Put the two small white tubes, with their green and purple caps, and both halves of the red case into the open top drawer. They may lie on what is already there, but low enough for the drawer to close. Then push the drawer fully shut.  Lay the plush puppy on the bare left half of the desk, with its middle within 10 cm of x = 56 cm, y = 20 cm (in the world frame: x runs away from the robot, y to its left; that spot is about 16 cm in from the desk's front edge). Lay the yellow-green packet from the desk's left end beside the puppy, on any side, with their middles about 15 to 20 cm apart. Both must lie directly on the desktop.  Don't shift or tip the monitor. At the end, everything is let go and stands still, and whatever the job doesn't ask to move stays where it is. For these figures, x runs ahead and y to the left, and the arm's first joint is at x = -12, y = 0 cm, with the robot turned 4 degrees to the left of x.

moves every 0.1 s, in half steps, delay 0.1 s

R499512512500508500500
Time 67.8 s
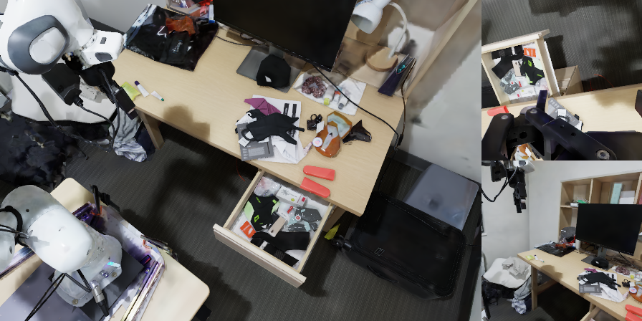C563 R425678378520597488432523570088e358619279

R497524526502514502500
R493554560502532504500
R489582593504548506500
R487610623506564508492
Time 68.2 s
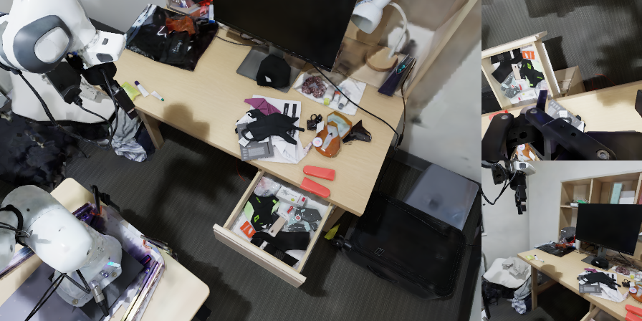C563 R424682382519597488438521575088e360618283

R488624641507574510492
R488630653509578512490
R489628659511580511500
R487628661511582511493
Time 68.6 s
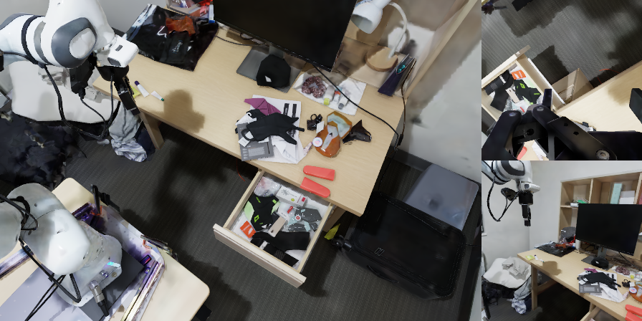C563 R422700400512598487467517593078e368612299

R485626661513582511500
R483626663513582511492
R487626663512582507500
R489628661510582505493
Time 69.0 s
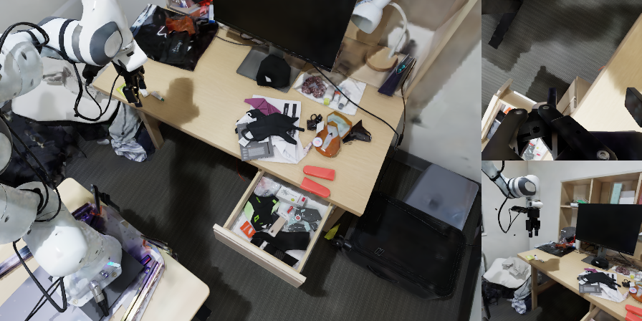C563 R419720421504599491507509599070e384611320

R489632663510582503500
R487638661512580503493
R485642659512578503500
R486646649508566502495
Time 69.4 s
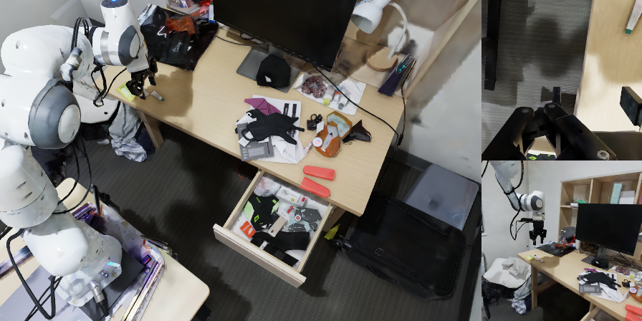C563 R417738442501600497545503589062e402619339

R492648641506554500500
R495636620504536500500
R498622604502522498500
R502594578500512498500
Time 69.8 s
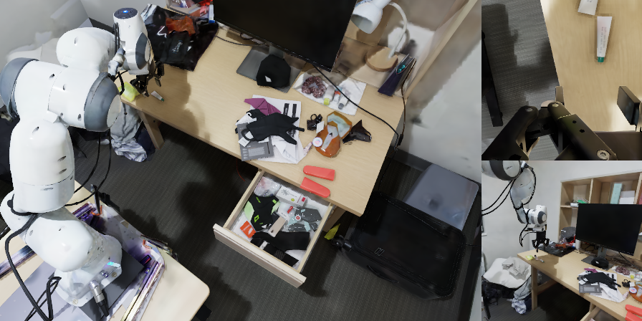C563 R414759460499600500566501575058e412633357

R507568560500506498500
R508540542
R512524527
R511510517
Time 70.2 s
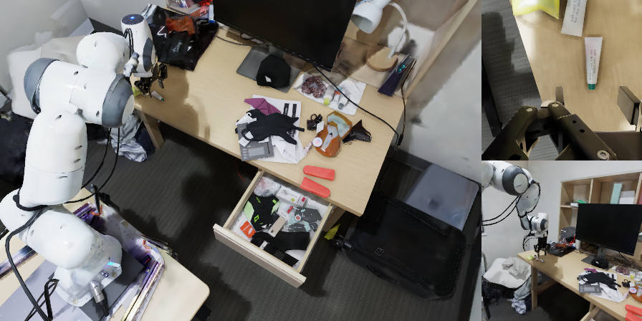C563 R414770467498600499568502573058e414643365

R509504512
R506502508
R506502506
R506504504
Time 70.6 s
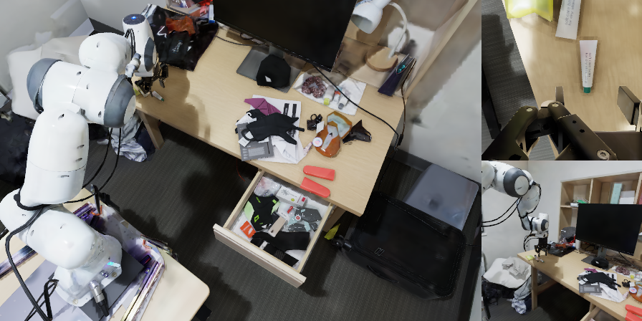C563 R414771468498600500568501573058e414644366

R504504504
R502502502
R502502502
hold
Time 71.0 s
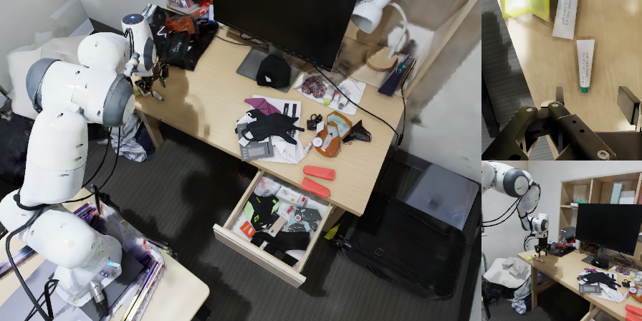C563 R415771469500600500568500573058e413644367

hold
hold
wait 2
R500506498500500500494
R500514498500498500494
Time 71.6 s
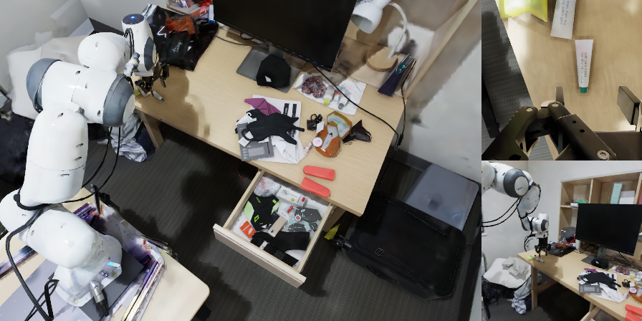C563 R415771469500600500569500573057e413645367

R500534500500498500485
R500550502500496500489
R498558506502496500489
R496558508
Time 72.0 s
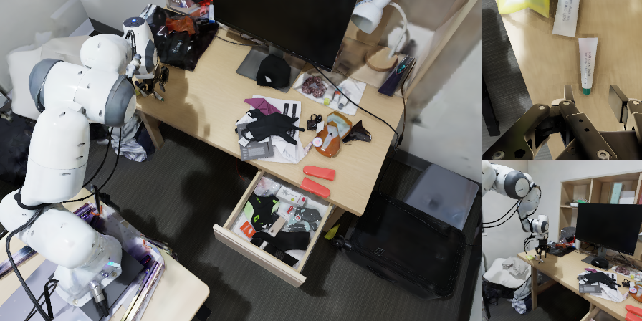C563 R415775468500600498568501573041e414647368

R497546510
R499532510
R501518510
R501508510
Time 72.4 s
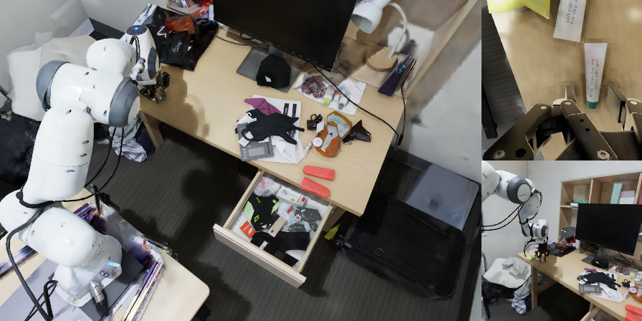C563 R415782468500600498567501574039e414650371

R500504508
R500502508
R498500506
R498502506
R498502506
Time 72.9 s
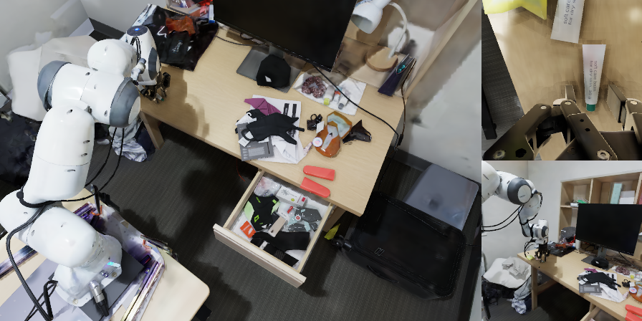C563 R415783468500600499567501574039e414651371

R500502504
hold
hold
hold
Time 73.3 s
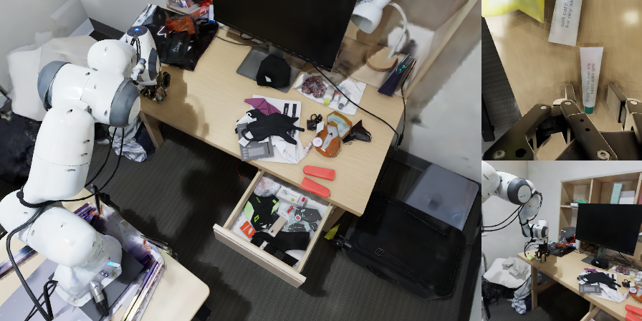C563 R415783469500600500567500574039e414651371

R498500498500500500462
R498500498500500500462
R498500498500500500465
R500500498500500500475
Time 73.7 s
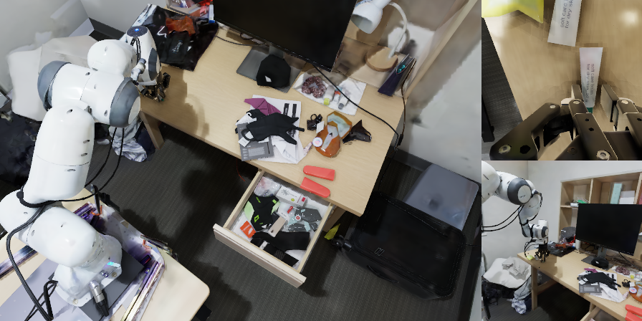C563 R415783469500600500567500574021e414651371

R500500498500500500485
R500500498500500500486
R500500498500500500486
R500484498500500500486
R500466496
R513432487
R527400479500496500490
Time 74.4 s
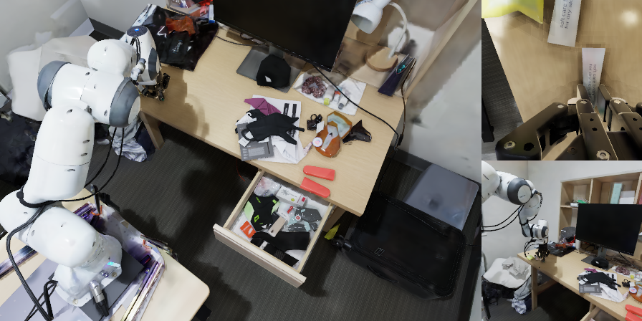C563 R415783470500600501567499574014e414651371

R561390451
R588392419494492502490
R616420389492492504490
R631444373492490506490
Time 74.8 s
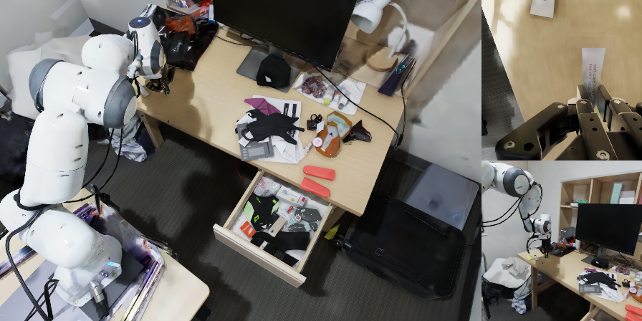C563 R426770468503600503566496575014e415644365

R635466364494490506490
R633476367496490506490
R629478375498490506490
R628478379498488506490
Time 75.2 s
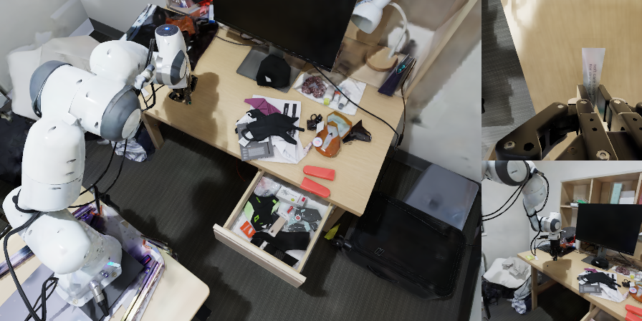C563 R449767450503600500564498577014e422637355

R628476383500488506490
R628476385500488506490
R628478385502490504490
R626480387502490504490
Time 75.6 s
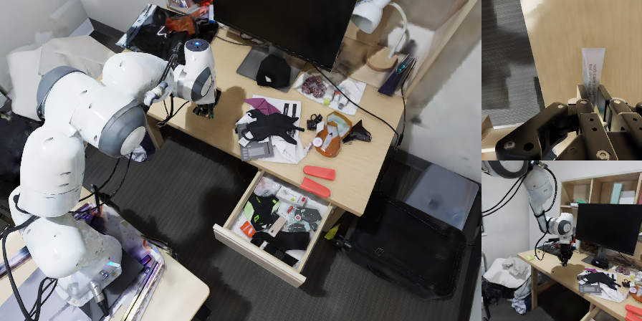C563 R472766433502600499562500579014e427634346

R624482385502490504490
R624484385502488504490
R620488383502488504490
R618490381502488504490
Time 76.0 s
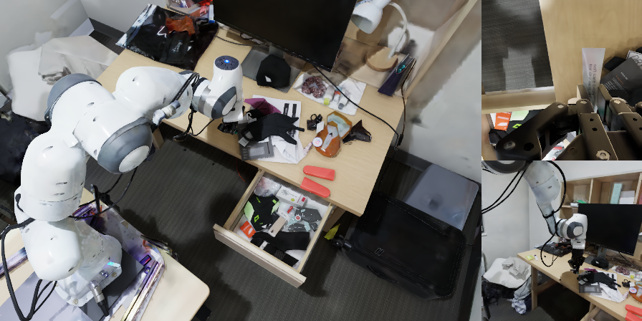C563 R494766415502600499559500581014e432633339

R607496376502488506490
R599502370504490506490
R577518364504490506490
R560532358504490504490
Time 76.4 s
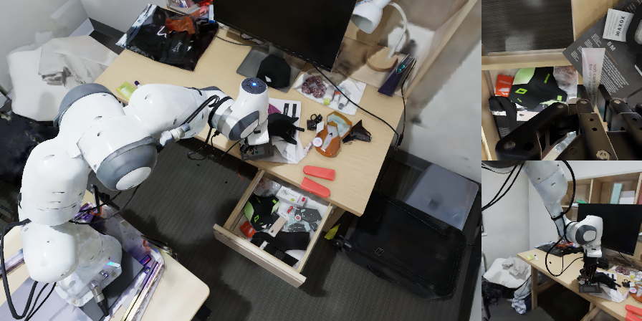C563 R512766394502600498556501583014e437633332

R535566364504488504490
R515590373504490506490
R503624404504490506490
R498648432504492504490
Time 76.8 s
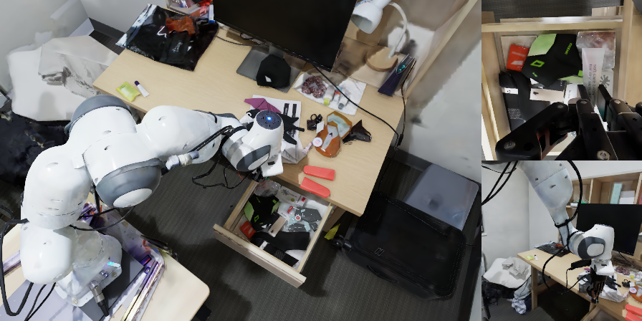C563 R520775372502600498554501584014e442635326

R496668466504492504490
R497682486502494502490
R502674502502494502490
R511664509500494500490
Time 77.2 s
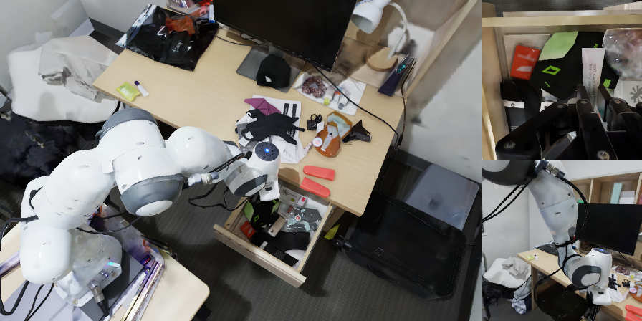C563 R518799364500600500554500584014e451646326

R517632513
R521604513
R521570511
R519546509
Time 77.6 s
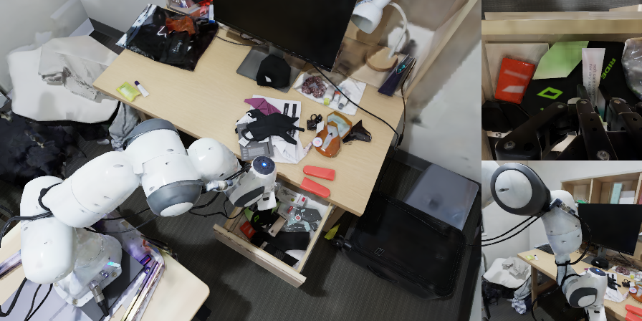C563 R517818364500600500553500585014e458661330

R516528507
R512516507
R510510505
R508506506
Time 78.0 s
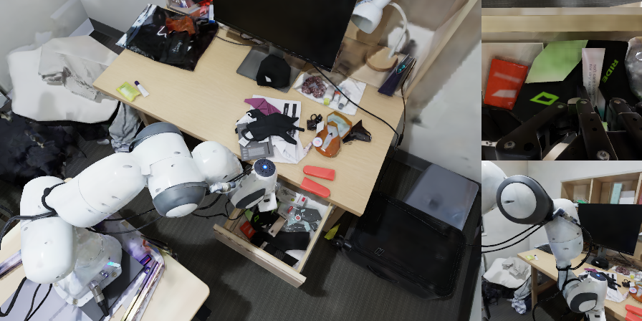C563 R519823364500600500552500585014e459666331

R506506504500496502514
R504504504500498502514
R504504504500496502514
R502504502500496502506
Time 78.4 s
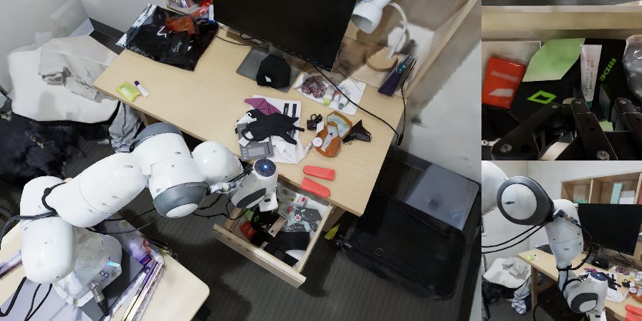C563 R519823365501600500552499585025e460666331

R500504502
hold
hold
R496498500
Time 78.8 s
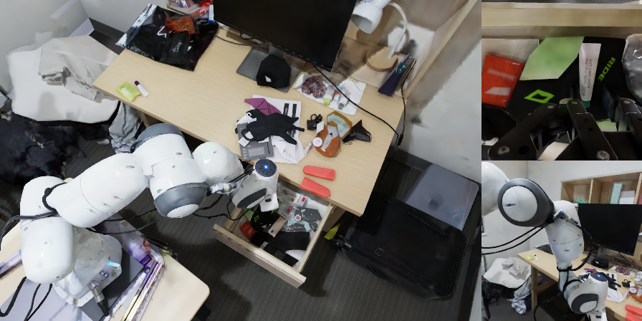C563 R520824365501600500551499586028e460667331

R496498500
R496498500
hold
hold
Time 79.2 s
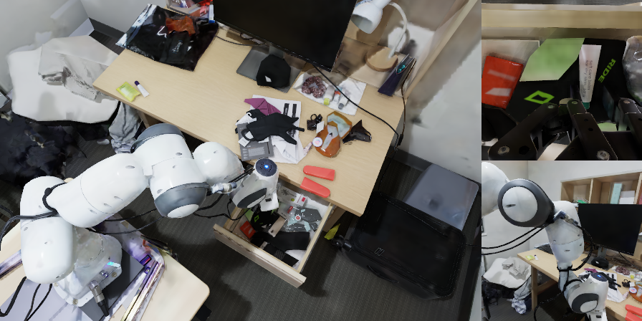C563 R520824365500600500551500586028e460667331

hold
hold
hold
hold
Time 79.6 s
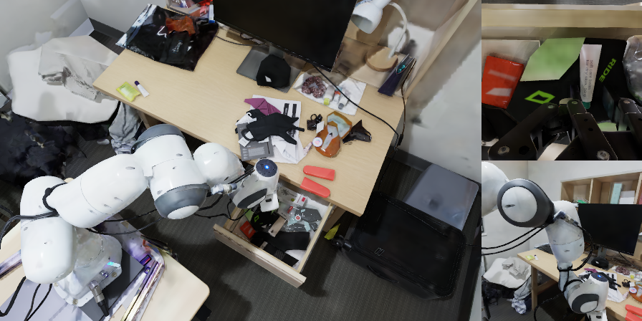C563 R520824365500600500551500586028e460667331

hold
R498480500
R498464500
R498418498
R498374496
R492330494
R487300491
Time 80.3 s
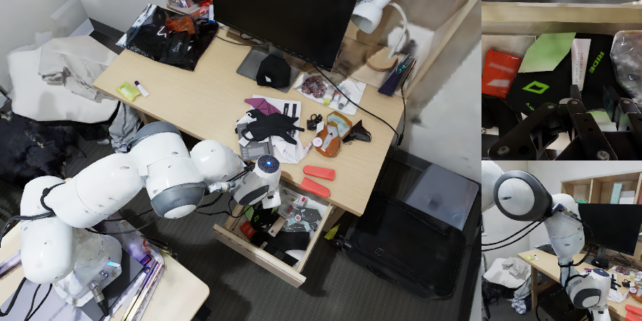C563 R522816366500600501551499586028e458661330

R487288489498498502500
R489288489
R517310489500498502506
R545332490502498502506
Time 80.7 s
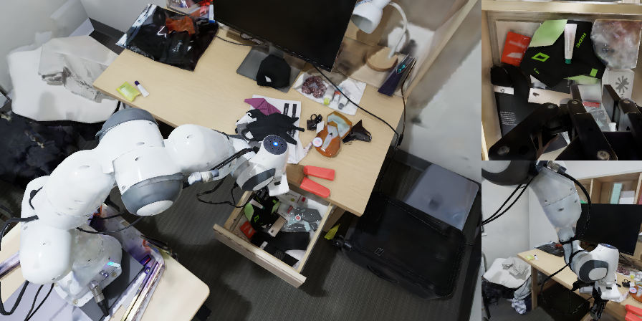C563 R525787366501600499549500587029e449644325

R592376491502498502516
R630414495504500502511
R658458503504500502519
R675492510506500502510
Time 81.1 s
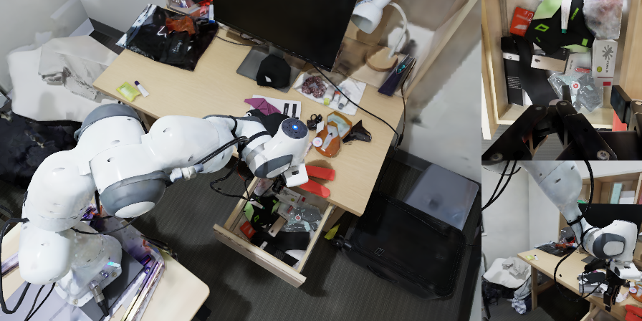C563 R537765363501600498548502588046e445638322

R665524517506500502513
R651544520506500502500
R617550522
R589548523
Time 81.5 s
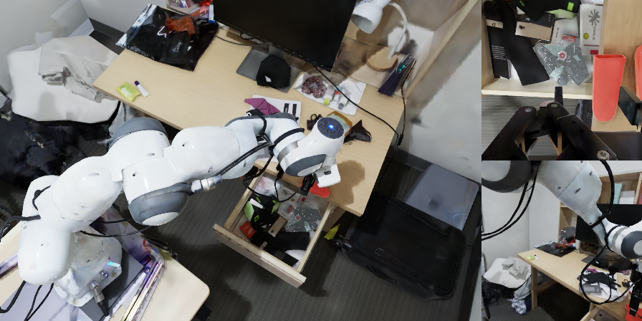C563 R558764361501600498547501588060e454650322

R561536523
R541526524
R525514523
R515508523
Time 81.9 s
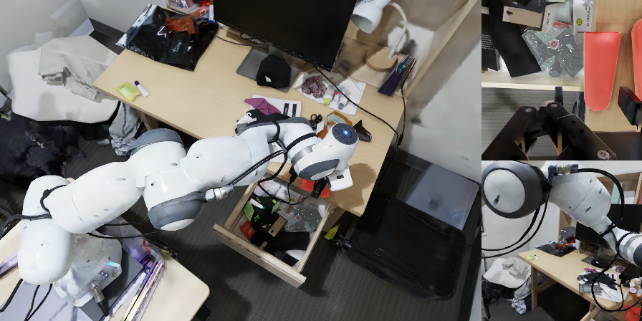C563 R566769362500600499547501588060e460661323

R509506522
R507506520
R505506518
R505508514
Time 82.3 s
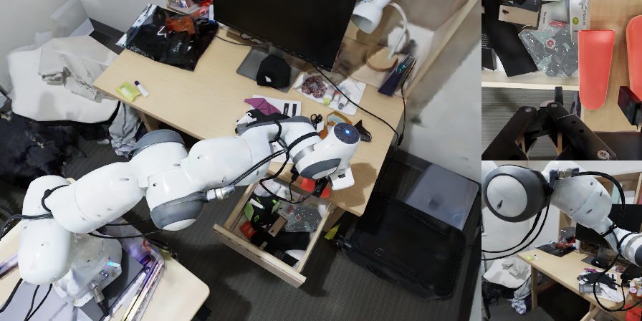C563 R567769363500600500547500588060e460663324

R504506508
R502504502
hold
hold
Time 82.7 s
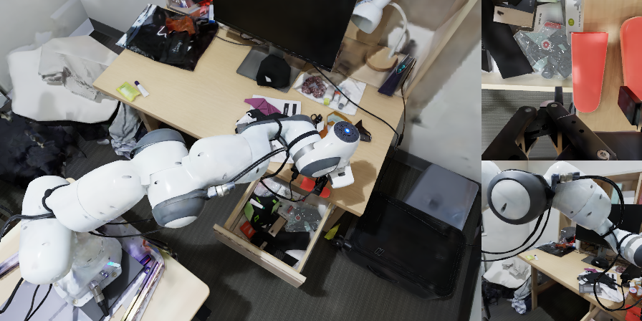C563 R568770365500600500547500588060e461664325

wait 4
R498504502
R496510504
R497526510
R495540514500498502500
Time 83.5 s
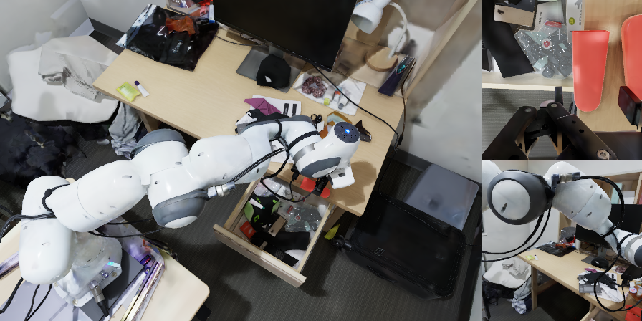C563 R568770364500600500547500588060e461665326

R497554518
R501562520
R507558516
R511550511
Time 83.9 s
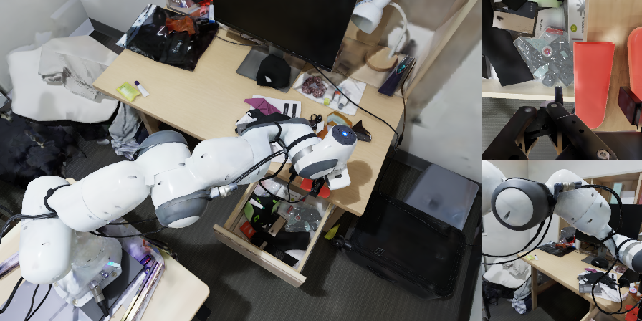C563 R566777366498600500547501589060e462668326

R514536507502500494500
R518524507502500492500
R518514505502500492500
R516510505500500494500
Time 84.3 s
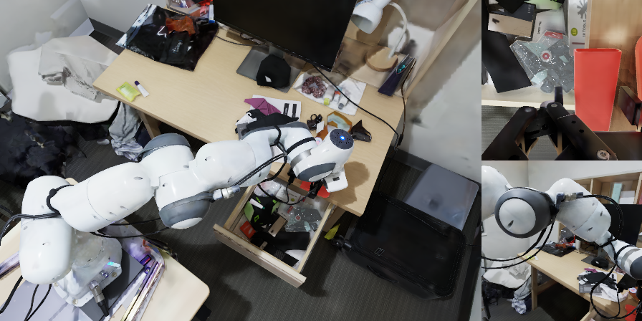C563 R565782366497600500547501589060e462672327

R514506505500500494500
R514506505
R512506505
R512506503
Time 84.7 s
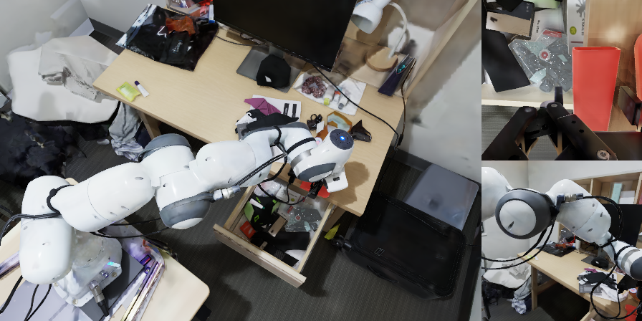C563 R566782367498600500547501589060e463672327

R510506503
R508504502
R504502500
R502500500
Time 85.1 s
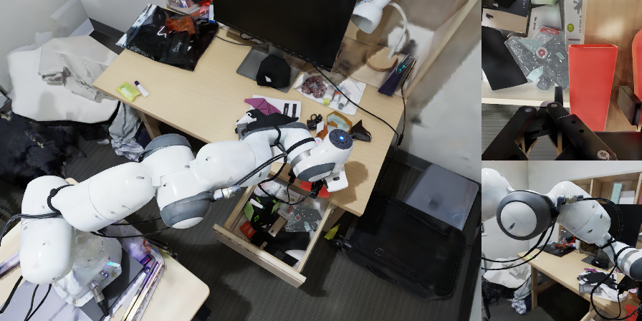C563 R567783367499600500546500589060e463673328

hold
hold
hold
R500500498500500500460
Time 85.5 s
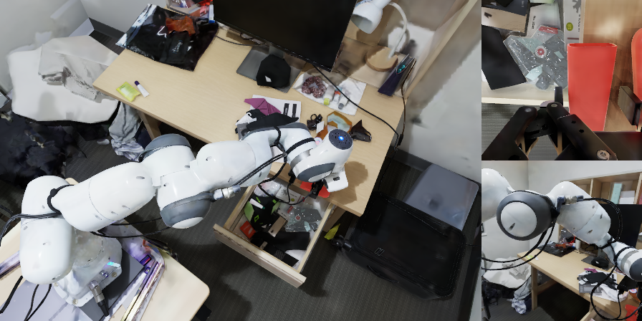C563 R567783367500600500546500589060e463673328

R500500498500500500460
R500500498500500500460
R500500498500500500460
R500500498500500500462
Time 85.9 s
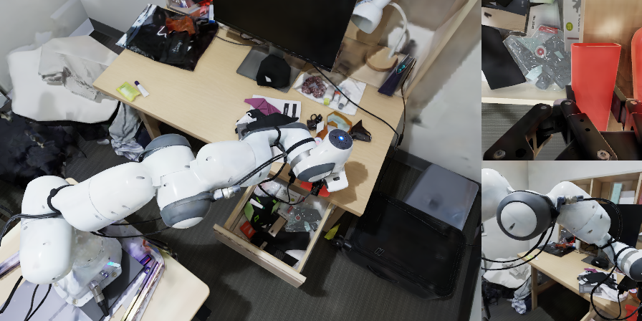C563 R567783367500600500546500589038e463673328

R500500498500500500462
R498486498500500500462
R498470496
R487446479500502500490
R476422461500504500490
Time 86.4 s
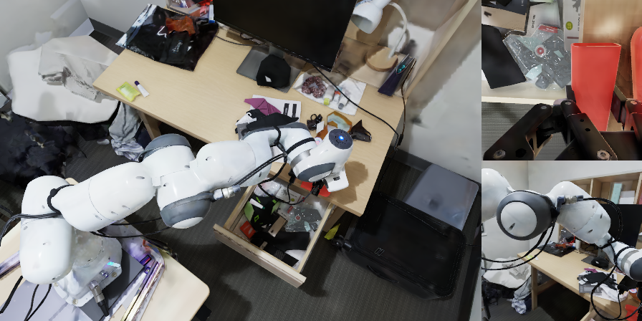C563 R568782367500600500546500589038e462672327

R452428425500508502490
R426442392500508502490
R411494379500508504490
R401540379500508504490
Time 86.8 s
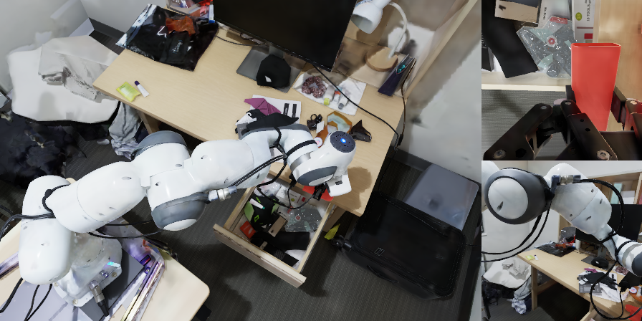C563 R567775358502600500549499587038e461663323

R409592411500504506490
R425628442
R446650473
R470662494
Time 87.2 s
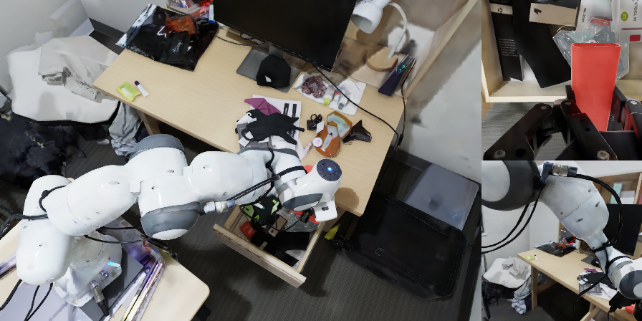C563 R557788343500600499553501585038e460659318

R486656503
R498646506
R510614507
R517586509
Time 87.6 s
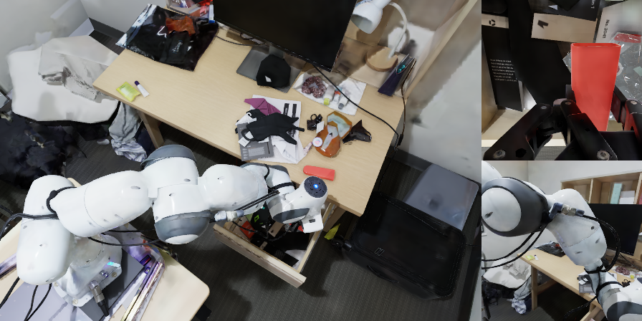C563 R552811342499600500553501585038e464671319

R518556507
R516536507
R514520505
R512512505
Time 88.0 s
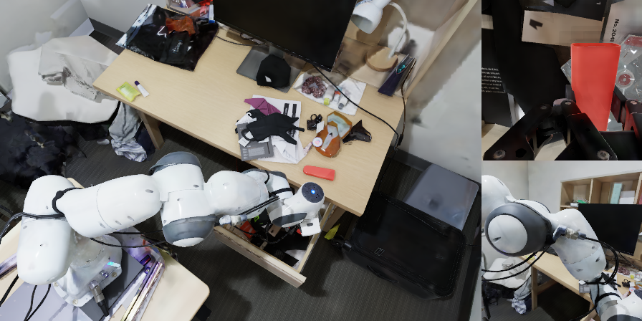C563 R553821343499600500552501585038e466680319

R508506504
R506504504
R504504504500498500514
R502502504500498500514
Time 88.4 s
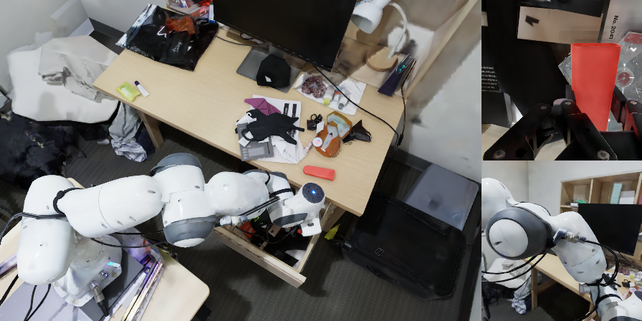C563 R554822343500600500552500585038e466681320

R502502504500498500514
R500502504502498500507
hold
hold
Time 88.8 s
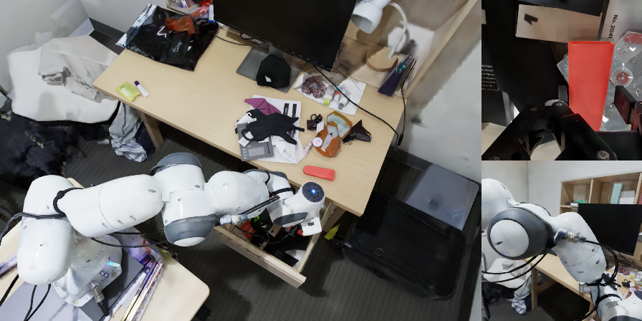C563 R554822343500600499552501586052e466682320

hold
hold
hold
hold
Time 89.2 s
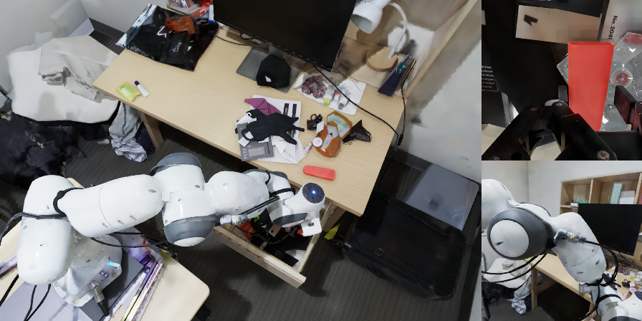C563 R554822343500600500551500586052e466682320

R500484500
R500468500
R498426500498496500500
R496386498498492498500
R490340497498486498500
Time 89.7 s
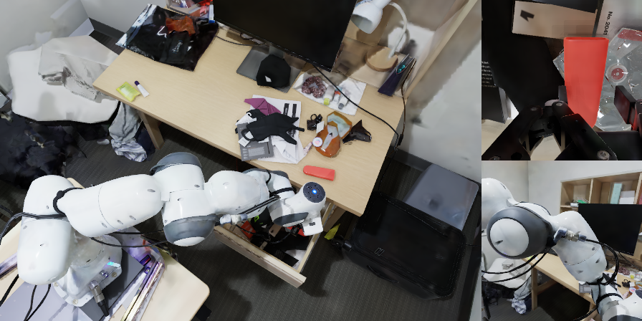C563 R556819344502600501551499586052e466680320

R478310495496482500500
R468296498496480500500
R460294502494478502500
R461310526494478502500
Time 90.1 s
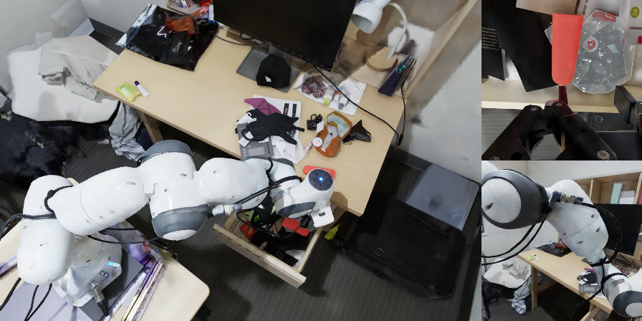C563 R561796345507600501544496590052e462665320

R469328550494478502500
R485368587494476502509
R500402614494476500509
R517444629492478500512
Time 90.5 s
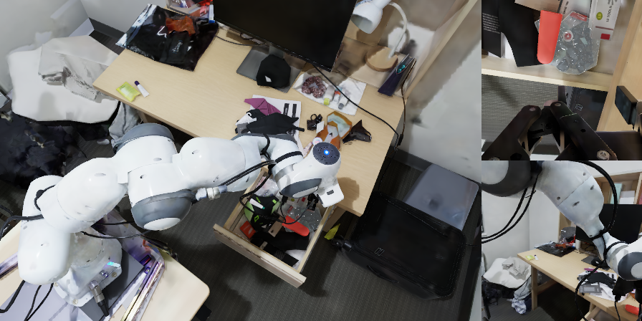C563 R562771355509600502534495594058e456652322

R533474634492480498505
R542500614492484500506
R547520594494490500500
R543530558494496500500
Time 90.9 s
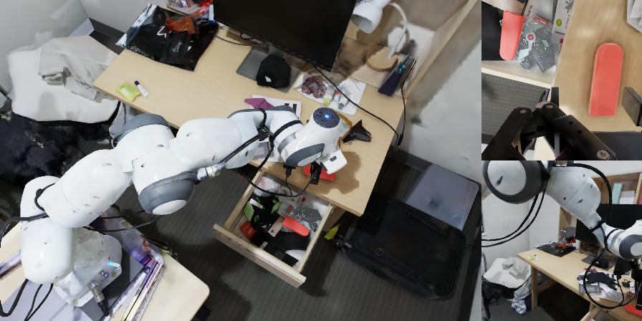C563 R564765376511599502523496597068e455655330

R538530532494500500500
R529522510494502500500
R522512501494502500500
R514504493492502502500
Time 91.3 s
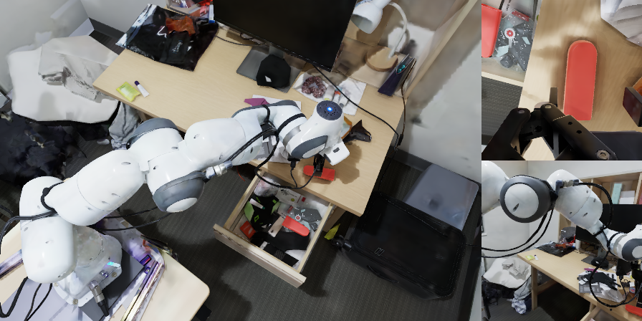C563 R569770384511599503521495598069e458665334

R507498490492502502500
R503496490492502502500
R501496488492502502500
R499496486492502502500
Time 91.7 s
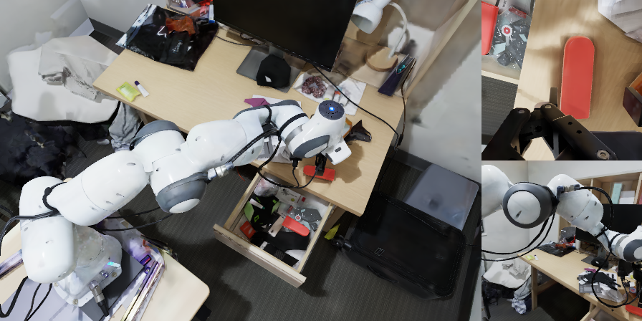C563 R570770385511599503521495598069e459668334

R499496486492502502500
R499496490
R500498494
hold
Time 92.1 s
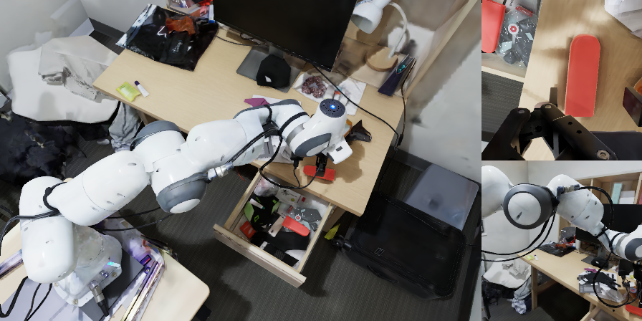C563 R570769383511599499521498598069e459669335

hold
hold
hold
hold
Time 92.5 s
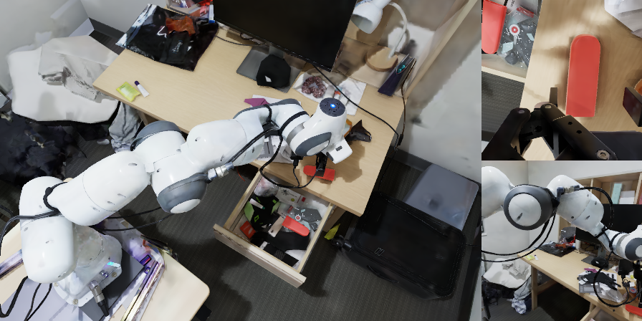C563 R570770383510599499522499598069e459669335

hold
R500508498
R502516498502502500500
R504538500
R508556500502504500500
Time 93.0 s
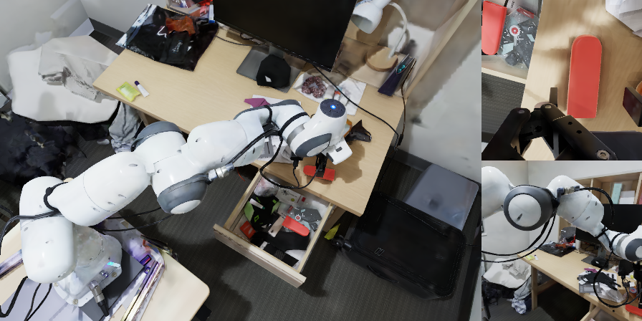C563 R570771383510600499523499597069e460670334

R512566503
R516568505
R518554507
R518538507502502494500
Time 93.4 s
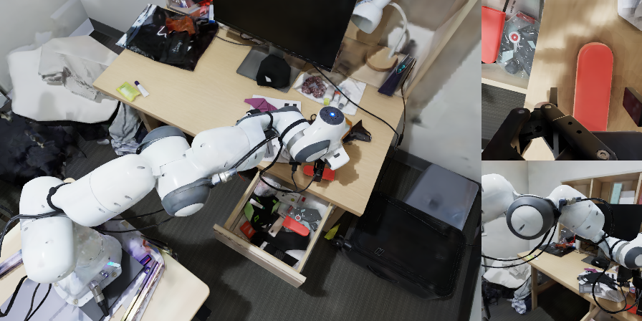C563 R570779382508600498524500597069e461675335

R519520509502500494500
R517510509502500492500
R515502509502500494500
R513500509502500494500
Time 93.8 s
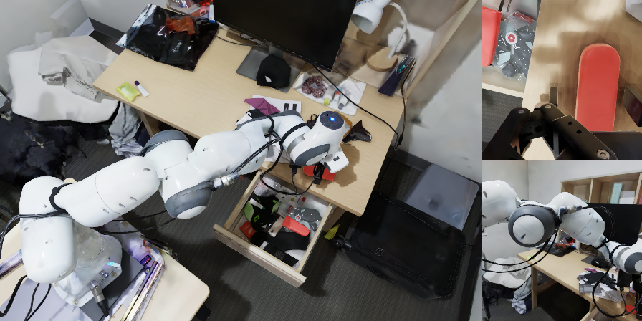C563 R570783382508600499525499597069e462680335

R511500509502500494500
R508502508
R506504508
R504504504
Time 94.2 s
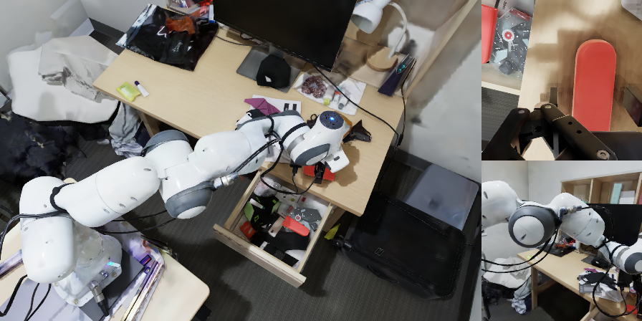C563 R572783382509600499525498597069e462680335

hold
hold
hold
hold
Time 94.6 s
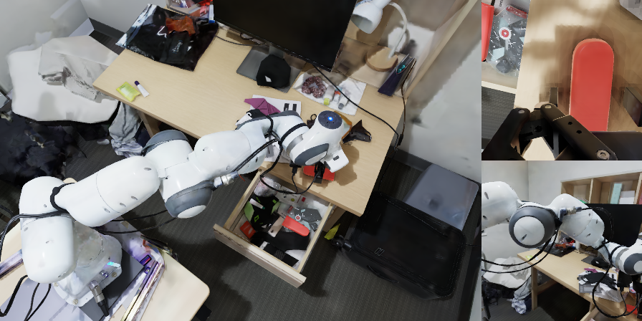C563 R572784383511599499525498597069e461681335

hold
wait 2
R496498502
R496498502
hold
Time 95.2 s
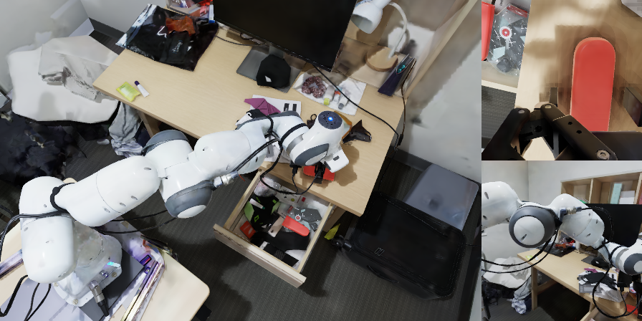C563 R572784383511599499525498597069e461681335

hold
hold
hold
R498498498500498500460
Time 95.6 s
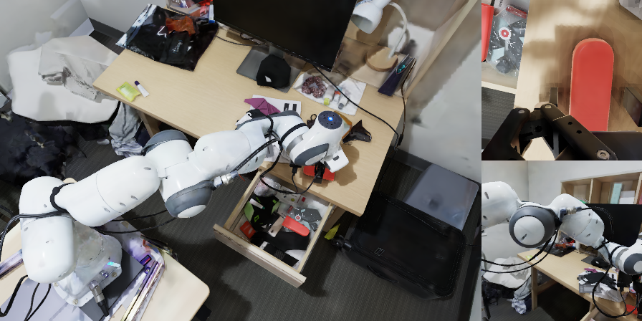C563 R572784383511599499525498597069e461681336

R498498498500498500460
R498498498500498500460
R498498498498498500460
R496500498498498502460
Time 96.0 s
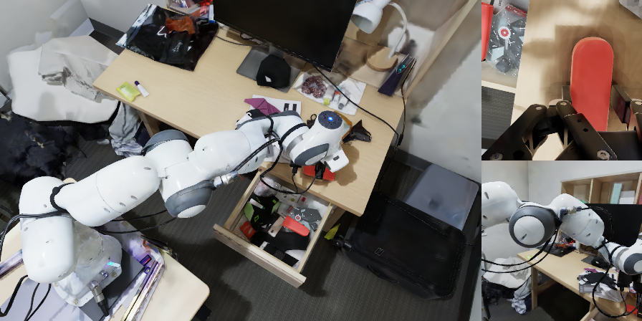C563 R572783383511599500525498597042e461680335

R496502498498498502462
R496502498500498502462
R496502498500498502462
R496502498
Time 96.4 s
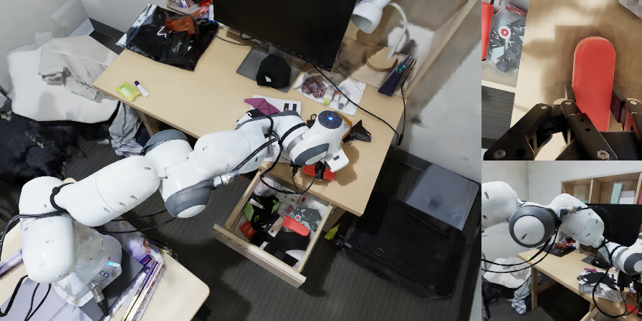C563 R572783383511599499525498597038e461680336

R496502498
R496502498
R496502498
R496502498
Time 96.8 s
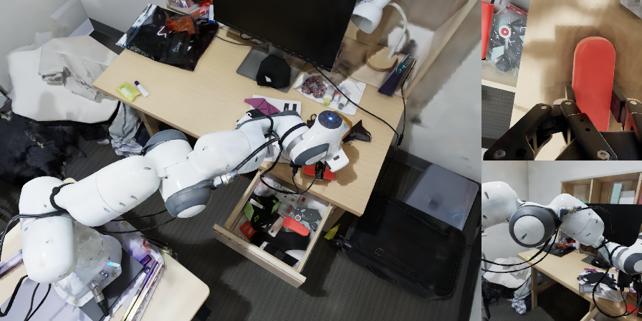C563 R572783383511599499524498597038e461680335

R496502498
R496502498
R496486496
R496470496500504502490
R487444477500508500490
R480418459500512500490
R459416416498518500490
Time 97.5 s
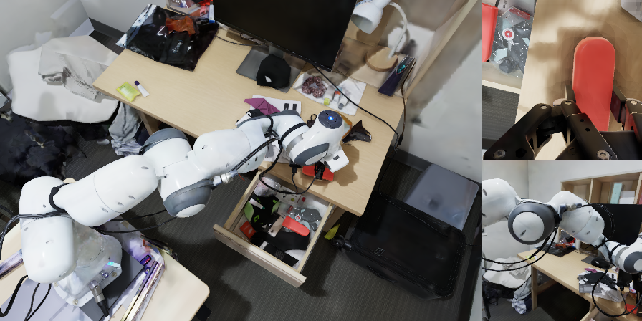C563 R571781382510600499525498597038e461676334

R442424383498524498490
R422450354500528496490
R405470339500530496490
R389490334500530498490
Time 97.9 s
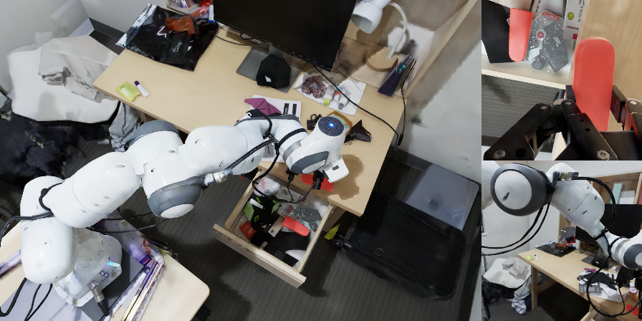C563 R566772365509600497534500594038e457659328

R379504336500528500490
R392522356500526496490
R411534375502522494490
R441572413502518492490
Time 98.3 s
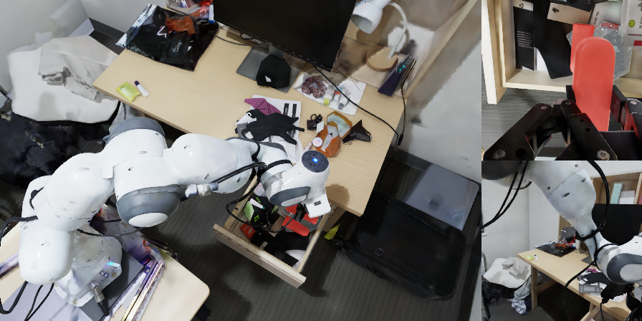C563 R550776339506600494545502589038e452645320

R465606446502512492490
R493638482502508492490
R516662505503504490490
R535668518503502490490
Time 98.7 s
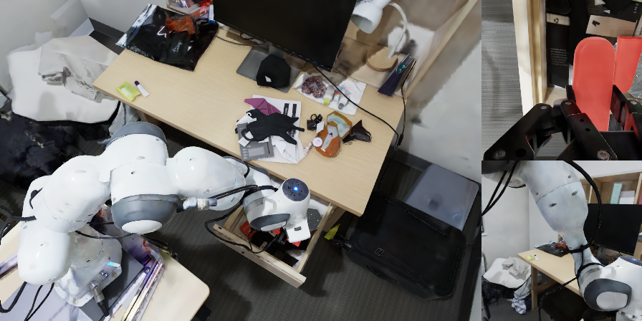C563 R538791326504600494550503586038e453646317

R547666521501502490490
R557636521501502490490
R563608523501502488490
R563574523501502488490
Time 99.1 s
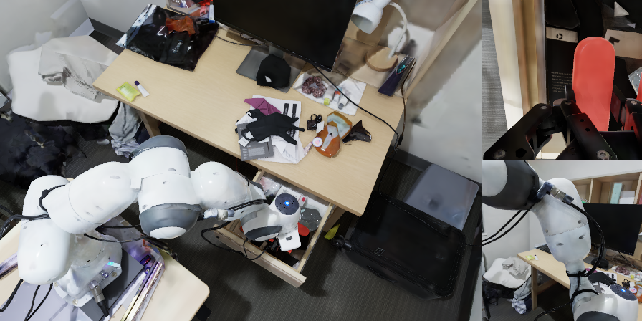C563 R535814326503600495551503586038e460660318

R561550523501502488490
R557530523499502488490
R553518523499502488490
R549512523499502488490
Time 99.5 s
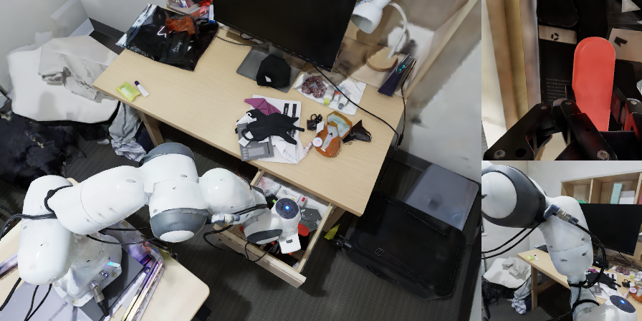C563 R537821326504600495551503586038e463667319

R547510523501502490490
R545508522501502490514
R545508520501500490514
R543508520501500490514
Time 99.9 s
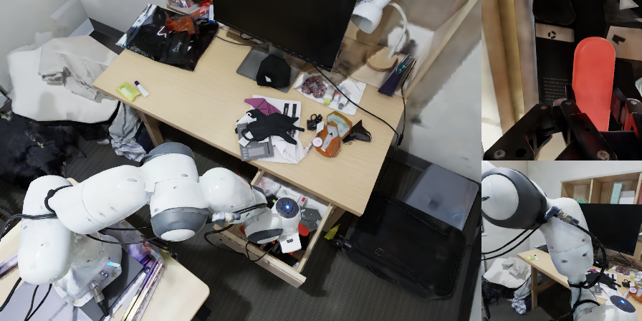C563 R538821326505600494551502586041e463668319

R543508520501500490507
R537508518502500492500
R531506514500500494500
R521502509
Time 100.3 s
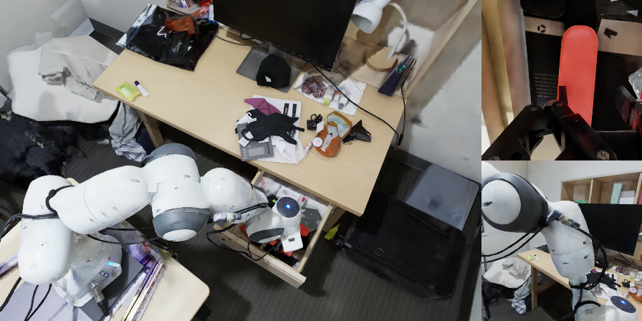C563 R541822328507600495551501586052e464670320

R512498503
R504496498
R500496496
R498496494
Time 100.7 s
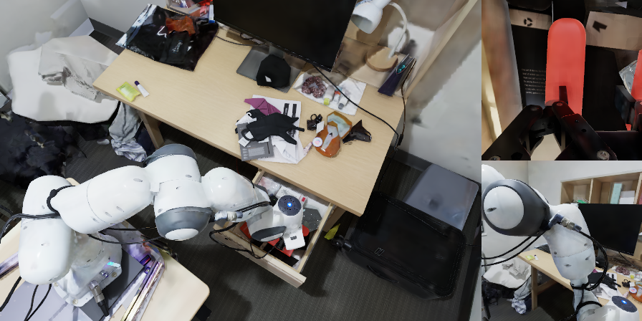C563 R544823329509599495551500586052e464672321

R496496496
R496496498
R494496500
R494496500
R494496500
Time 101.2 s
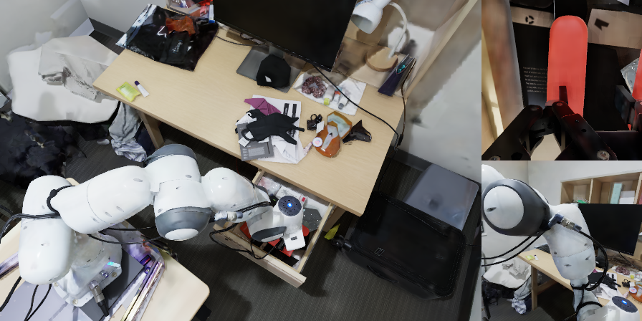C563 R544823329509599495551500586052e464672321

R494496500
R494496500
R494480500
R496462500500498500500
R496416498498486496500
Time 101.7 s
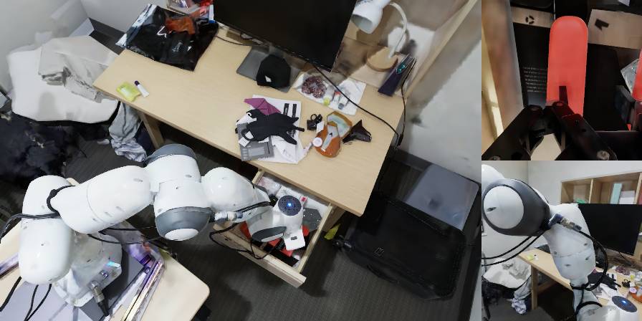C563 R544822329509599495551500586052e464670321

R494376498498474494500
R492334498495454488500
R488306497495438486500
R486296503495428482500
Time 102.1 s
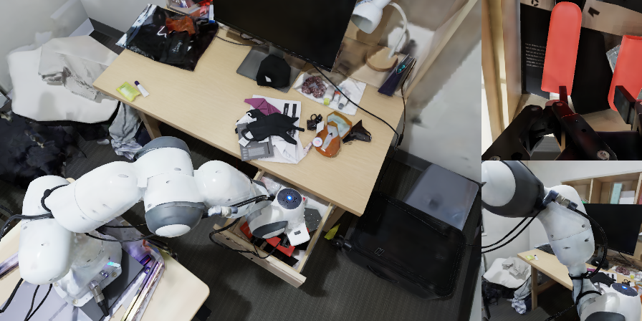C563 R546808330515599494539500592052e460660320

R483296511497424482500
R494318544499422482505
R506340572501420480505
R526384611503418480511
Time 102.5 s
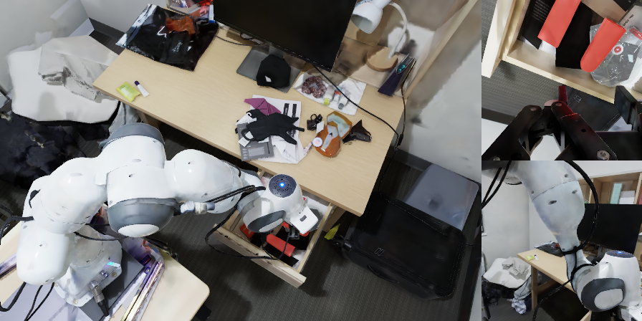C563 R548780333525597499504500600055e450642315

R544420638505418478508
R561456657507418478514
R577478666509420477508
R593492669513420477514
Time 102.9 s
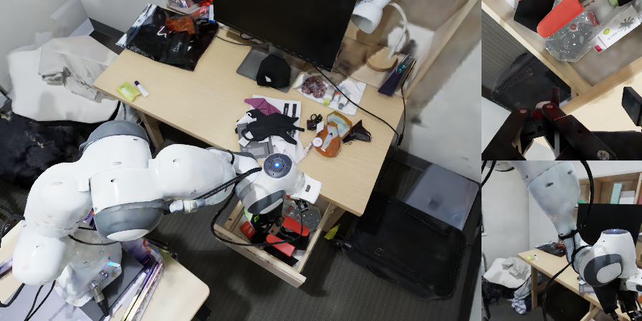C563 R551766354532594512464500593069e447637312

R607500670517422479508
R613508664519428481512
R615514656519434483506
R609520632515450487506
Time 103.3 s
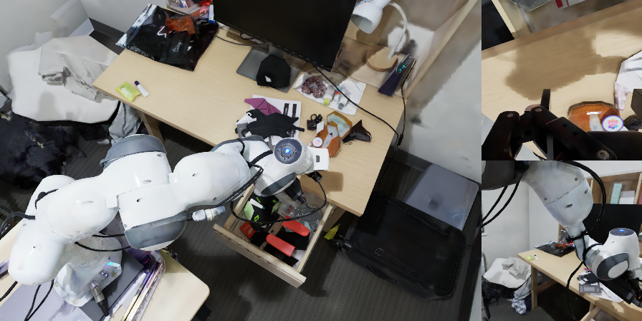C563 R559764381532590530431500572084e455648310

R602526613514464491500
R586526579510480493500
R573526556506490496500
R558520533504496498500
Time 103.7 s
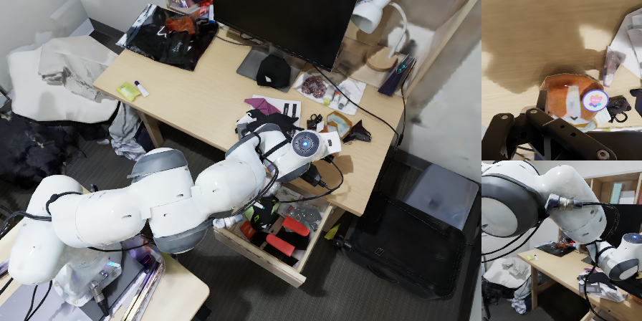C563 R568767398529587541419499558088e463664312

R547512517
R540504504
R534500494
R530500490
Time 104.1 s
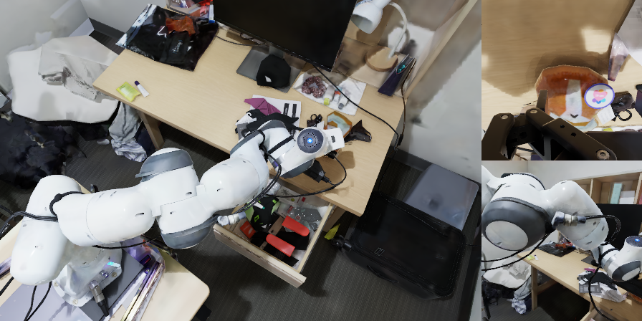C563 R572769403529586542418499558088e464670316

R526500491
R522500491
R520500493
R512500495
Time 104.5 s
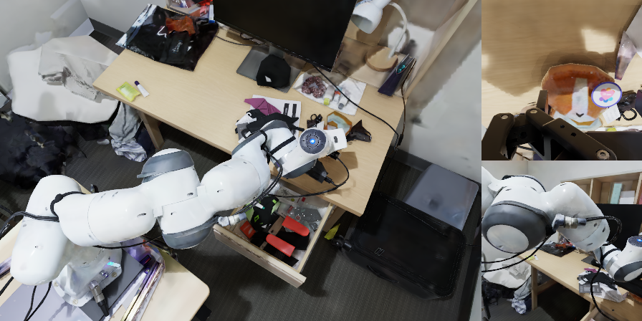C563 R574769402529586542418500557088e465671316

R506500500
hold
hold
hold
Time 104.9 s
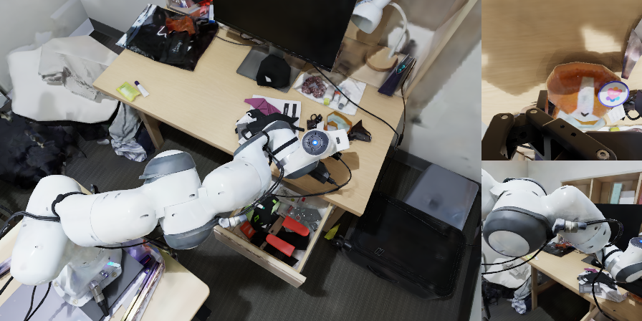C563 R576770402529586542418500557088e465673316

R496498498
R496498498
R496498498
R496500498
R496500498
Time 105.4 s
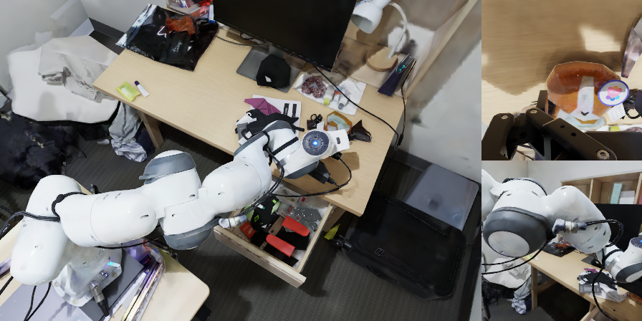C563 R576769402529586542418499557088e465673316

R496500498
R496500498
R498504502500502500500
R500510506500504500500
R507524516498508500500
R513540525498510498500
R522554533498512498500
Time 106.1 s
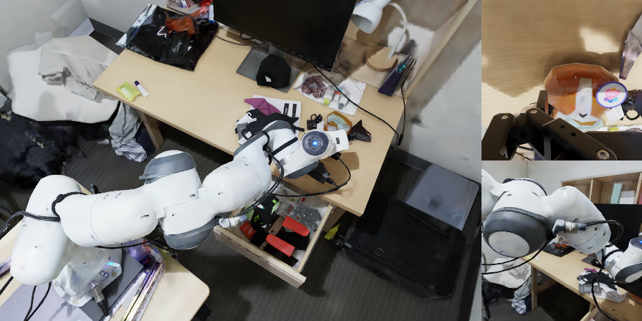C563 R575771402528586542418499558088e465674317

R532560538500512496500
R536556536500510496500
R538548528502508496500
R535536520500508496500
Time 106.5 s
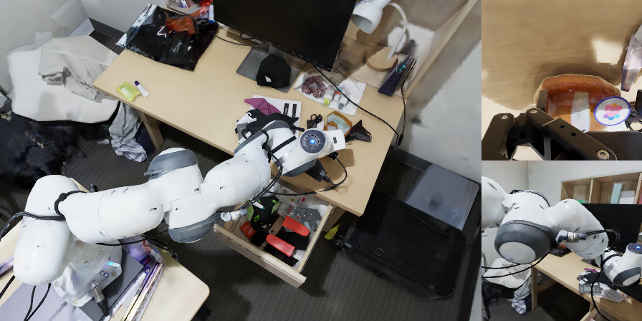C563 R575778407529586541419498559088e466680321

R533528512500506496500
R529518508498506496500
R524512507
R518510505
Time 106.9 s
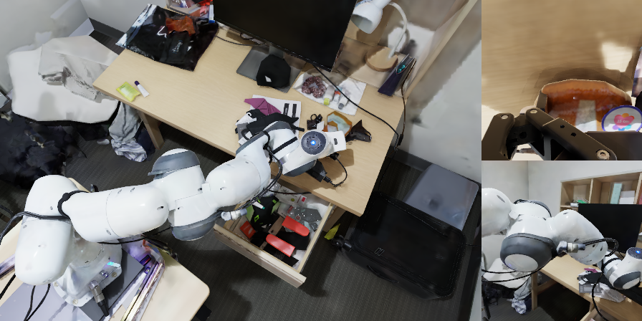C563 R578781409530586542420498561088e466686324

R516508505
R512508503498502496483
R512506501498502498483
R508504500498502498460
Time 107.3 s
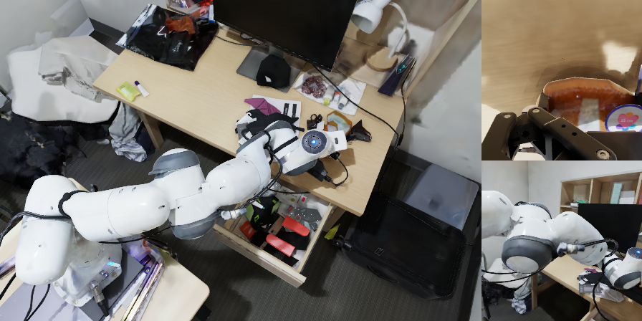C563 R579781409530586542421499561080e465688325

R502504498498502498461
R500502496498502500460
R498500496500502500460
R494502496500502500460
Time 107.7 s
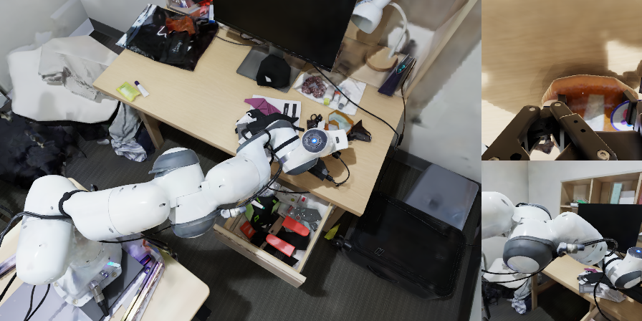C563 R580781409532586541421500561052e465688326

R492504496500502502460
R492504496500502502460
R492504496500502502460
R492504496
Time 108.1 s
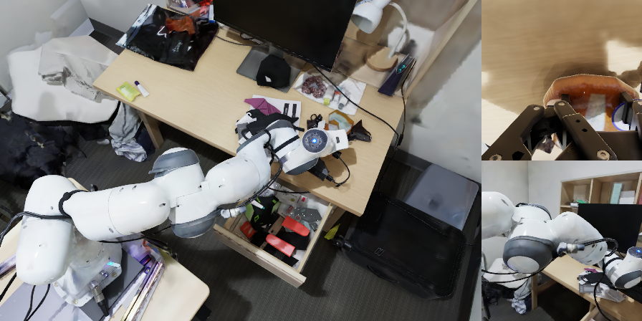C563 R580781409532586541421500561049e465688326

R492504496
R492504496
R492504496
R492504496
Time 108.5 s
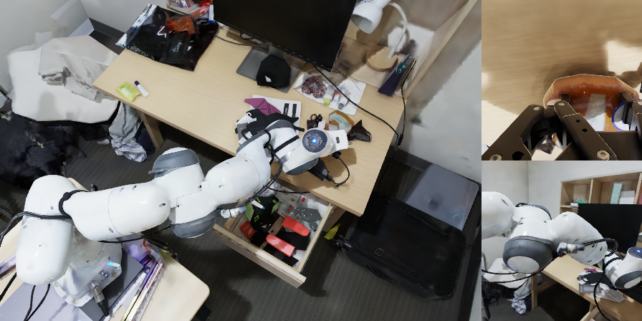C563 R580781409532586541421500562048e465688326

R494502496
R494502496
R494502496
R496502496
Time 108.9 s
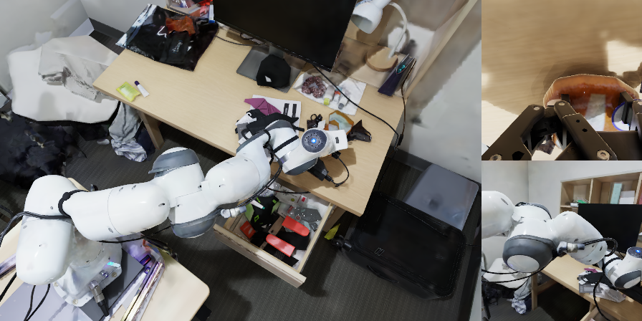C563 R580781409532586541422499562048e465688326

R498502498
hold
hold
R500492498
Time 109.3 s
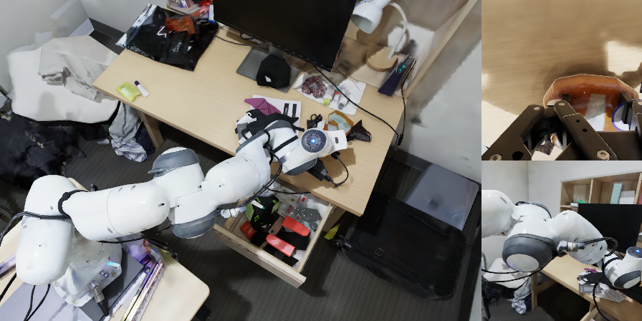C563 R579781409531586541421499562048e465687325

R500480496
R498448494
R498416492
R485380491500498498490
R474350493
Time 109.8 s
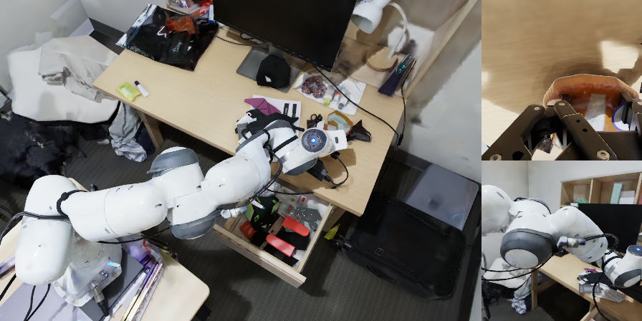C563 R578778407531586540421499562048e465682324

R432354504
R395368514502496500490
R351404524502494500490
R323430530502494498490
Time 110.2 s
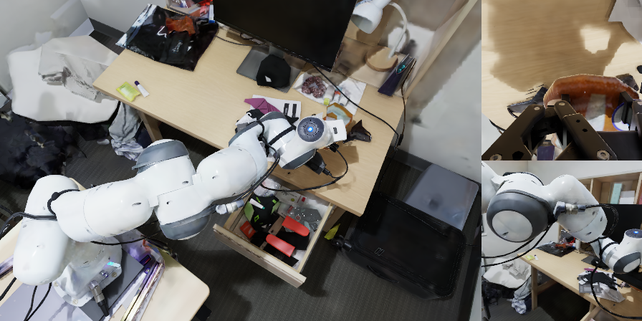C563 R571762407531587540421500561048e462665320

R308448537502494498490
R304454539502494496490
R308454543502494494490
R318452548500494492490
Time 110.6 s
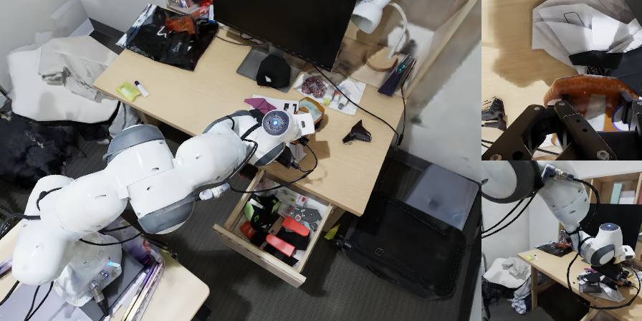C563 R543761411527587541420497560048e454648319

R325452564500494492490
R330450579501494490490
R335450597501492490490
R338452609503492490490
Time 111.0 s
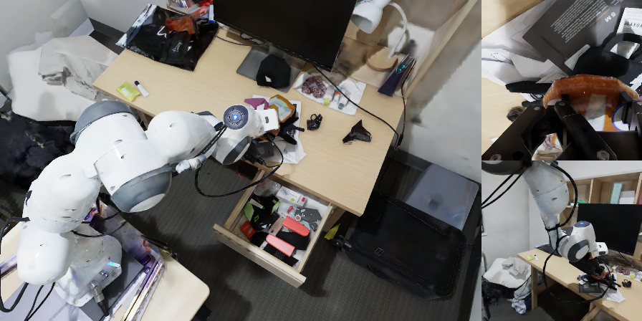C563 R516762416526588540419497559048e442636326

R342454621503490490490
R347458631505490490490
R347466639508490492490
R348472645508490494490
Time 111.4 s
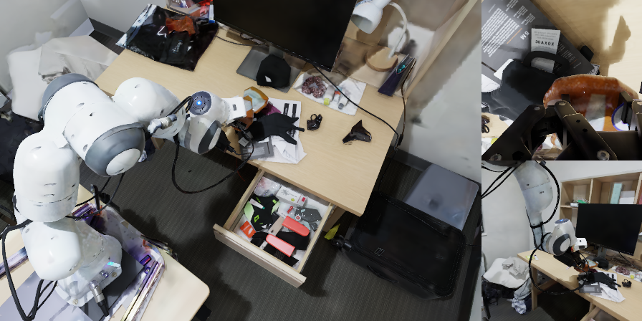C563 R492762426527588539418499558048e428630339

R352494644508490494490
R360514642506488494490
R383542627506488494490
R404568617508488494490
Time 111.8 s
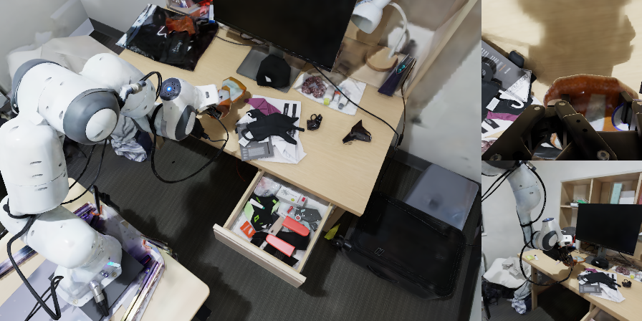C563 R471763439527588539418499558048e414630352

R439578597508488494490
R465580586508488494490
R482562581508488494490
R488546581508490494490
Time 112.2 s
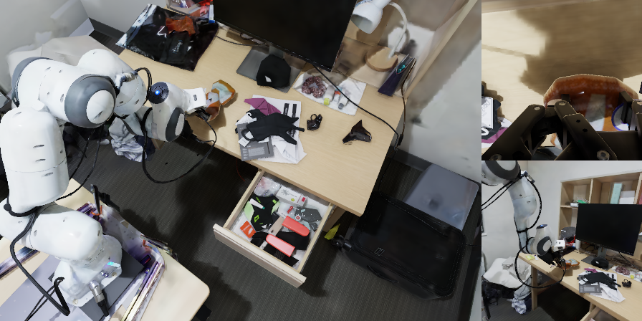C563 R463775443527588539418499557048e409636361

R484526581508488494490
R478516581508488496490
R474508580508488496490
R474506576506488498490
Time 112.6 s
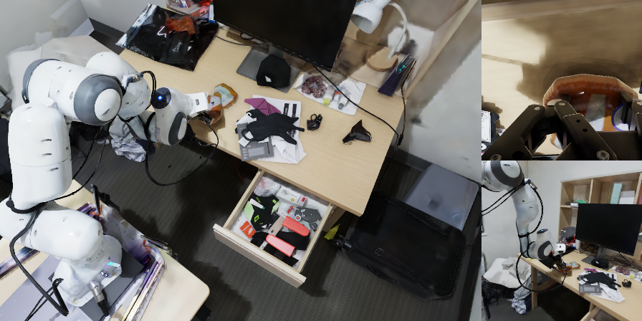C563 R464780444528587540418500558048e410641365

R472506574506488498490
R472504572506488498490
R472504572506488498540
R472504570506488498540
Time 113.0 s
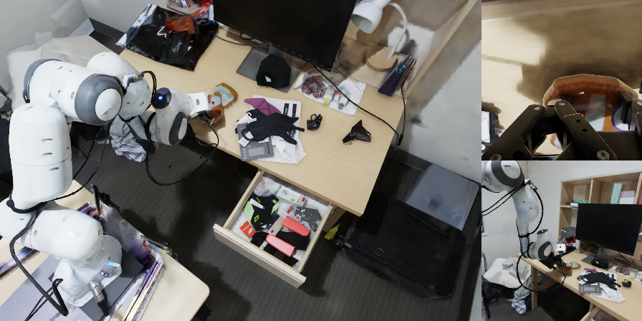C563 R464780444528587540418500558048e410641366

R472504570506488498540
R474502566506488498532
R483498555506490498523
R494494538504494498513
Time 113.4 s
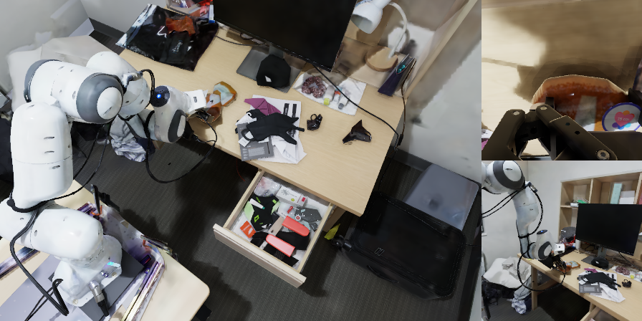C563 R461781449527587542416500555079e409643368

R505490522
R510488507
R508490498
R506494494
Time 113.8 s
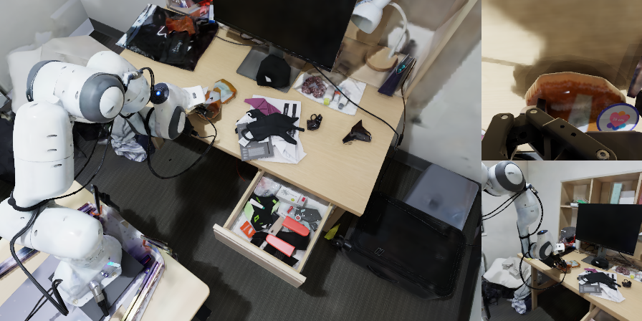C563 R460781454527586544415499553088e409645369

R503494490
R502496492
R500496492
R498496494
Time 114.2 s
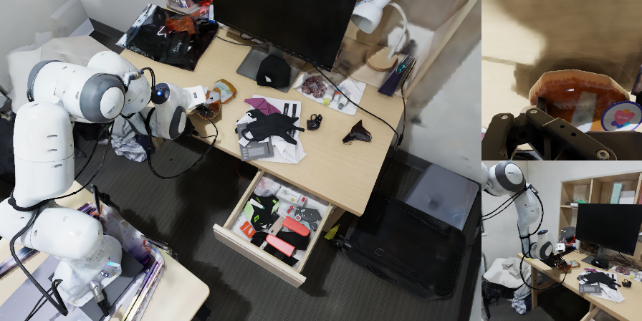C563 R461781454527586544415500553088e409645369

R496496494
R496496494
R496496494
R496494494
R498494496
R498496498
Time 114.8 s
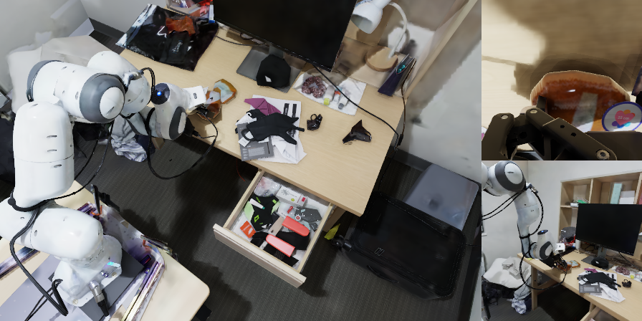C563 R461781453527586543415500553088e409645369

hold
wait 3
R494486494
R489472487
R463440476494484502500
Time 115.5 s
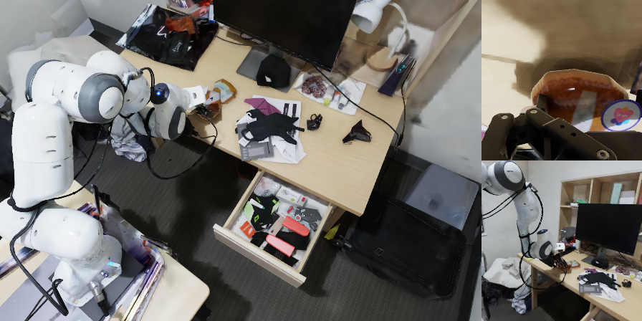C563 R461780453527586544415500553088e409643367

R438414469490472505500
R397414486480448509500
R376420497474434509500
R406440499478446505500
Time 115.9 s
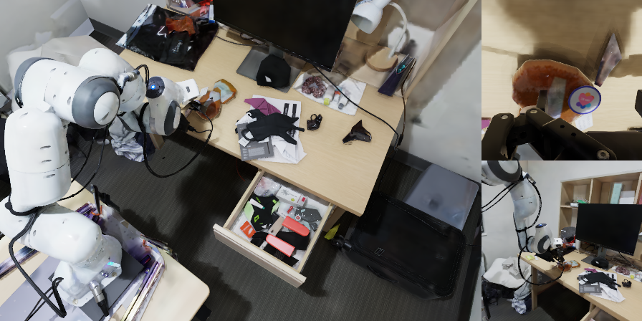C563 R450771452517589543408499539088e411635360

R397462520476438501493
R376488537470428502493
R343500561466414500491
R336498583466410498500
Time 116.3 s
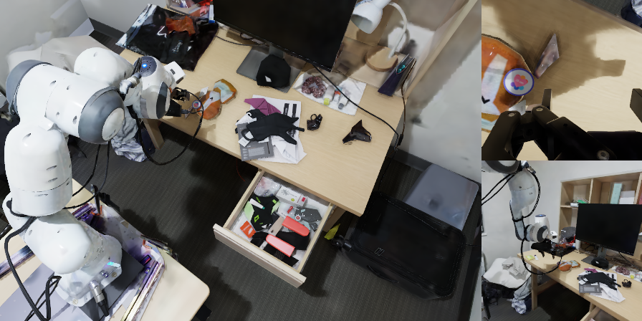C563 R431765453502594533400501504080e416629350

R337502597468408494494
R339508603469408492500
R346518607471412488494
R350526606473416485500
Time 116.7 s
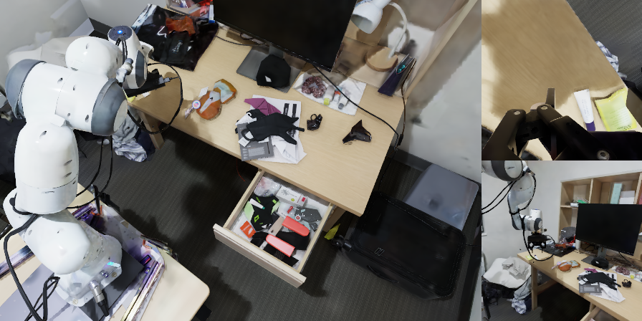C563 R403762462495599514410501456074e414633355

R371536599479434487495
R393544592483450489500
R432550578492472492500
R464552566496488496500
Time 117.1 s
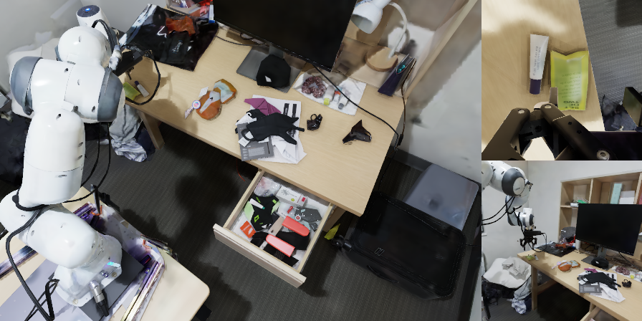C563 R379763471498600501432500426069e408642367

R493546550
R510540542
R518530533
R520522529500504496500
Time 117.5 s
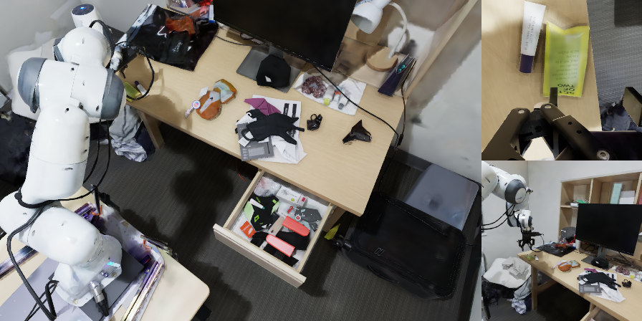C563 R374767475498600499436498423069e406648372

R517520525500504494500
R517518523502504494500
R515518521502504494500
R517520521502506494500
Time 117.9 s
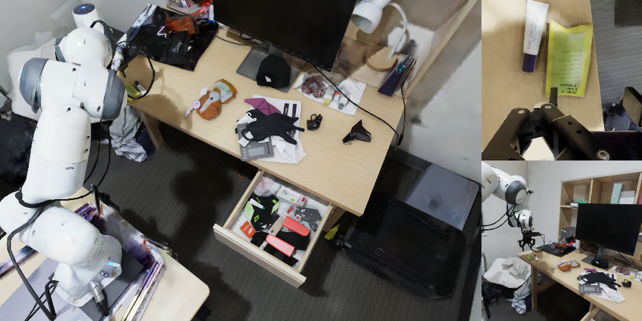C563 R374767476498600499436498423069e406650373

R513518517500506496500
R509514514500506498500
R502508508
hold
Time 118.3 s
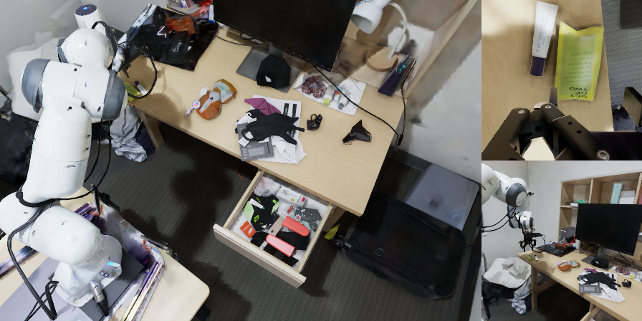C563 R376770479500600500436499424069e405652375

hold
R500494498
R500494496
R502496496
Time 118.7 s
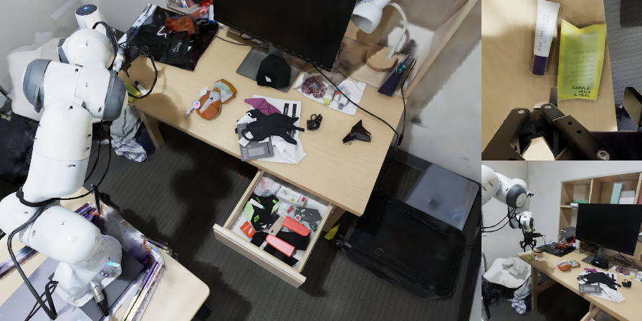C563 R376770479500600500434500425069e405653375

R502496494
R502496494
R502496494
R502496494
R502496494
R502502496
R502508498500504500500
R502526502500506500500
R504542504500510500500
R502560508500510500500
R499572512502508502500
R493570516504504502500
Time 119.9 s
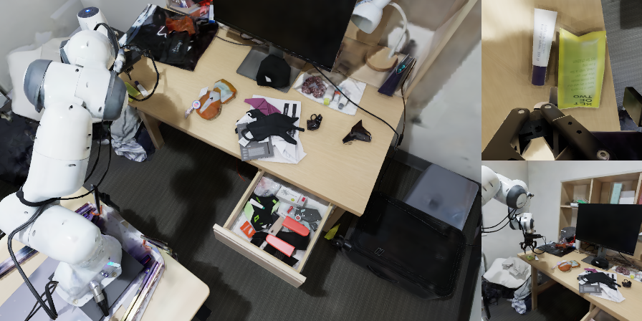C563 R377773478501600498431499427069e405654376

R491564523504502502500
R491548525506502502500
R491536527506502504500
R491528527506502504500
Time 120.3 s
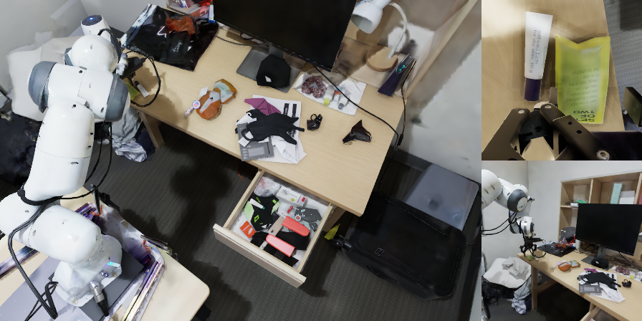C563 R377781477501600497431499428069e405657378

R493522524506502504500
R493520524506500502500
R493518522506500502500
R493518522506500502500
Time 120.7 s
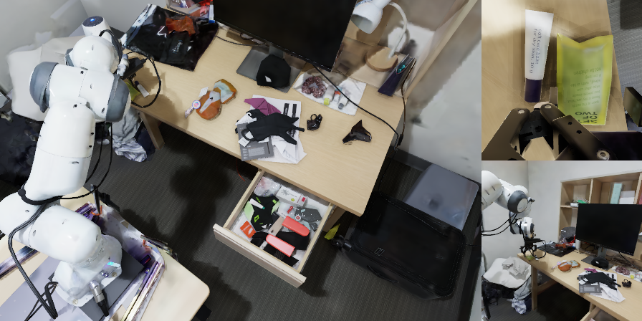C563 R377782478501600497430499428069e405659378

R493518522506500502500
R493518522506500502500
R493516518
R495512512
R496506508
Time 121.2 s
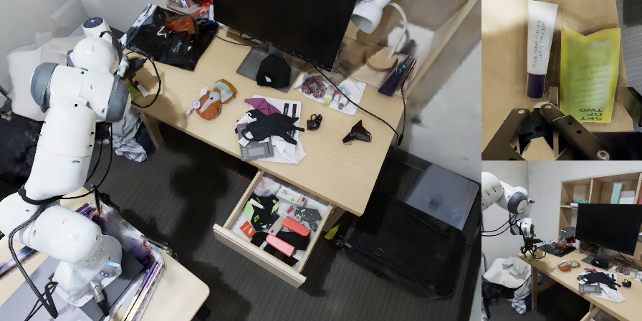C563 R377783480501600499430500428069e404660379

hold
hold
R502496498
R502496496
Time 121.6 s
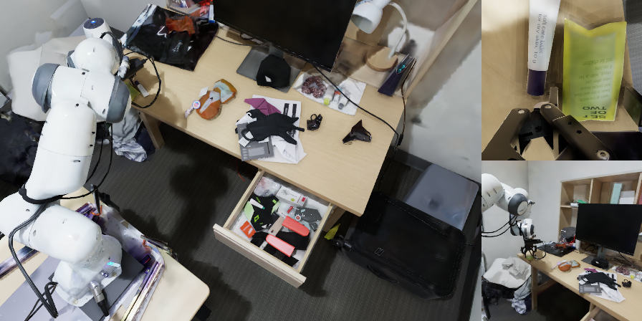C563 R376784481500600500430500428069e404661379

R502498496
R502498496
R502498496
R502498496
R502498496
R502498496
R502498496500500500460
R502498496500500500460
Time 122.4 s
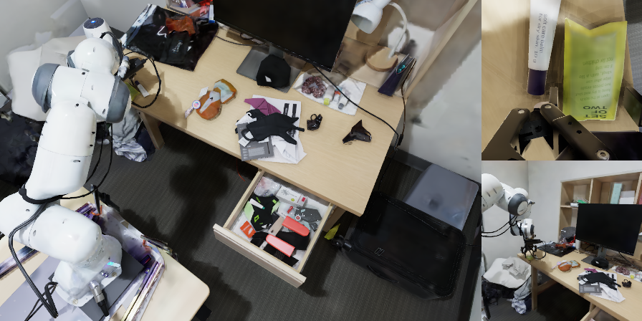C563 R376784481500600500430500428067e404661379

R502498496500500500460
R502498496500500500460
R500498494500500500460
R500498494500500500460
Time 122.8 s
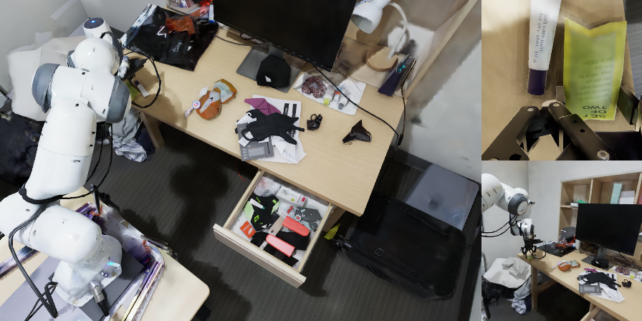C563 R376784481500600500430500428057e404661379

R500498496
R502498496
hold
hold
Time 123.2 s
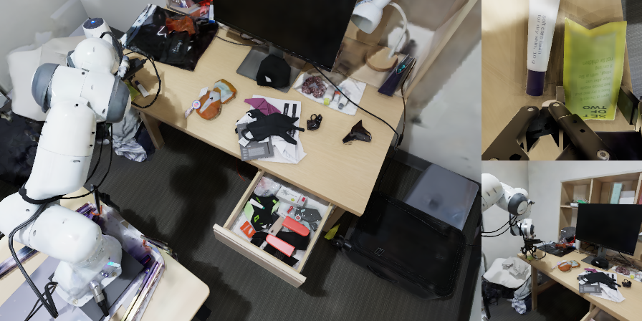C563 R376784480500600500430500428057e404661379

hold
hold
hold
hold
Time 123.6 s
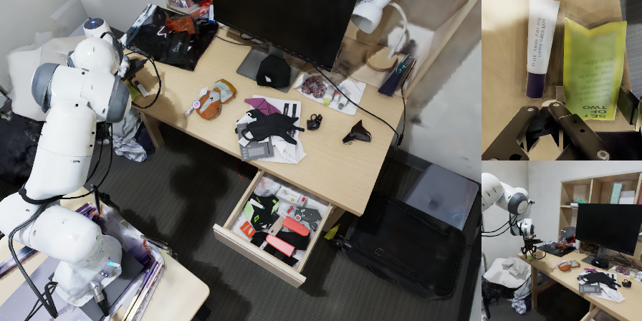C563 R377784480500600500430500428057e404660379

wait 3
R498486500
R500472500
R520446503
R538426504
R580428506
R612436504494498504490
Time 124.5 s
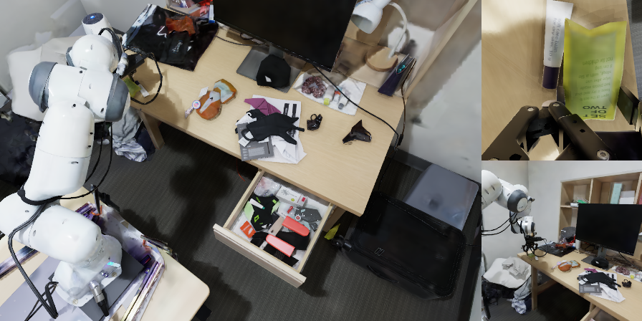C563 R380777483502600503430503429057e405658377

R640460504492498504490
R657480509492498506490
R655500516492496506490
R647514522492496508490
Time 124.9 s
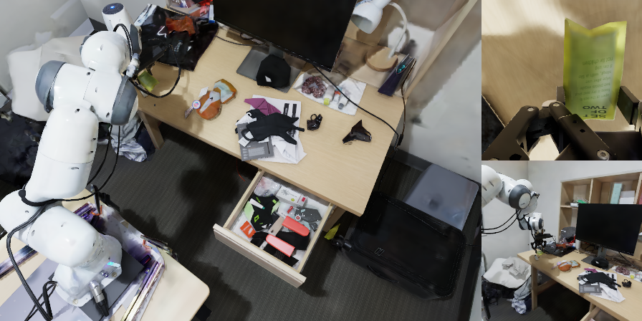C563 R403770484504600503429504430057e412655374

R617536524492496508490
R590554525494496508490
R549568523495496510490
R521574519495496510490
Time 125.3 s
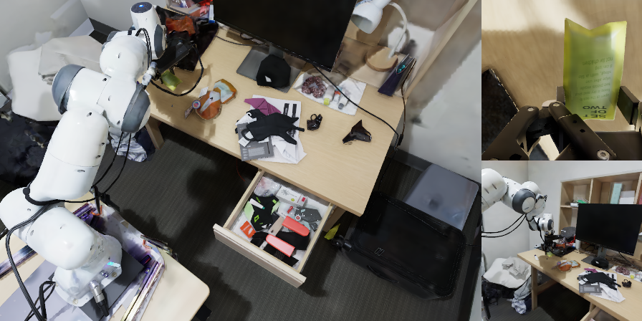C563 R424772485504600502429504430057e418659373

R503564518494496508490
R495554514496496508490
R495540514496496506490
R495532514498496504490
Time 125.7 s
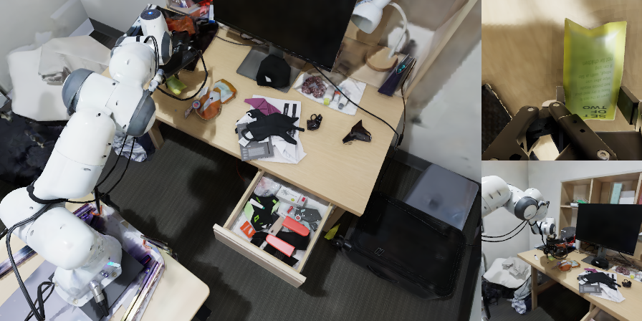C563 R426779486502600501429502430057e420665375

R497524514
R497522514
R499520514
R499520514
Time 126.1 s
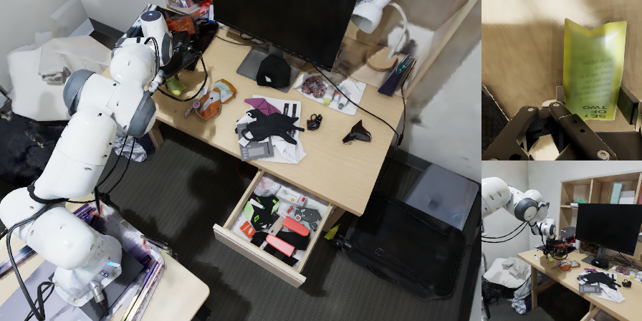C563 R425781486502600500429501430057e420667376

R499520514498496504527
R499518514498496504527
R499516512498498504527
R498510508498498504519
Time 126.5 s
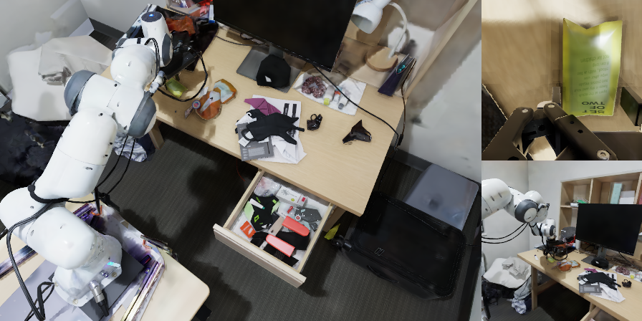C563 R425782487501600500430501429069e419668377

R500500504498500502510
R502494502
R502492498
R500494496
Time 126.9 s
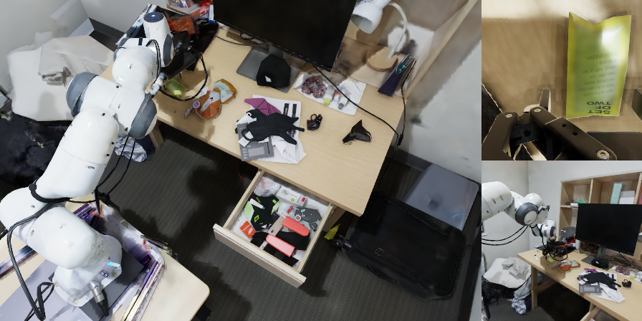C563 R425784488500600500430500428083e419671378

R500498496
R500498494
R500498494
R500498496
R500498496
R500498496
R500498496
R500484496
R500468496
R488436493500504500500
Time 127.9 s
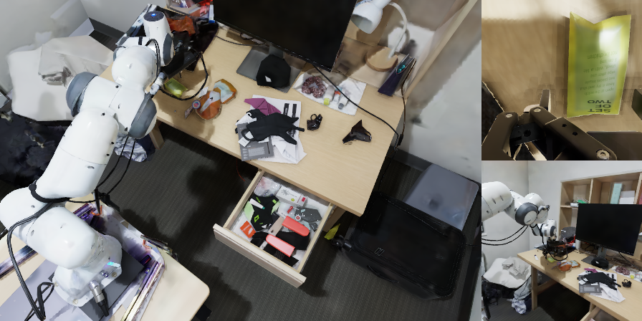C563 R425783488500600500430500428083e419670377

R473408489500508500500
R435400482498512500483
R402404473498516500483
R372438465498518498469
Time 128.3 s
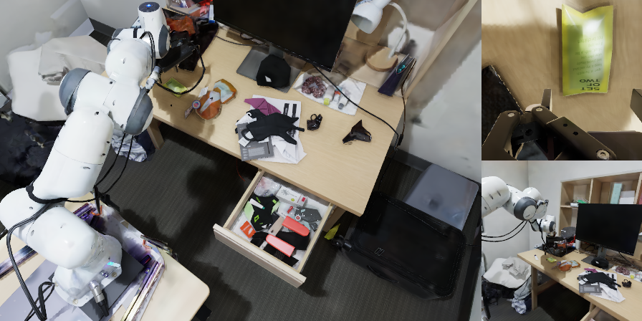C563 R421773489499600500428500431075e417664376

R356470460498518498480
R370500459498516498478
R390516468502514498484
R427520480504510500494
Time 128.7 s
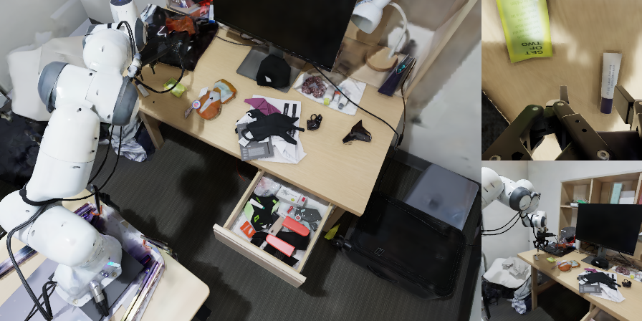C563 R401768484500600498424498436047e411656375

R455518488506508500500
R480510495506504498500
R492504500506504498500
R496498506508504498500
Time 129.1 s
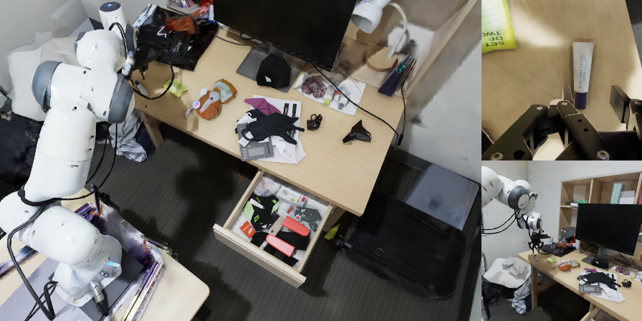C563 R393771481499600496422497437044e408655375

R498496508508504498500
R498496508508502498500
R500494508506502498500
R500494508506502498500
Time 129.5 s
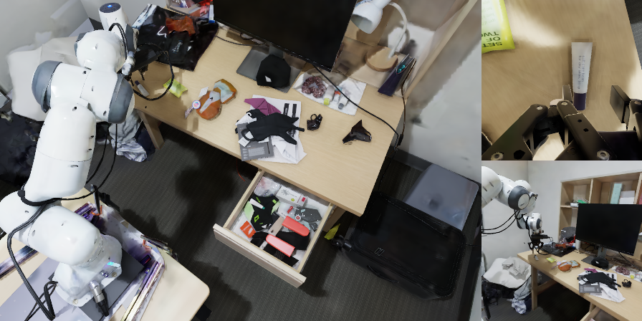C563 R392772481499600497422497438044e408655375

R500494508506502498500
R500494506506502498500
R502496502
hold
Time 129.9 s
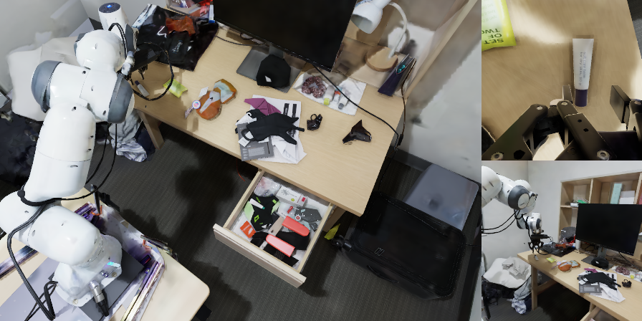C563 R392771482498600499421498438044e408655375

hold
hold
hold
hold
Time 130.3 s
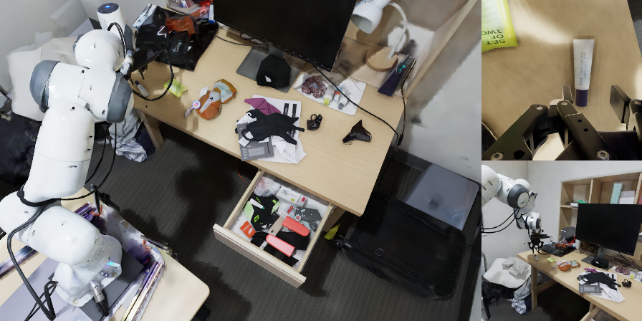C563 R392771482500600500421499439044e408654375

hold
R500508502
R498516504
R498536504500502500500
R498554506
R496564508
R493570510
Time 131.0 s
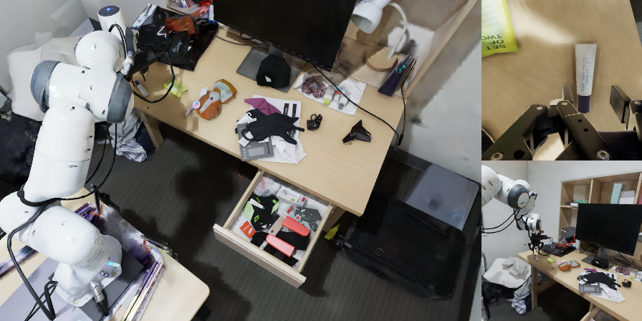C563 R393774481501600500421500439044e408655375

R491560513
R491546515
R493532518
R493522520
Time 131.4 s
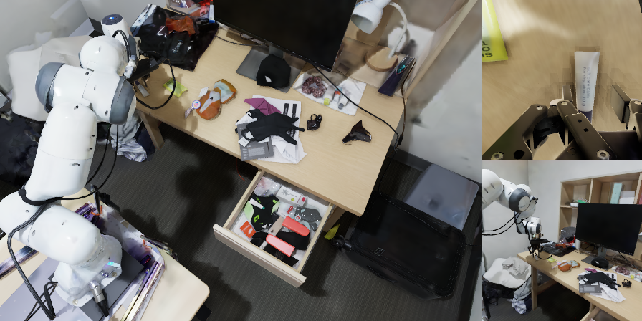C563 R393781480500600499421500439044e409658377

R495516520
R495514520
R495514518
R495514518
R495514518
R495514516
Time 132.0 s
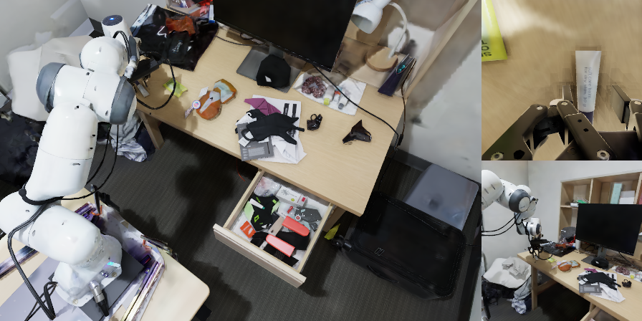C563 R393781481500600500421500439044e408659377

R497512512
R498506506
hold
R502496498
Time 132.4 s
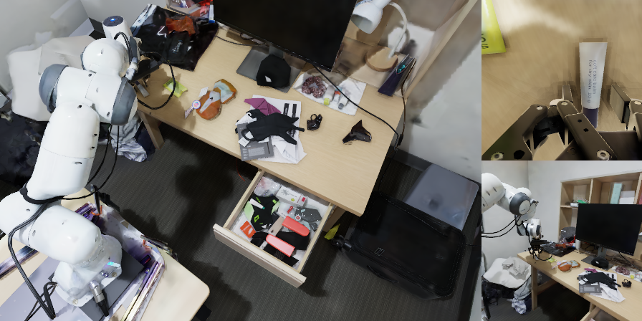C563 R392784483500600500421500439044e408661378

R502494496
R502496494
R502496492
R502496492
R500496494
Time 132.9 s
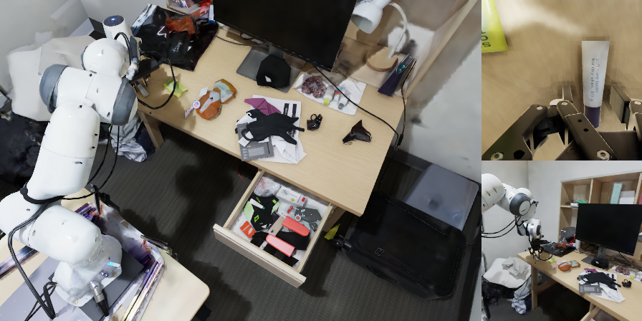C563 R392784483500600500420500439044e408662379

R500496494
R500496496
R500496496
R500496498
R500496498500500500460
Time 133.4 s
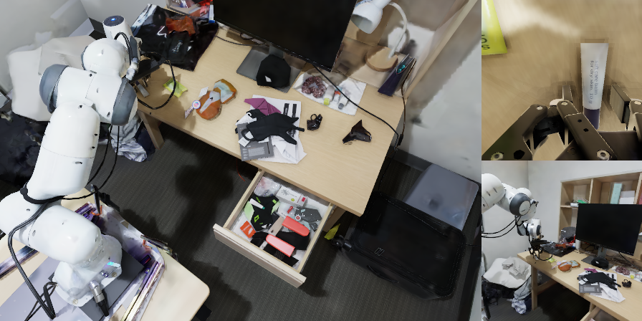C563 R392784483500600500420500439044e408662379

R500496498500500500460
R500496498500500500460
R498498496500500500469
R498500496500500500479
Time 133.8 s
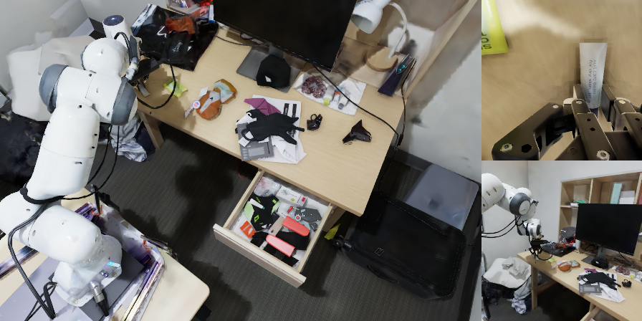C563 R393783483500600500420500439020e408662379

R498500496500500500481
R498500496500500500482
R500500496500502500482
hold
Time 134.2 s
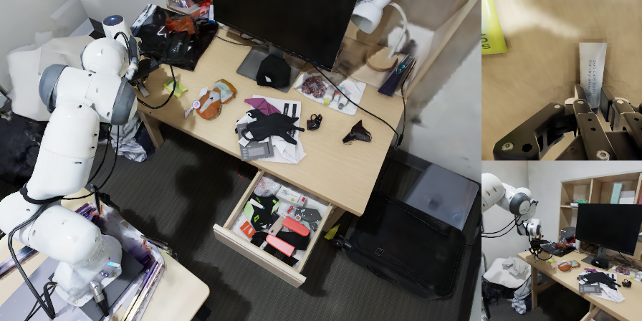C563 R392783483500600500421500439019e408661378

hold
hold
hold
hold
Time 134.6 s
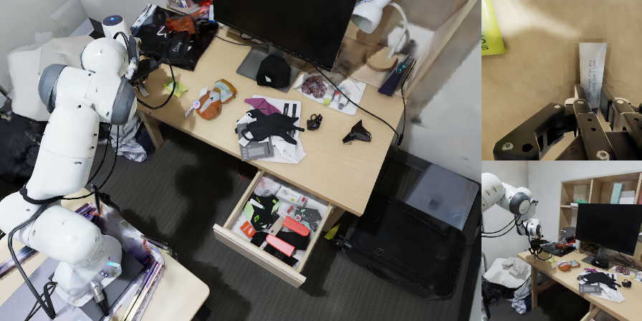C563 R392783482500600499420500439019e408661378

hold
R502484502
R502466502
R518432491500504500490
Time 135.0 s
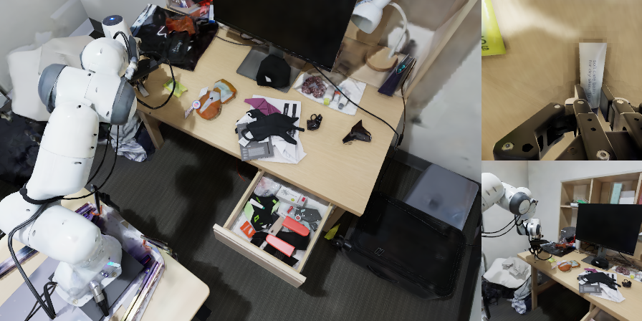C563 R392782483500600500420500440018e408660378

R531404478500506502490
R565402448498510502490
R594412425496514504490
R625442399496514504490
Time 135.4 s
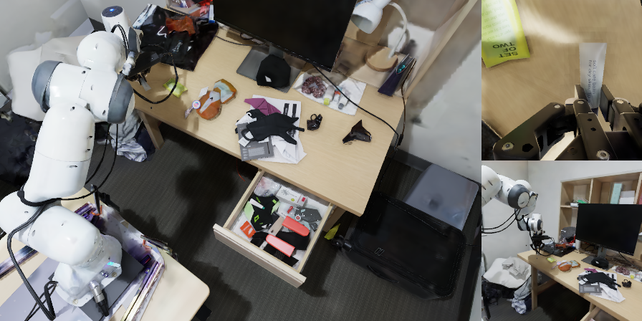C563 R399771481502600501418502443018e410653373

R638468384496514504490
R642484382498512506490
R638490386502510506490
R636490392504510506490
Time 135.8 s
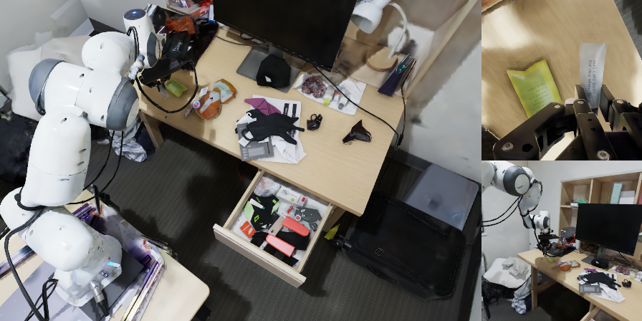C563 R423766465502600498412501452018e417642363

R635488397504510506490
R635486400506510506490
R637486404506510504490
R639486406506510504490
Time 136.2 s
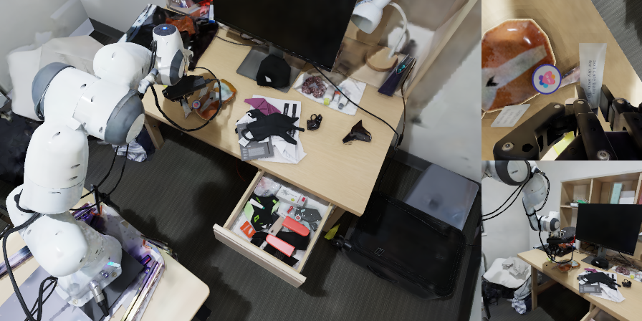C563 R446766448501600497409500460018e424636352

R639486408506508502490
R639488410508508502490
R639488412508508502490
R637490410508510504490
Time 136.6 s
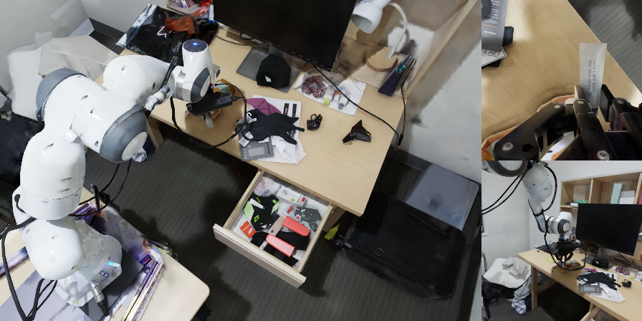C563 R470765431501600497406500467018e429632343

R639490412508510504490
R637494410508508502490
R637496410508508502490
R633500407508508502490
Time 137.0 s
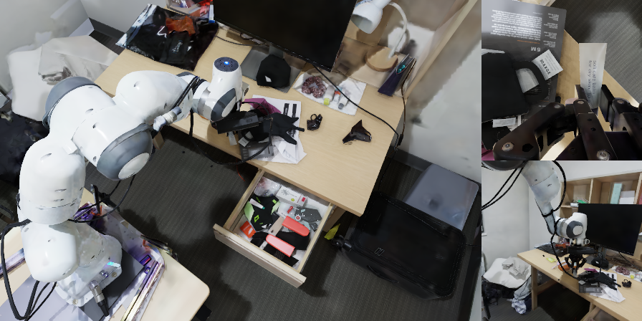C563 R492764412500600496403499475018e433632335

R631502403508508502490
R622510395508508502490
R616518389508510502490
R602530382508510502490
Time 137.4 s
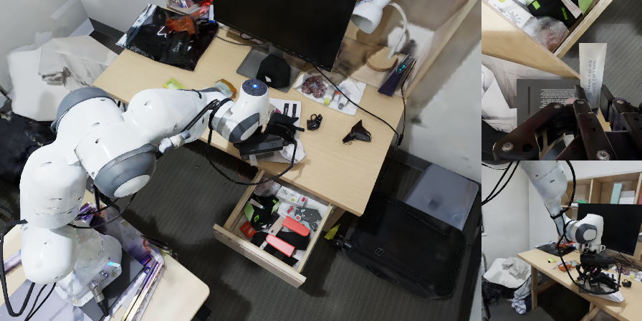C563 R510764391500600496401499483018e437632328

R593542377508508500490
R578566382510508499490
R566588386510506499490
R551624413510504501490
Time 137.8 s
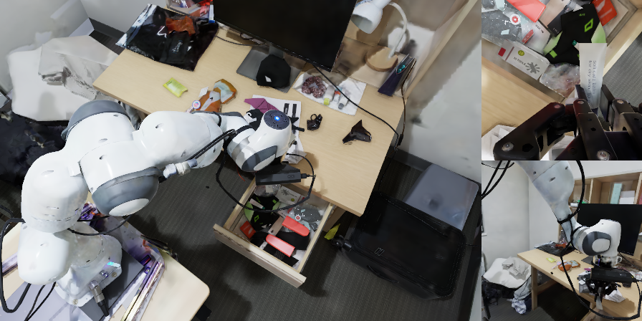C563 R523769367500600496400500492018e442634321

R543652438508500500490
R533680474508496500490
R528698500508494500490
R529696518506492498490
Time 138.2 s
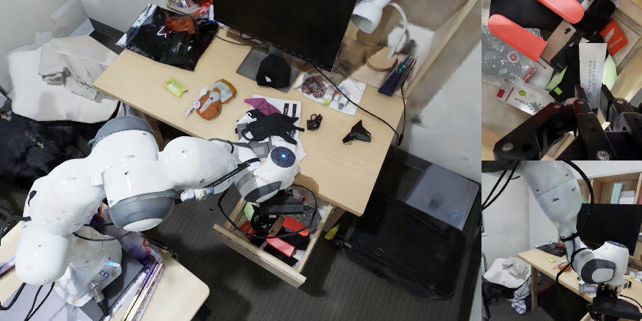C563 R526788352498600498400498496018e450642318

R531690526504492498490
R534660530504492496490
R536632530504492496490
R536596528502494494490
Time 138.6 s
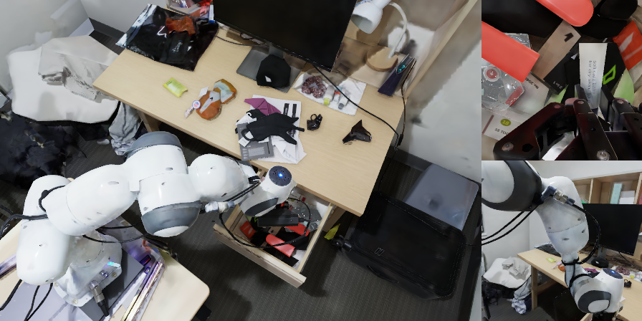C563 R526812352497600499400497496018e459658319

R533570524502494494490
R529548522502494494490
R525536523502494494490
R521528521502494496490
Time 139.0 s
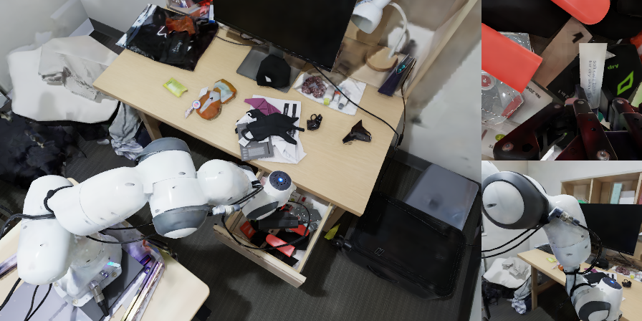C563 R527820353498600499400498495018e462666321

R519526519502494496490
R517524519502494496515
R517524517502494496515
R515524517502494496515
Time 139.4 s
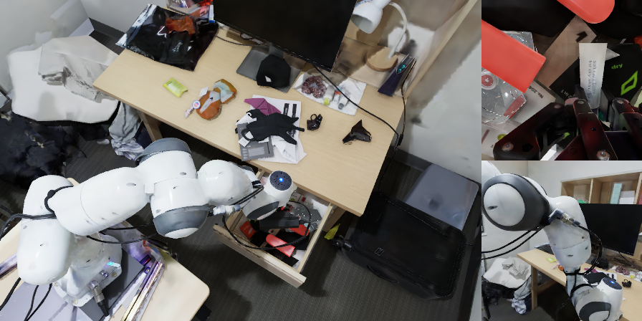C563 R528820353498600499400498495022e463667321

R515524517502494496506
R513522517
R509518514
R506510508
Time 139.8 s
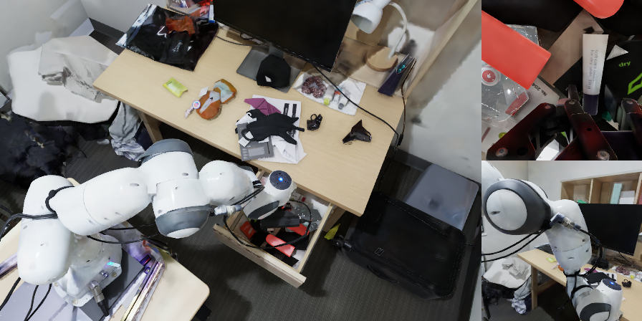C563 R529823355499600500400499493032e463669322

R504502502
R502496498
R500494496
R498494496
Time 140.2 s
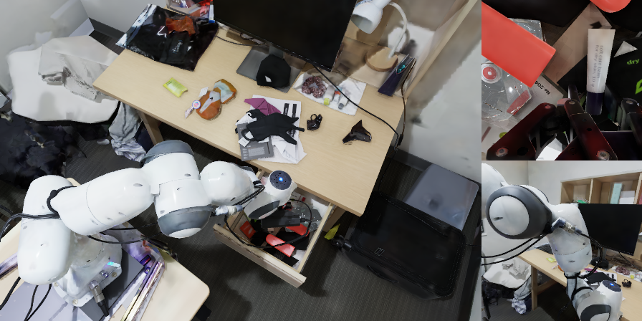C563 R530824356500600500400500493032e464671322

R496494496
R496494498
R496494498
R496494498
R496494498
R496494498
R496478498500502502500
R496460498
R489416491502510508500
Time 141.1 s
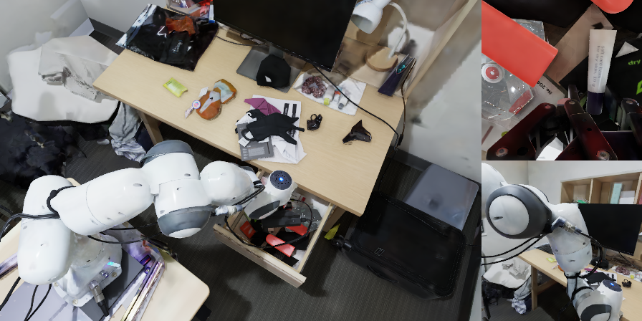C563 R531823356501600500400501492032e463670322

R481380485505516514500
R456366456509528524495
R434364429512534529495
R404398389514538533488
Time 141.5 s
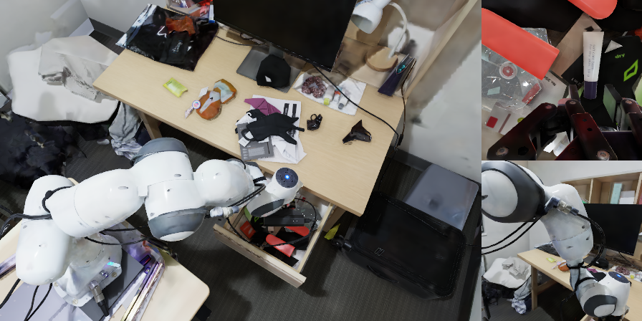C563 R531810352497600502400497500029e461660316

R382434364516540533492
R368466351520540533486
R364484349522540531492
R370500359524540529486
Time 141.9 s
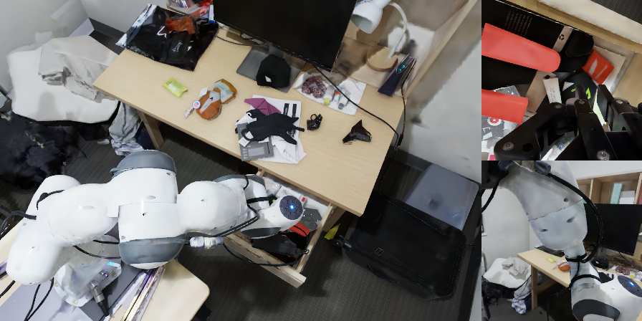C563 R518801331484598511404482520014e455648301

R381510370523540527493
R407544403525538527492
R428574430527538525500
R467602482529536520500
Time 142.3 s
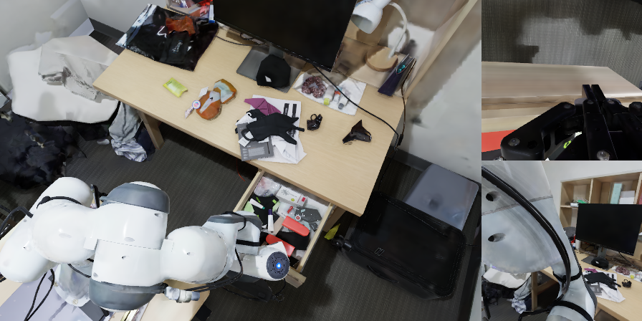C563 R500805307475594524413467536002e451647284

R497626522531534516500
R531612560531528508500
R555592583530524502500
R569558592528522494500
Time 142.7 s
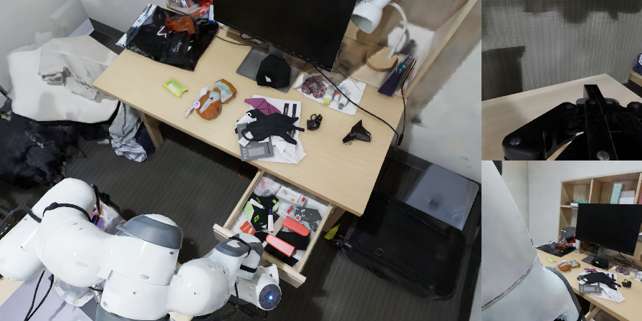C563 R495819306472588538422456544001e454659274

R575530592526520491500
R581514598525518489500
R584508606525518487500
R593508621525518487500
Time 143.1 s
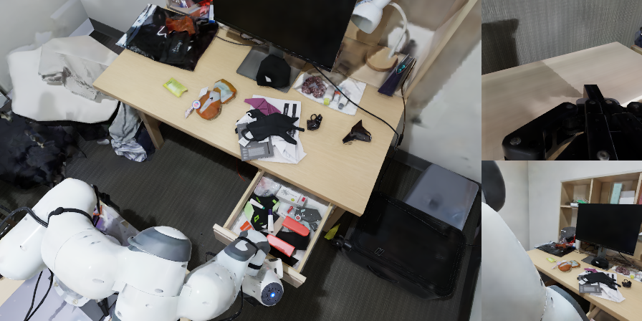C563 R502823318477584549424453545001e457669271

R606508640527518486500
R615508656527518486500
R619510664527520486500
R621510666527520486500
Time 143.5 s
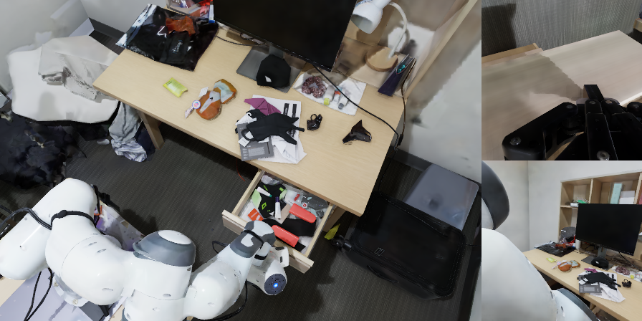C563 R511823334484580558423453544001e459676272

R621510664525520487500
R619510662525522489500
R619512658525522489500
R617512656525522489500
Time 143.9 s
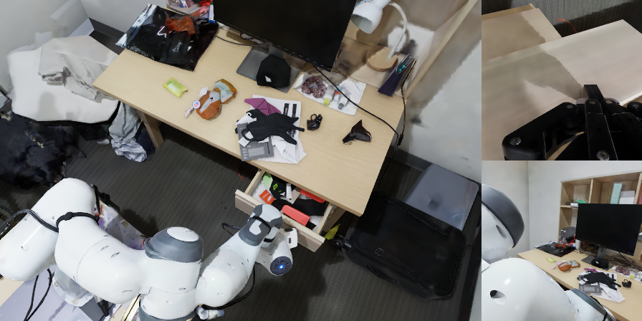C563 R524823355493574566422454543001e462686277

R614512652526522491500
R610512642526522491500
R603512633524522493500
R592514611520520495500
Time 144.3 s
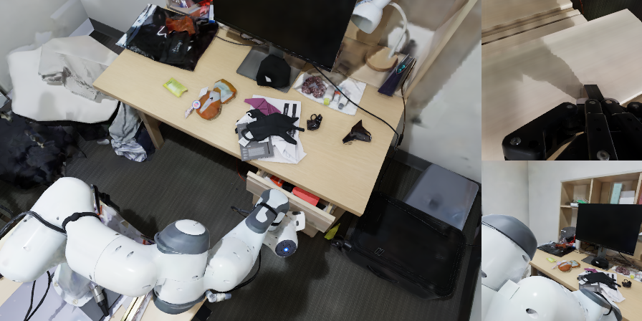C563 R536823375500568574422454543001e465698285

R581514592516518497500
R568514568512514497500e502552580
R557514551508512500500e502538574
R546512538506510502500
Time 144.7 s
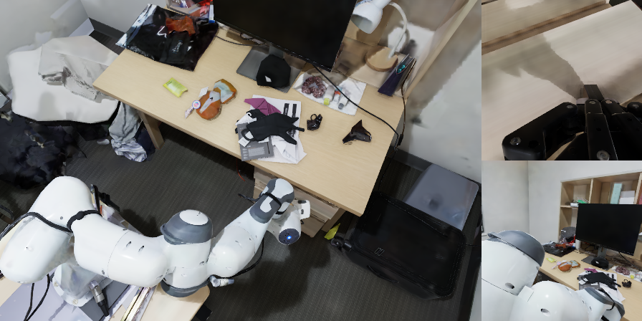C563 R544823388506563577423453544001e466705294

R538512528504506502500
R531510520504504502500
R527512515504504504500
R523512511504504504500e498514538
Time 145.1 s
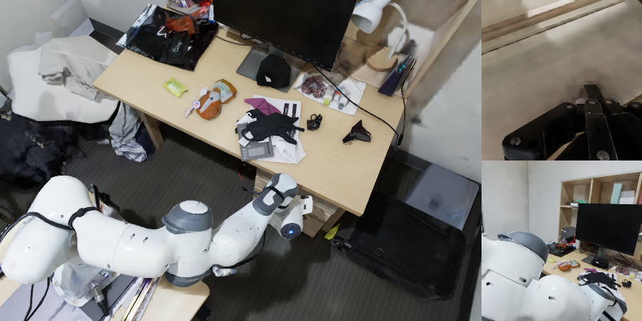C563 R547823393507563578423454544001e466707300

R521512509504506504500e500510538
R516510507502504504500
R514506507
R510502507
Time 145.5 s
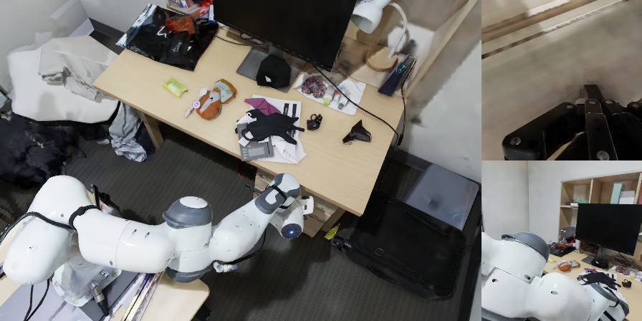C563 R549825393508562578424454545001e466708302

R510500507
R510500507
R510500507
R508498508
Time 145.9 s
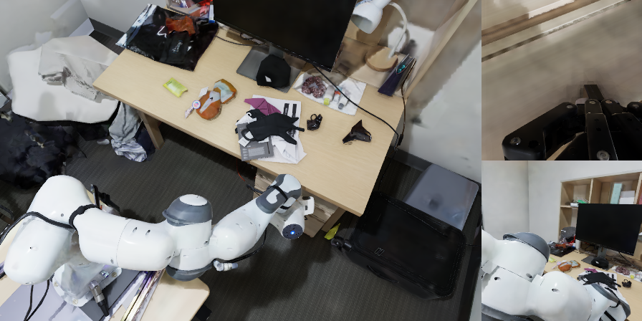C563 R549825393507562578424453545001e466708304

R508498508
R507496510
R507496510
R507496510
R507496510
R507496510
R502494500
R498490492
R482480469502502500514
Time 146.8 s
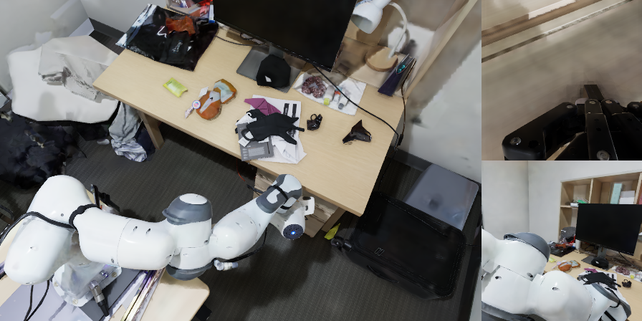C563 R549825393507562578424452545001e466708304

R469470446502502500510
R451458417500502500530
R436448397500502502520e498406390
R430446400500502502540e492404390
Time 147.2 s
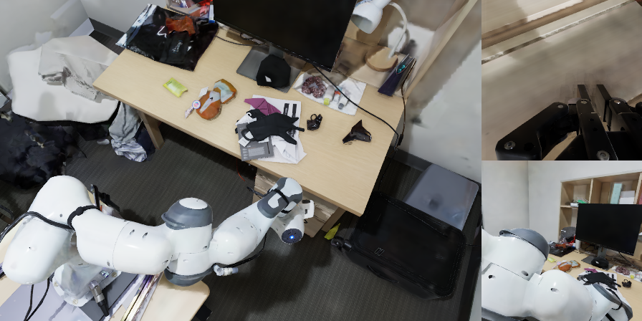C563 R548823387508562578424453545018e466704299

R427444408500500502537
R434454429498500502540
R441462449498500502539
R454472470496500500537
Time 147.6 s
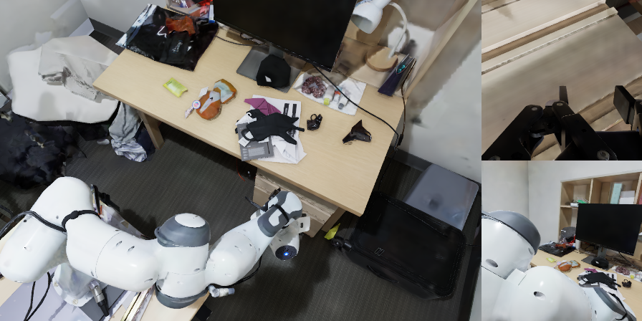C563 R542817375508561579425452545056e465694287

R463480482498500500527
R473484491498500500518
R480486495498500500509
R486488495
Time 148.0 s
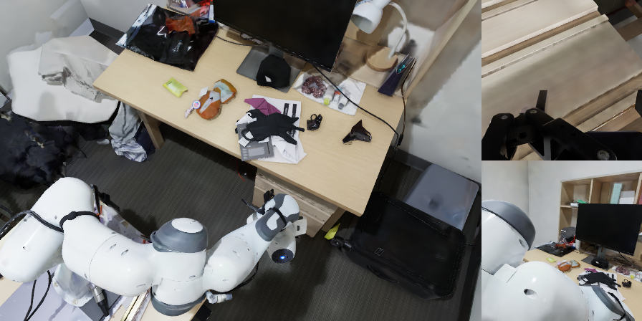C563 R538815372507561579425452544088e465691283

R488490495
R490490495
R490490495
R490490495
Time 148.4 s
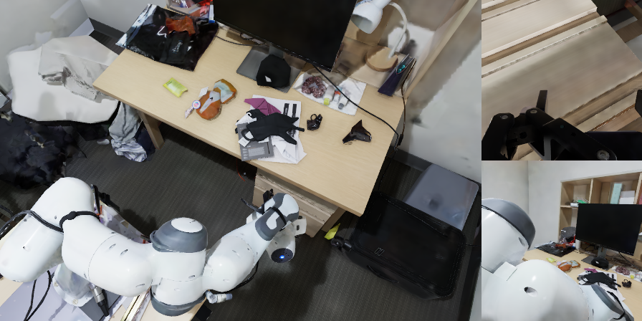C563 R538815372507562578425452545088e465690283

R492492496
R496494496
hold
hold
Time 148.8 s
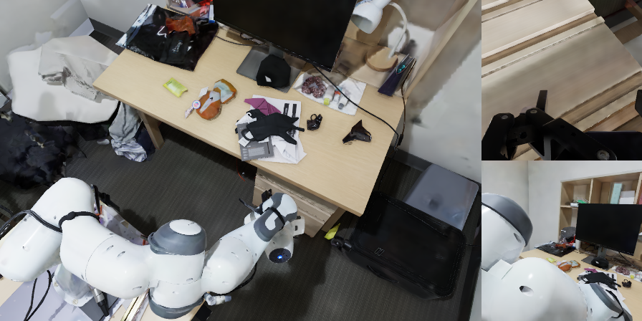C563 R536814371508562578425452545088e464689282

hold
R502502504
R502502502
R502502502
R502504502
R502504502
R502504502
R502504502
R502504502
R502504502
R502504502
R502504502
R502504500
R504502500
R504502498
R504502498
hold
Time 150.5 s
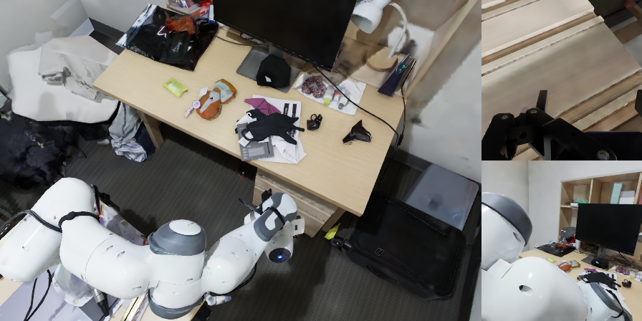C563 R536813372508562578425452545088e464688281

hold
hold
hold
hold
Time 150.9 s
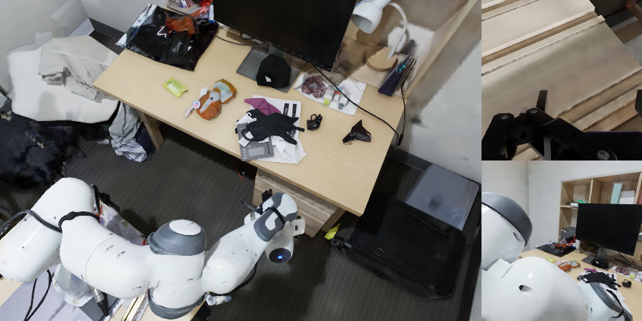C563 R537813371508562578425452545088e464688281

done
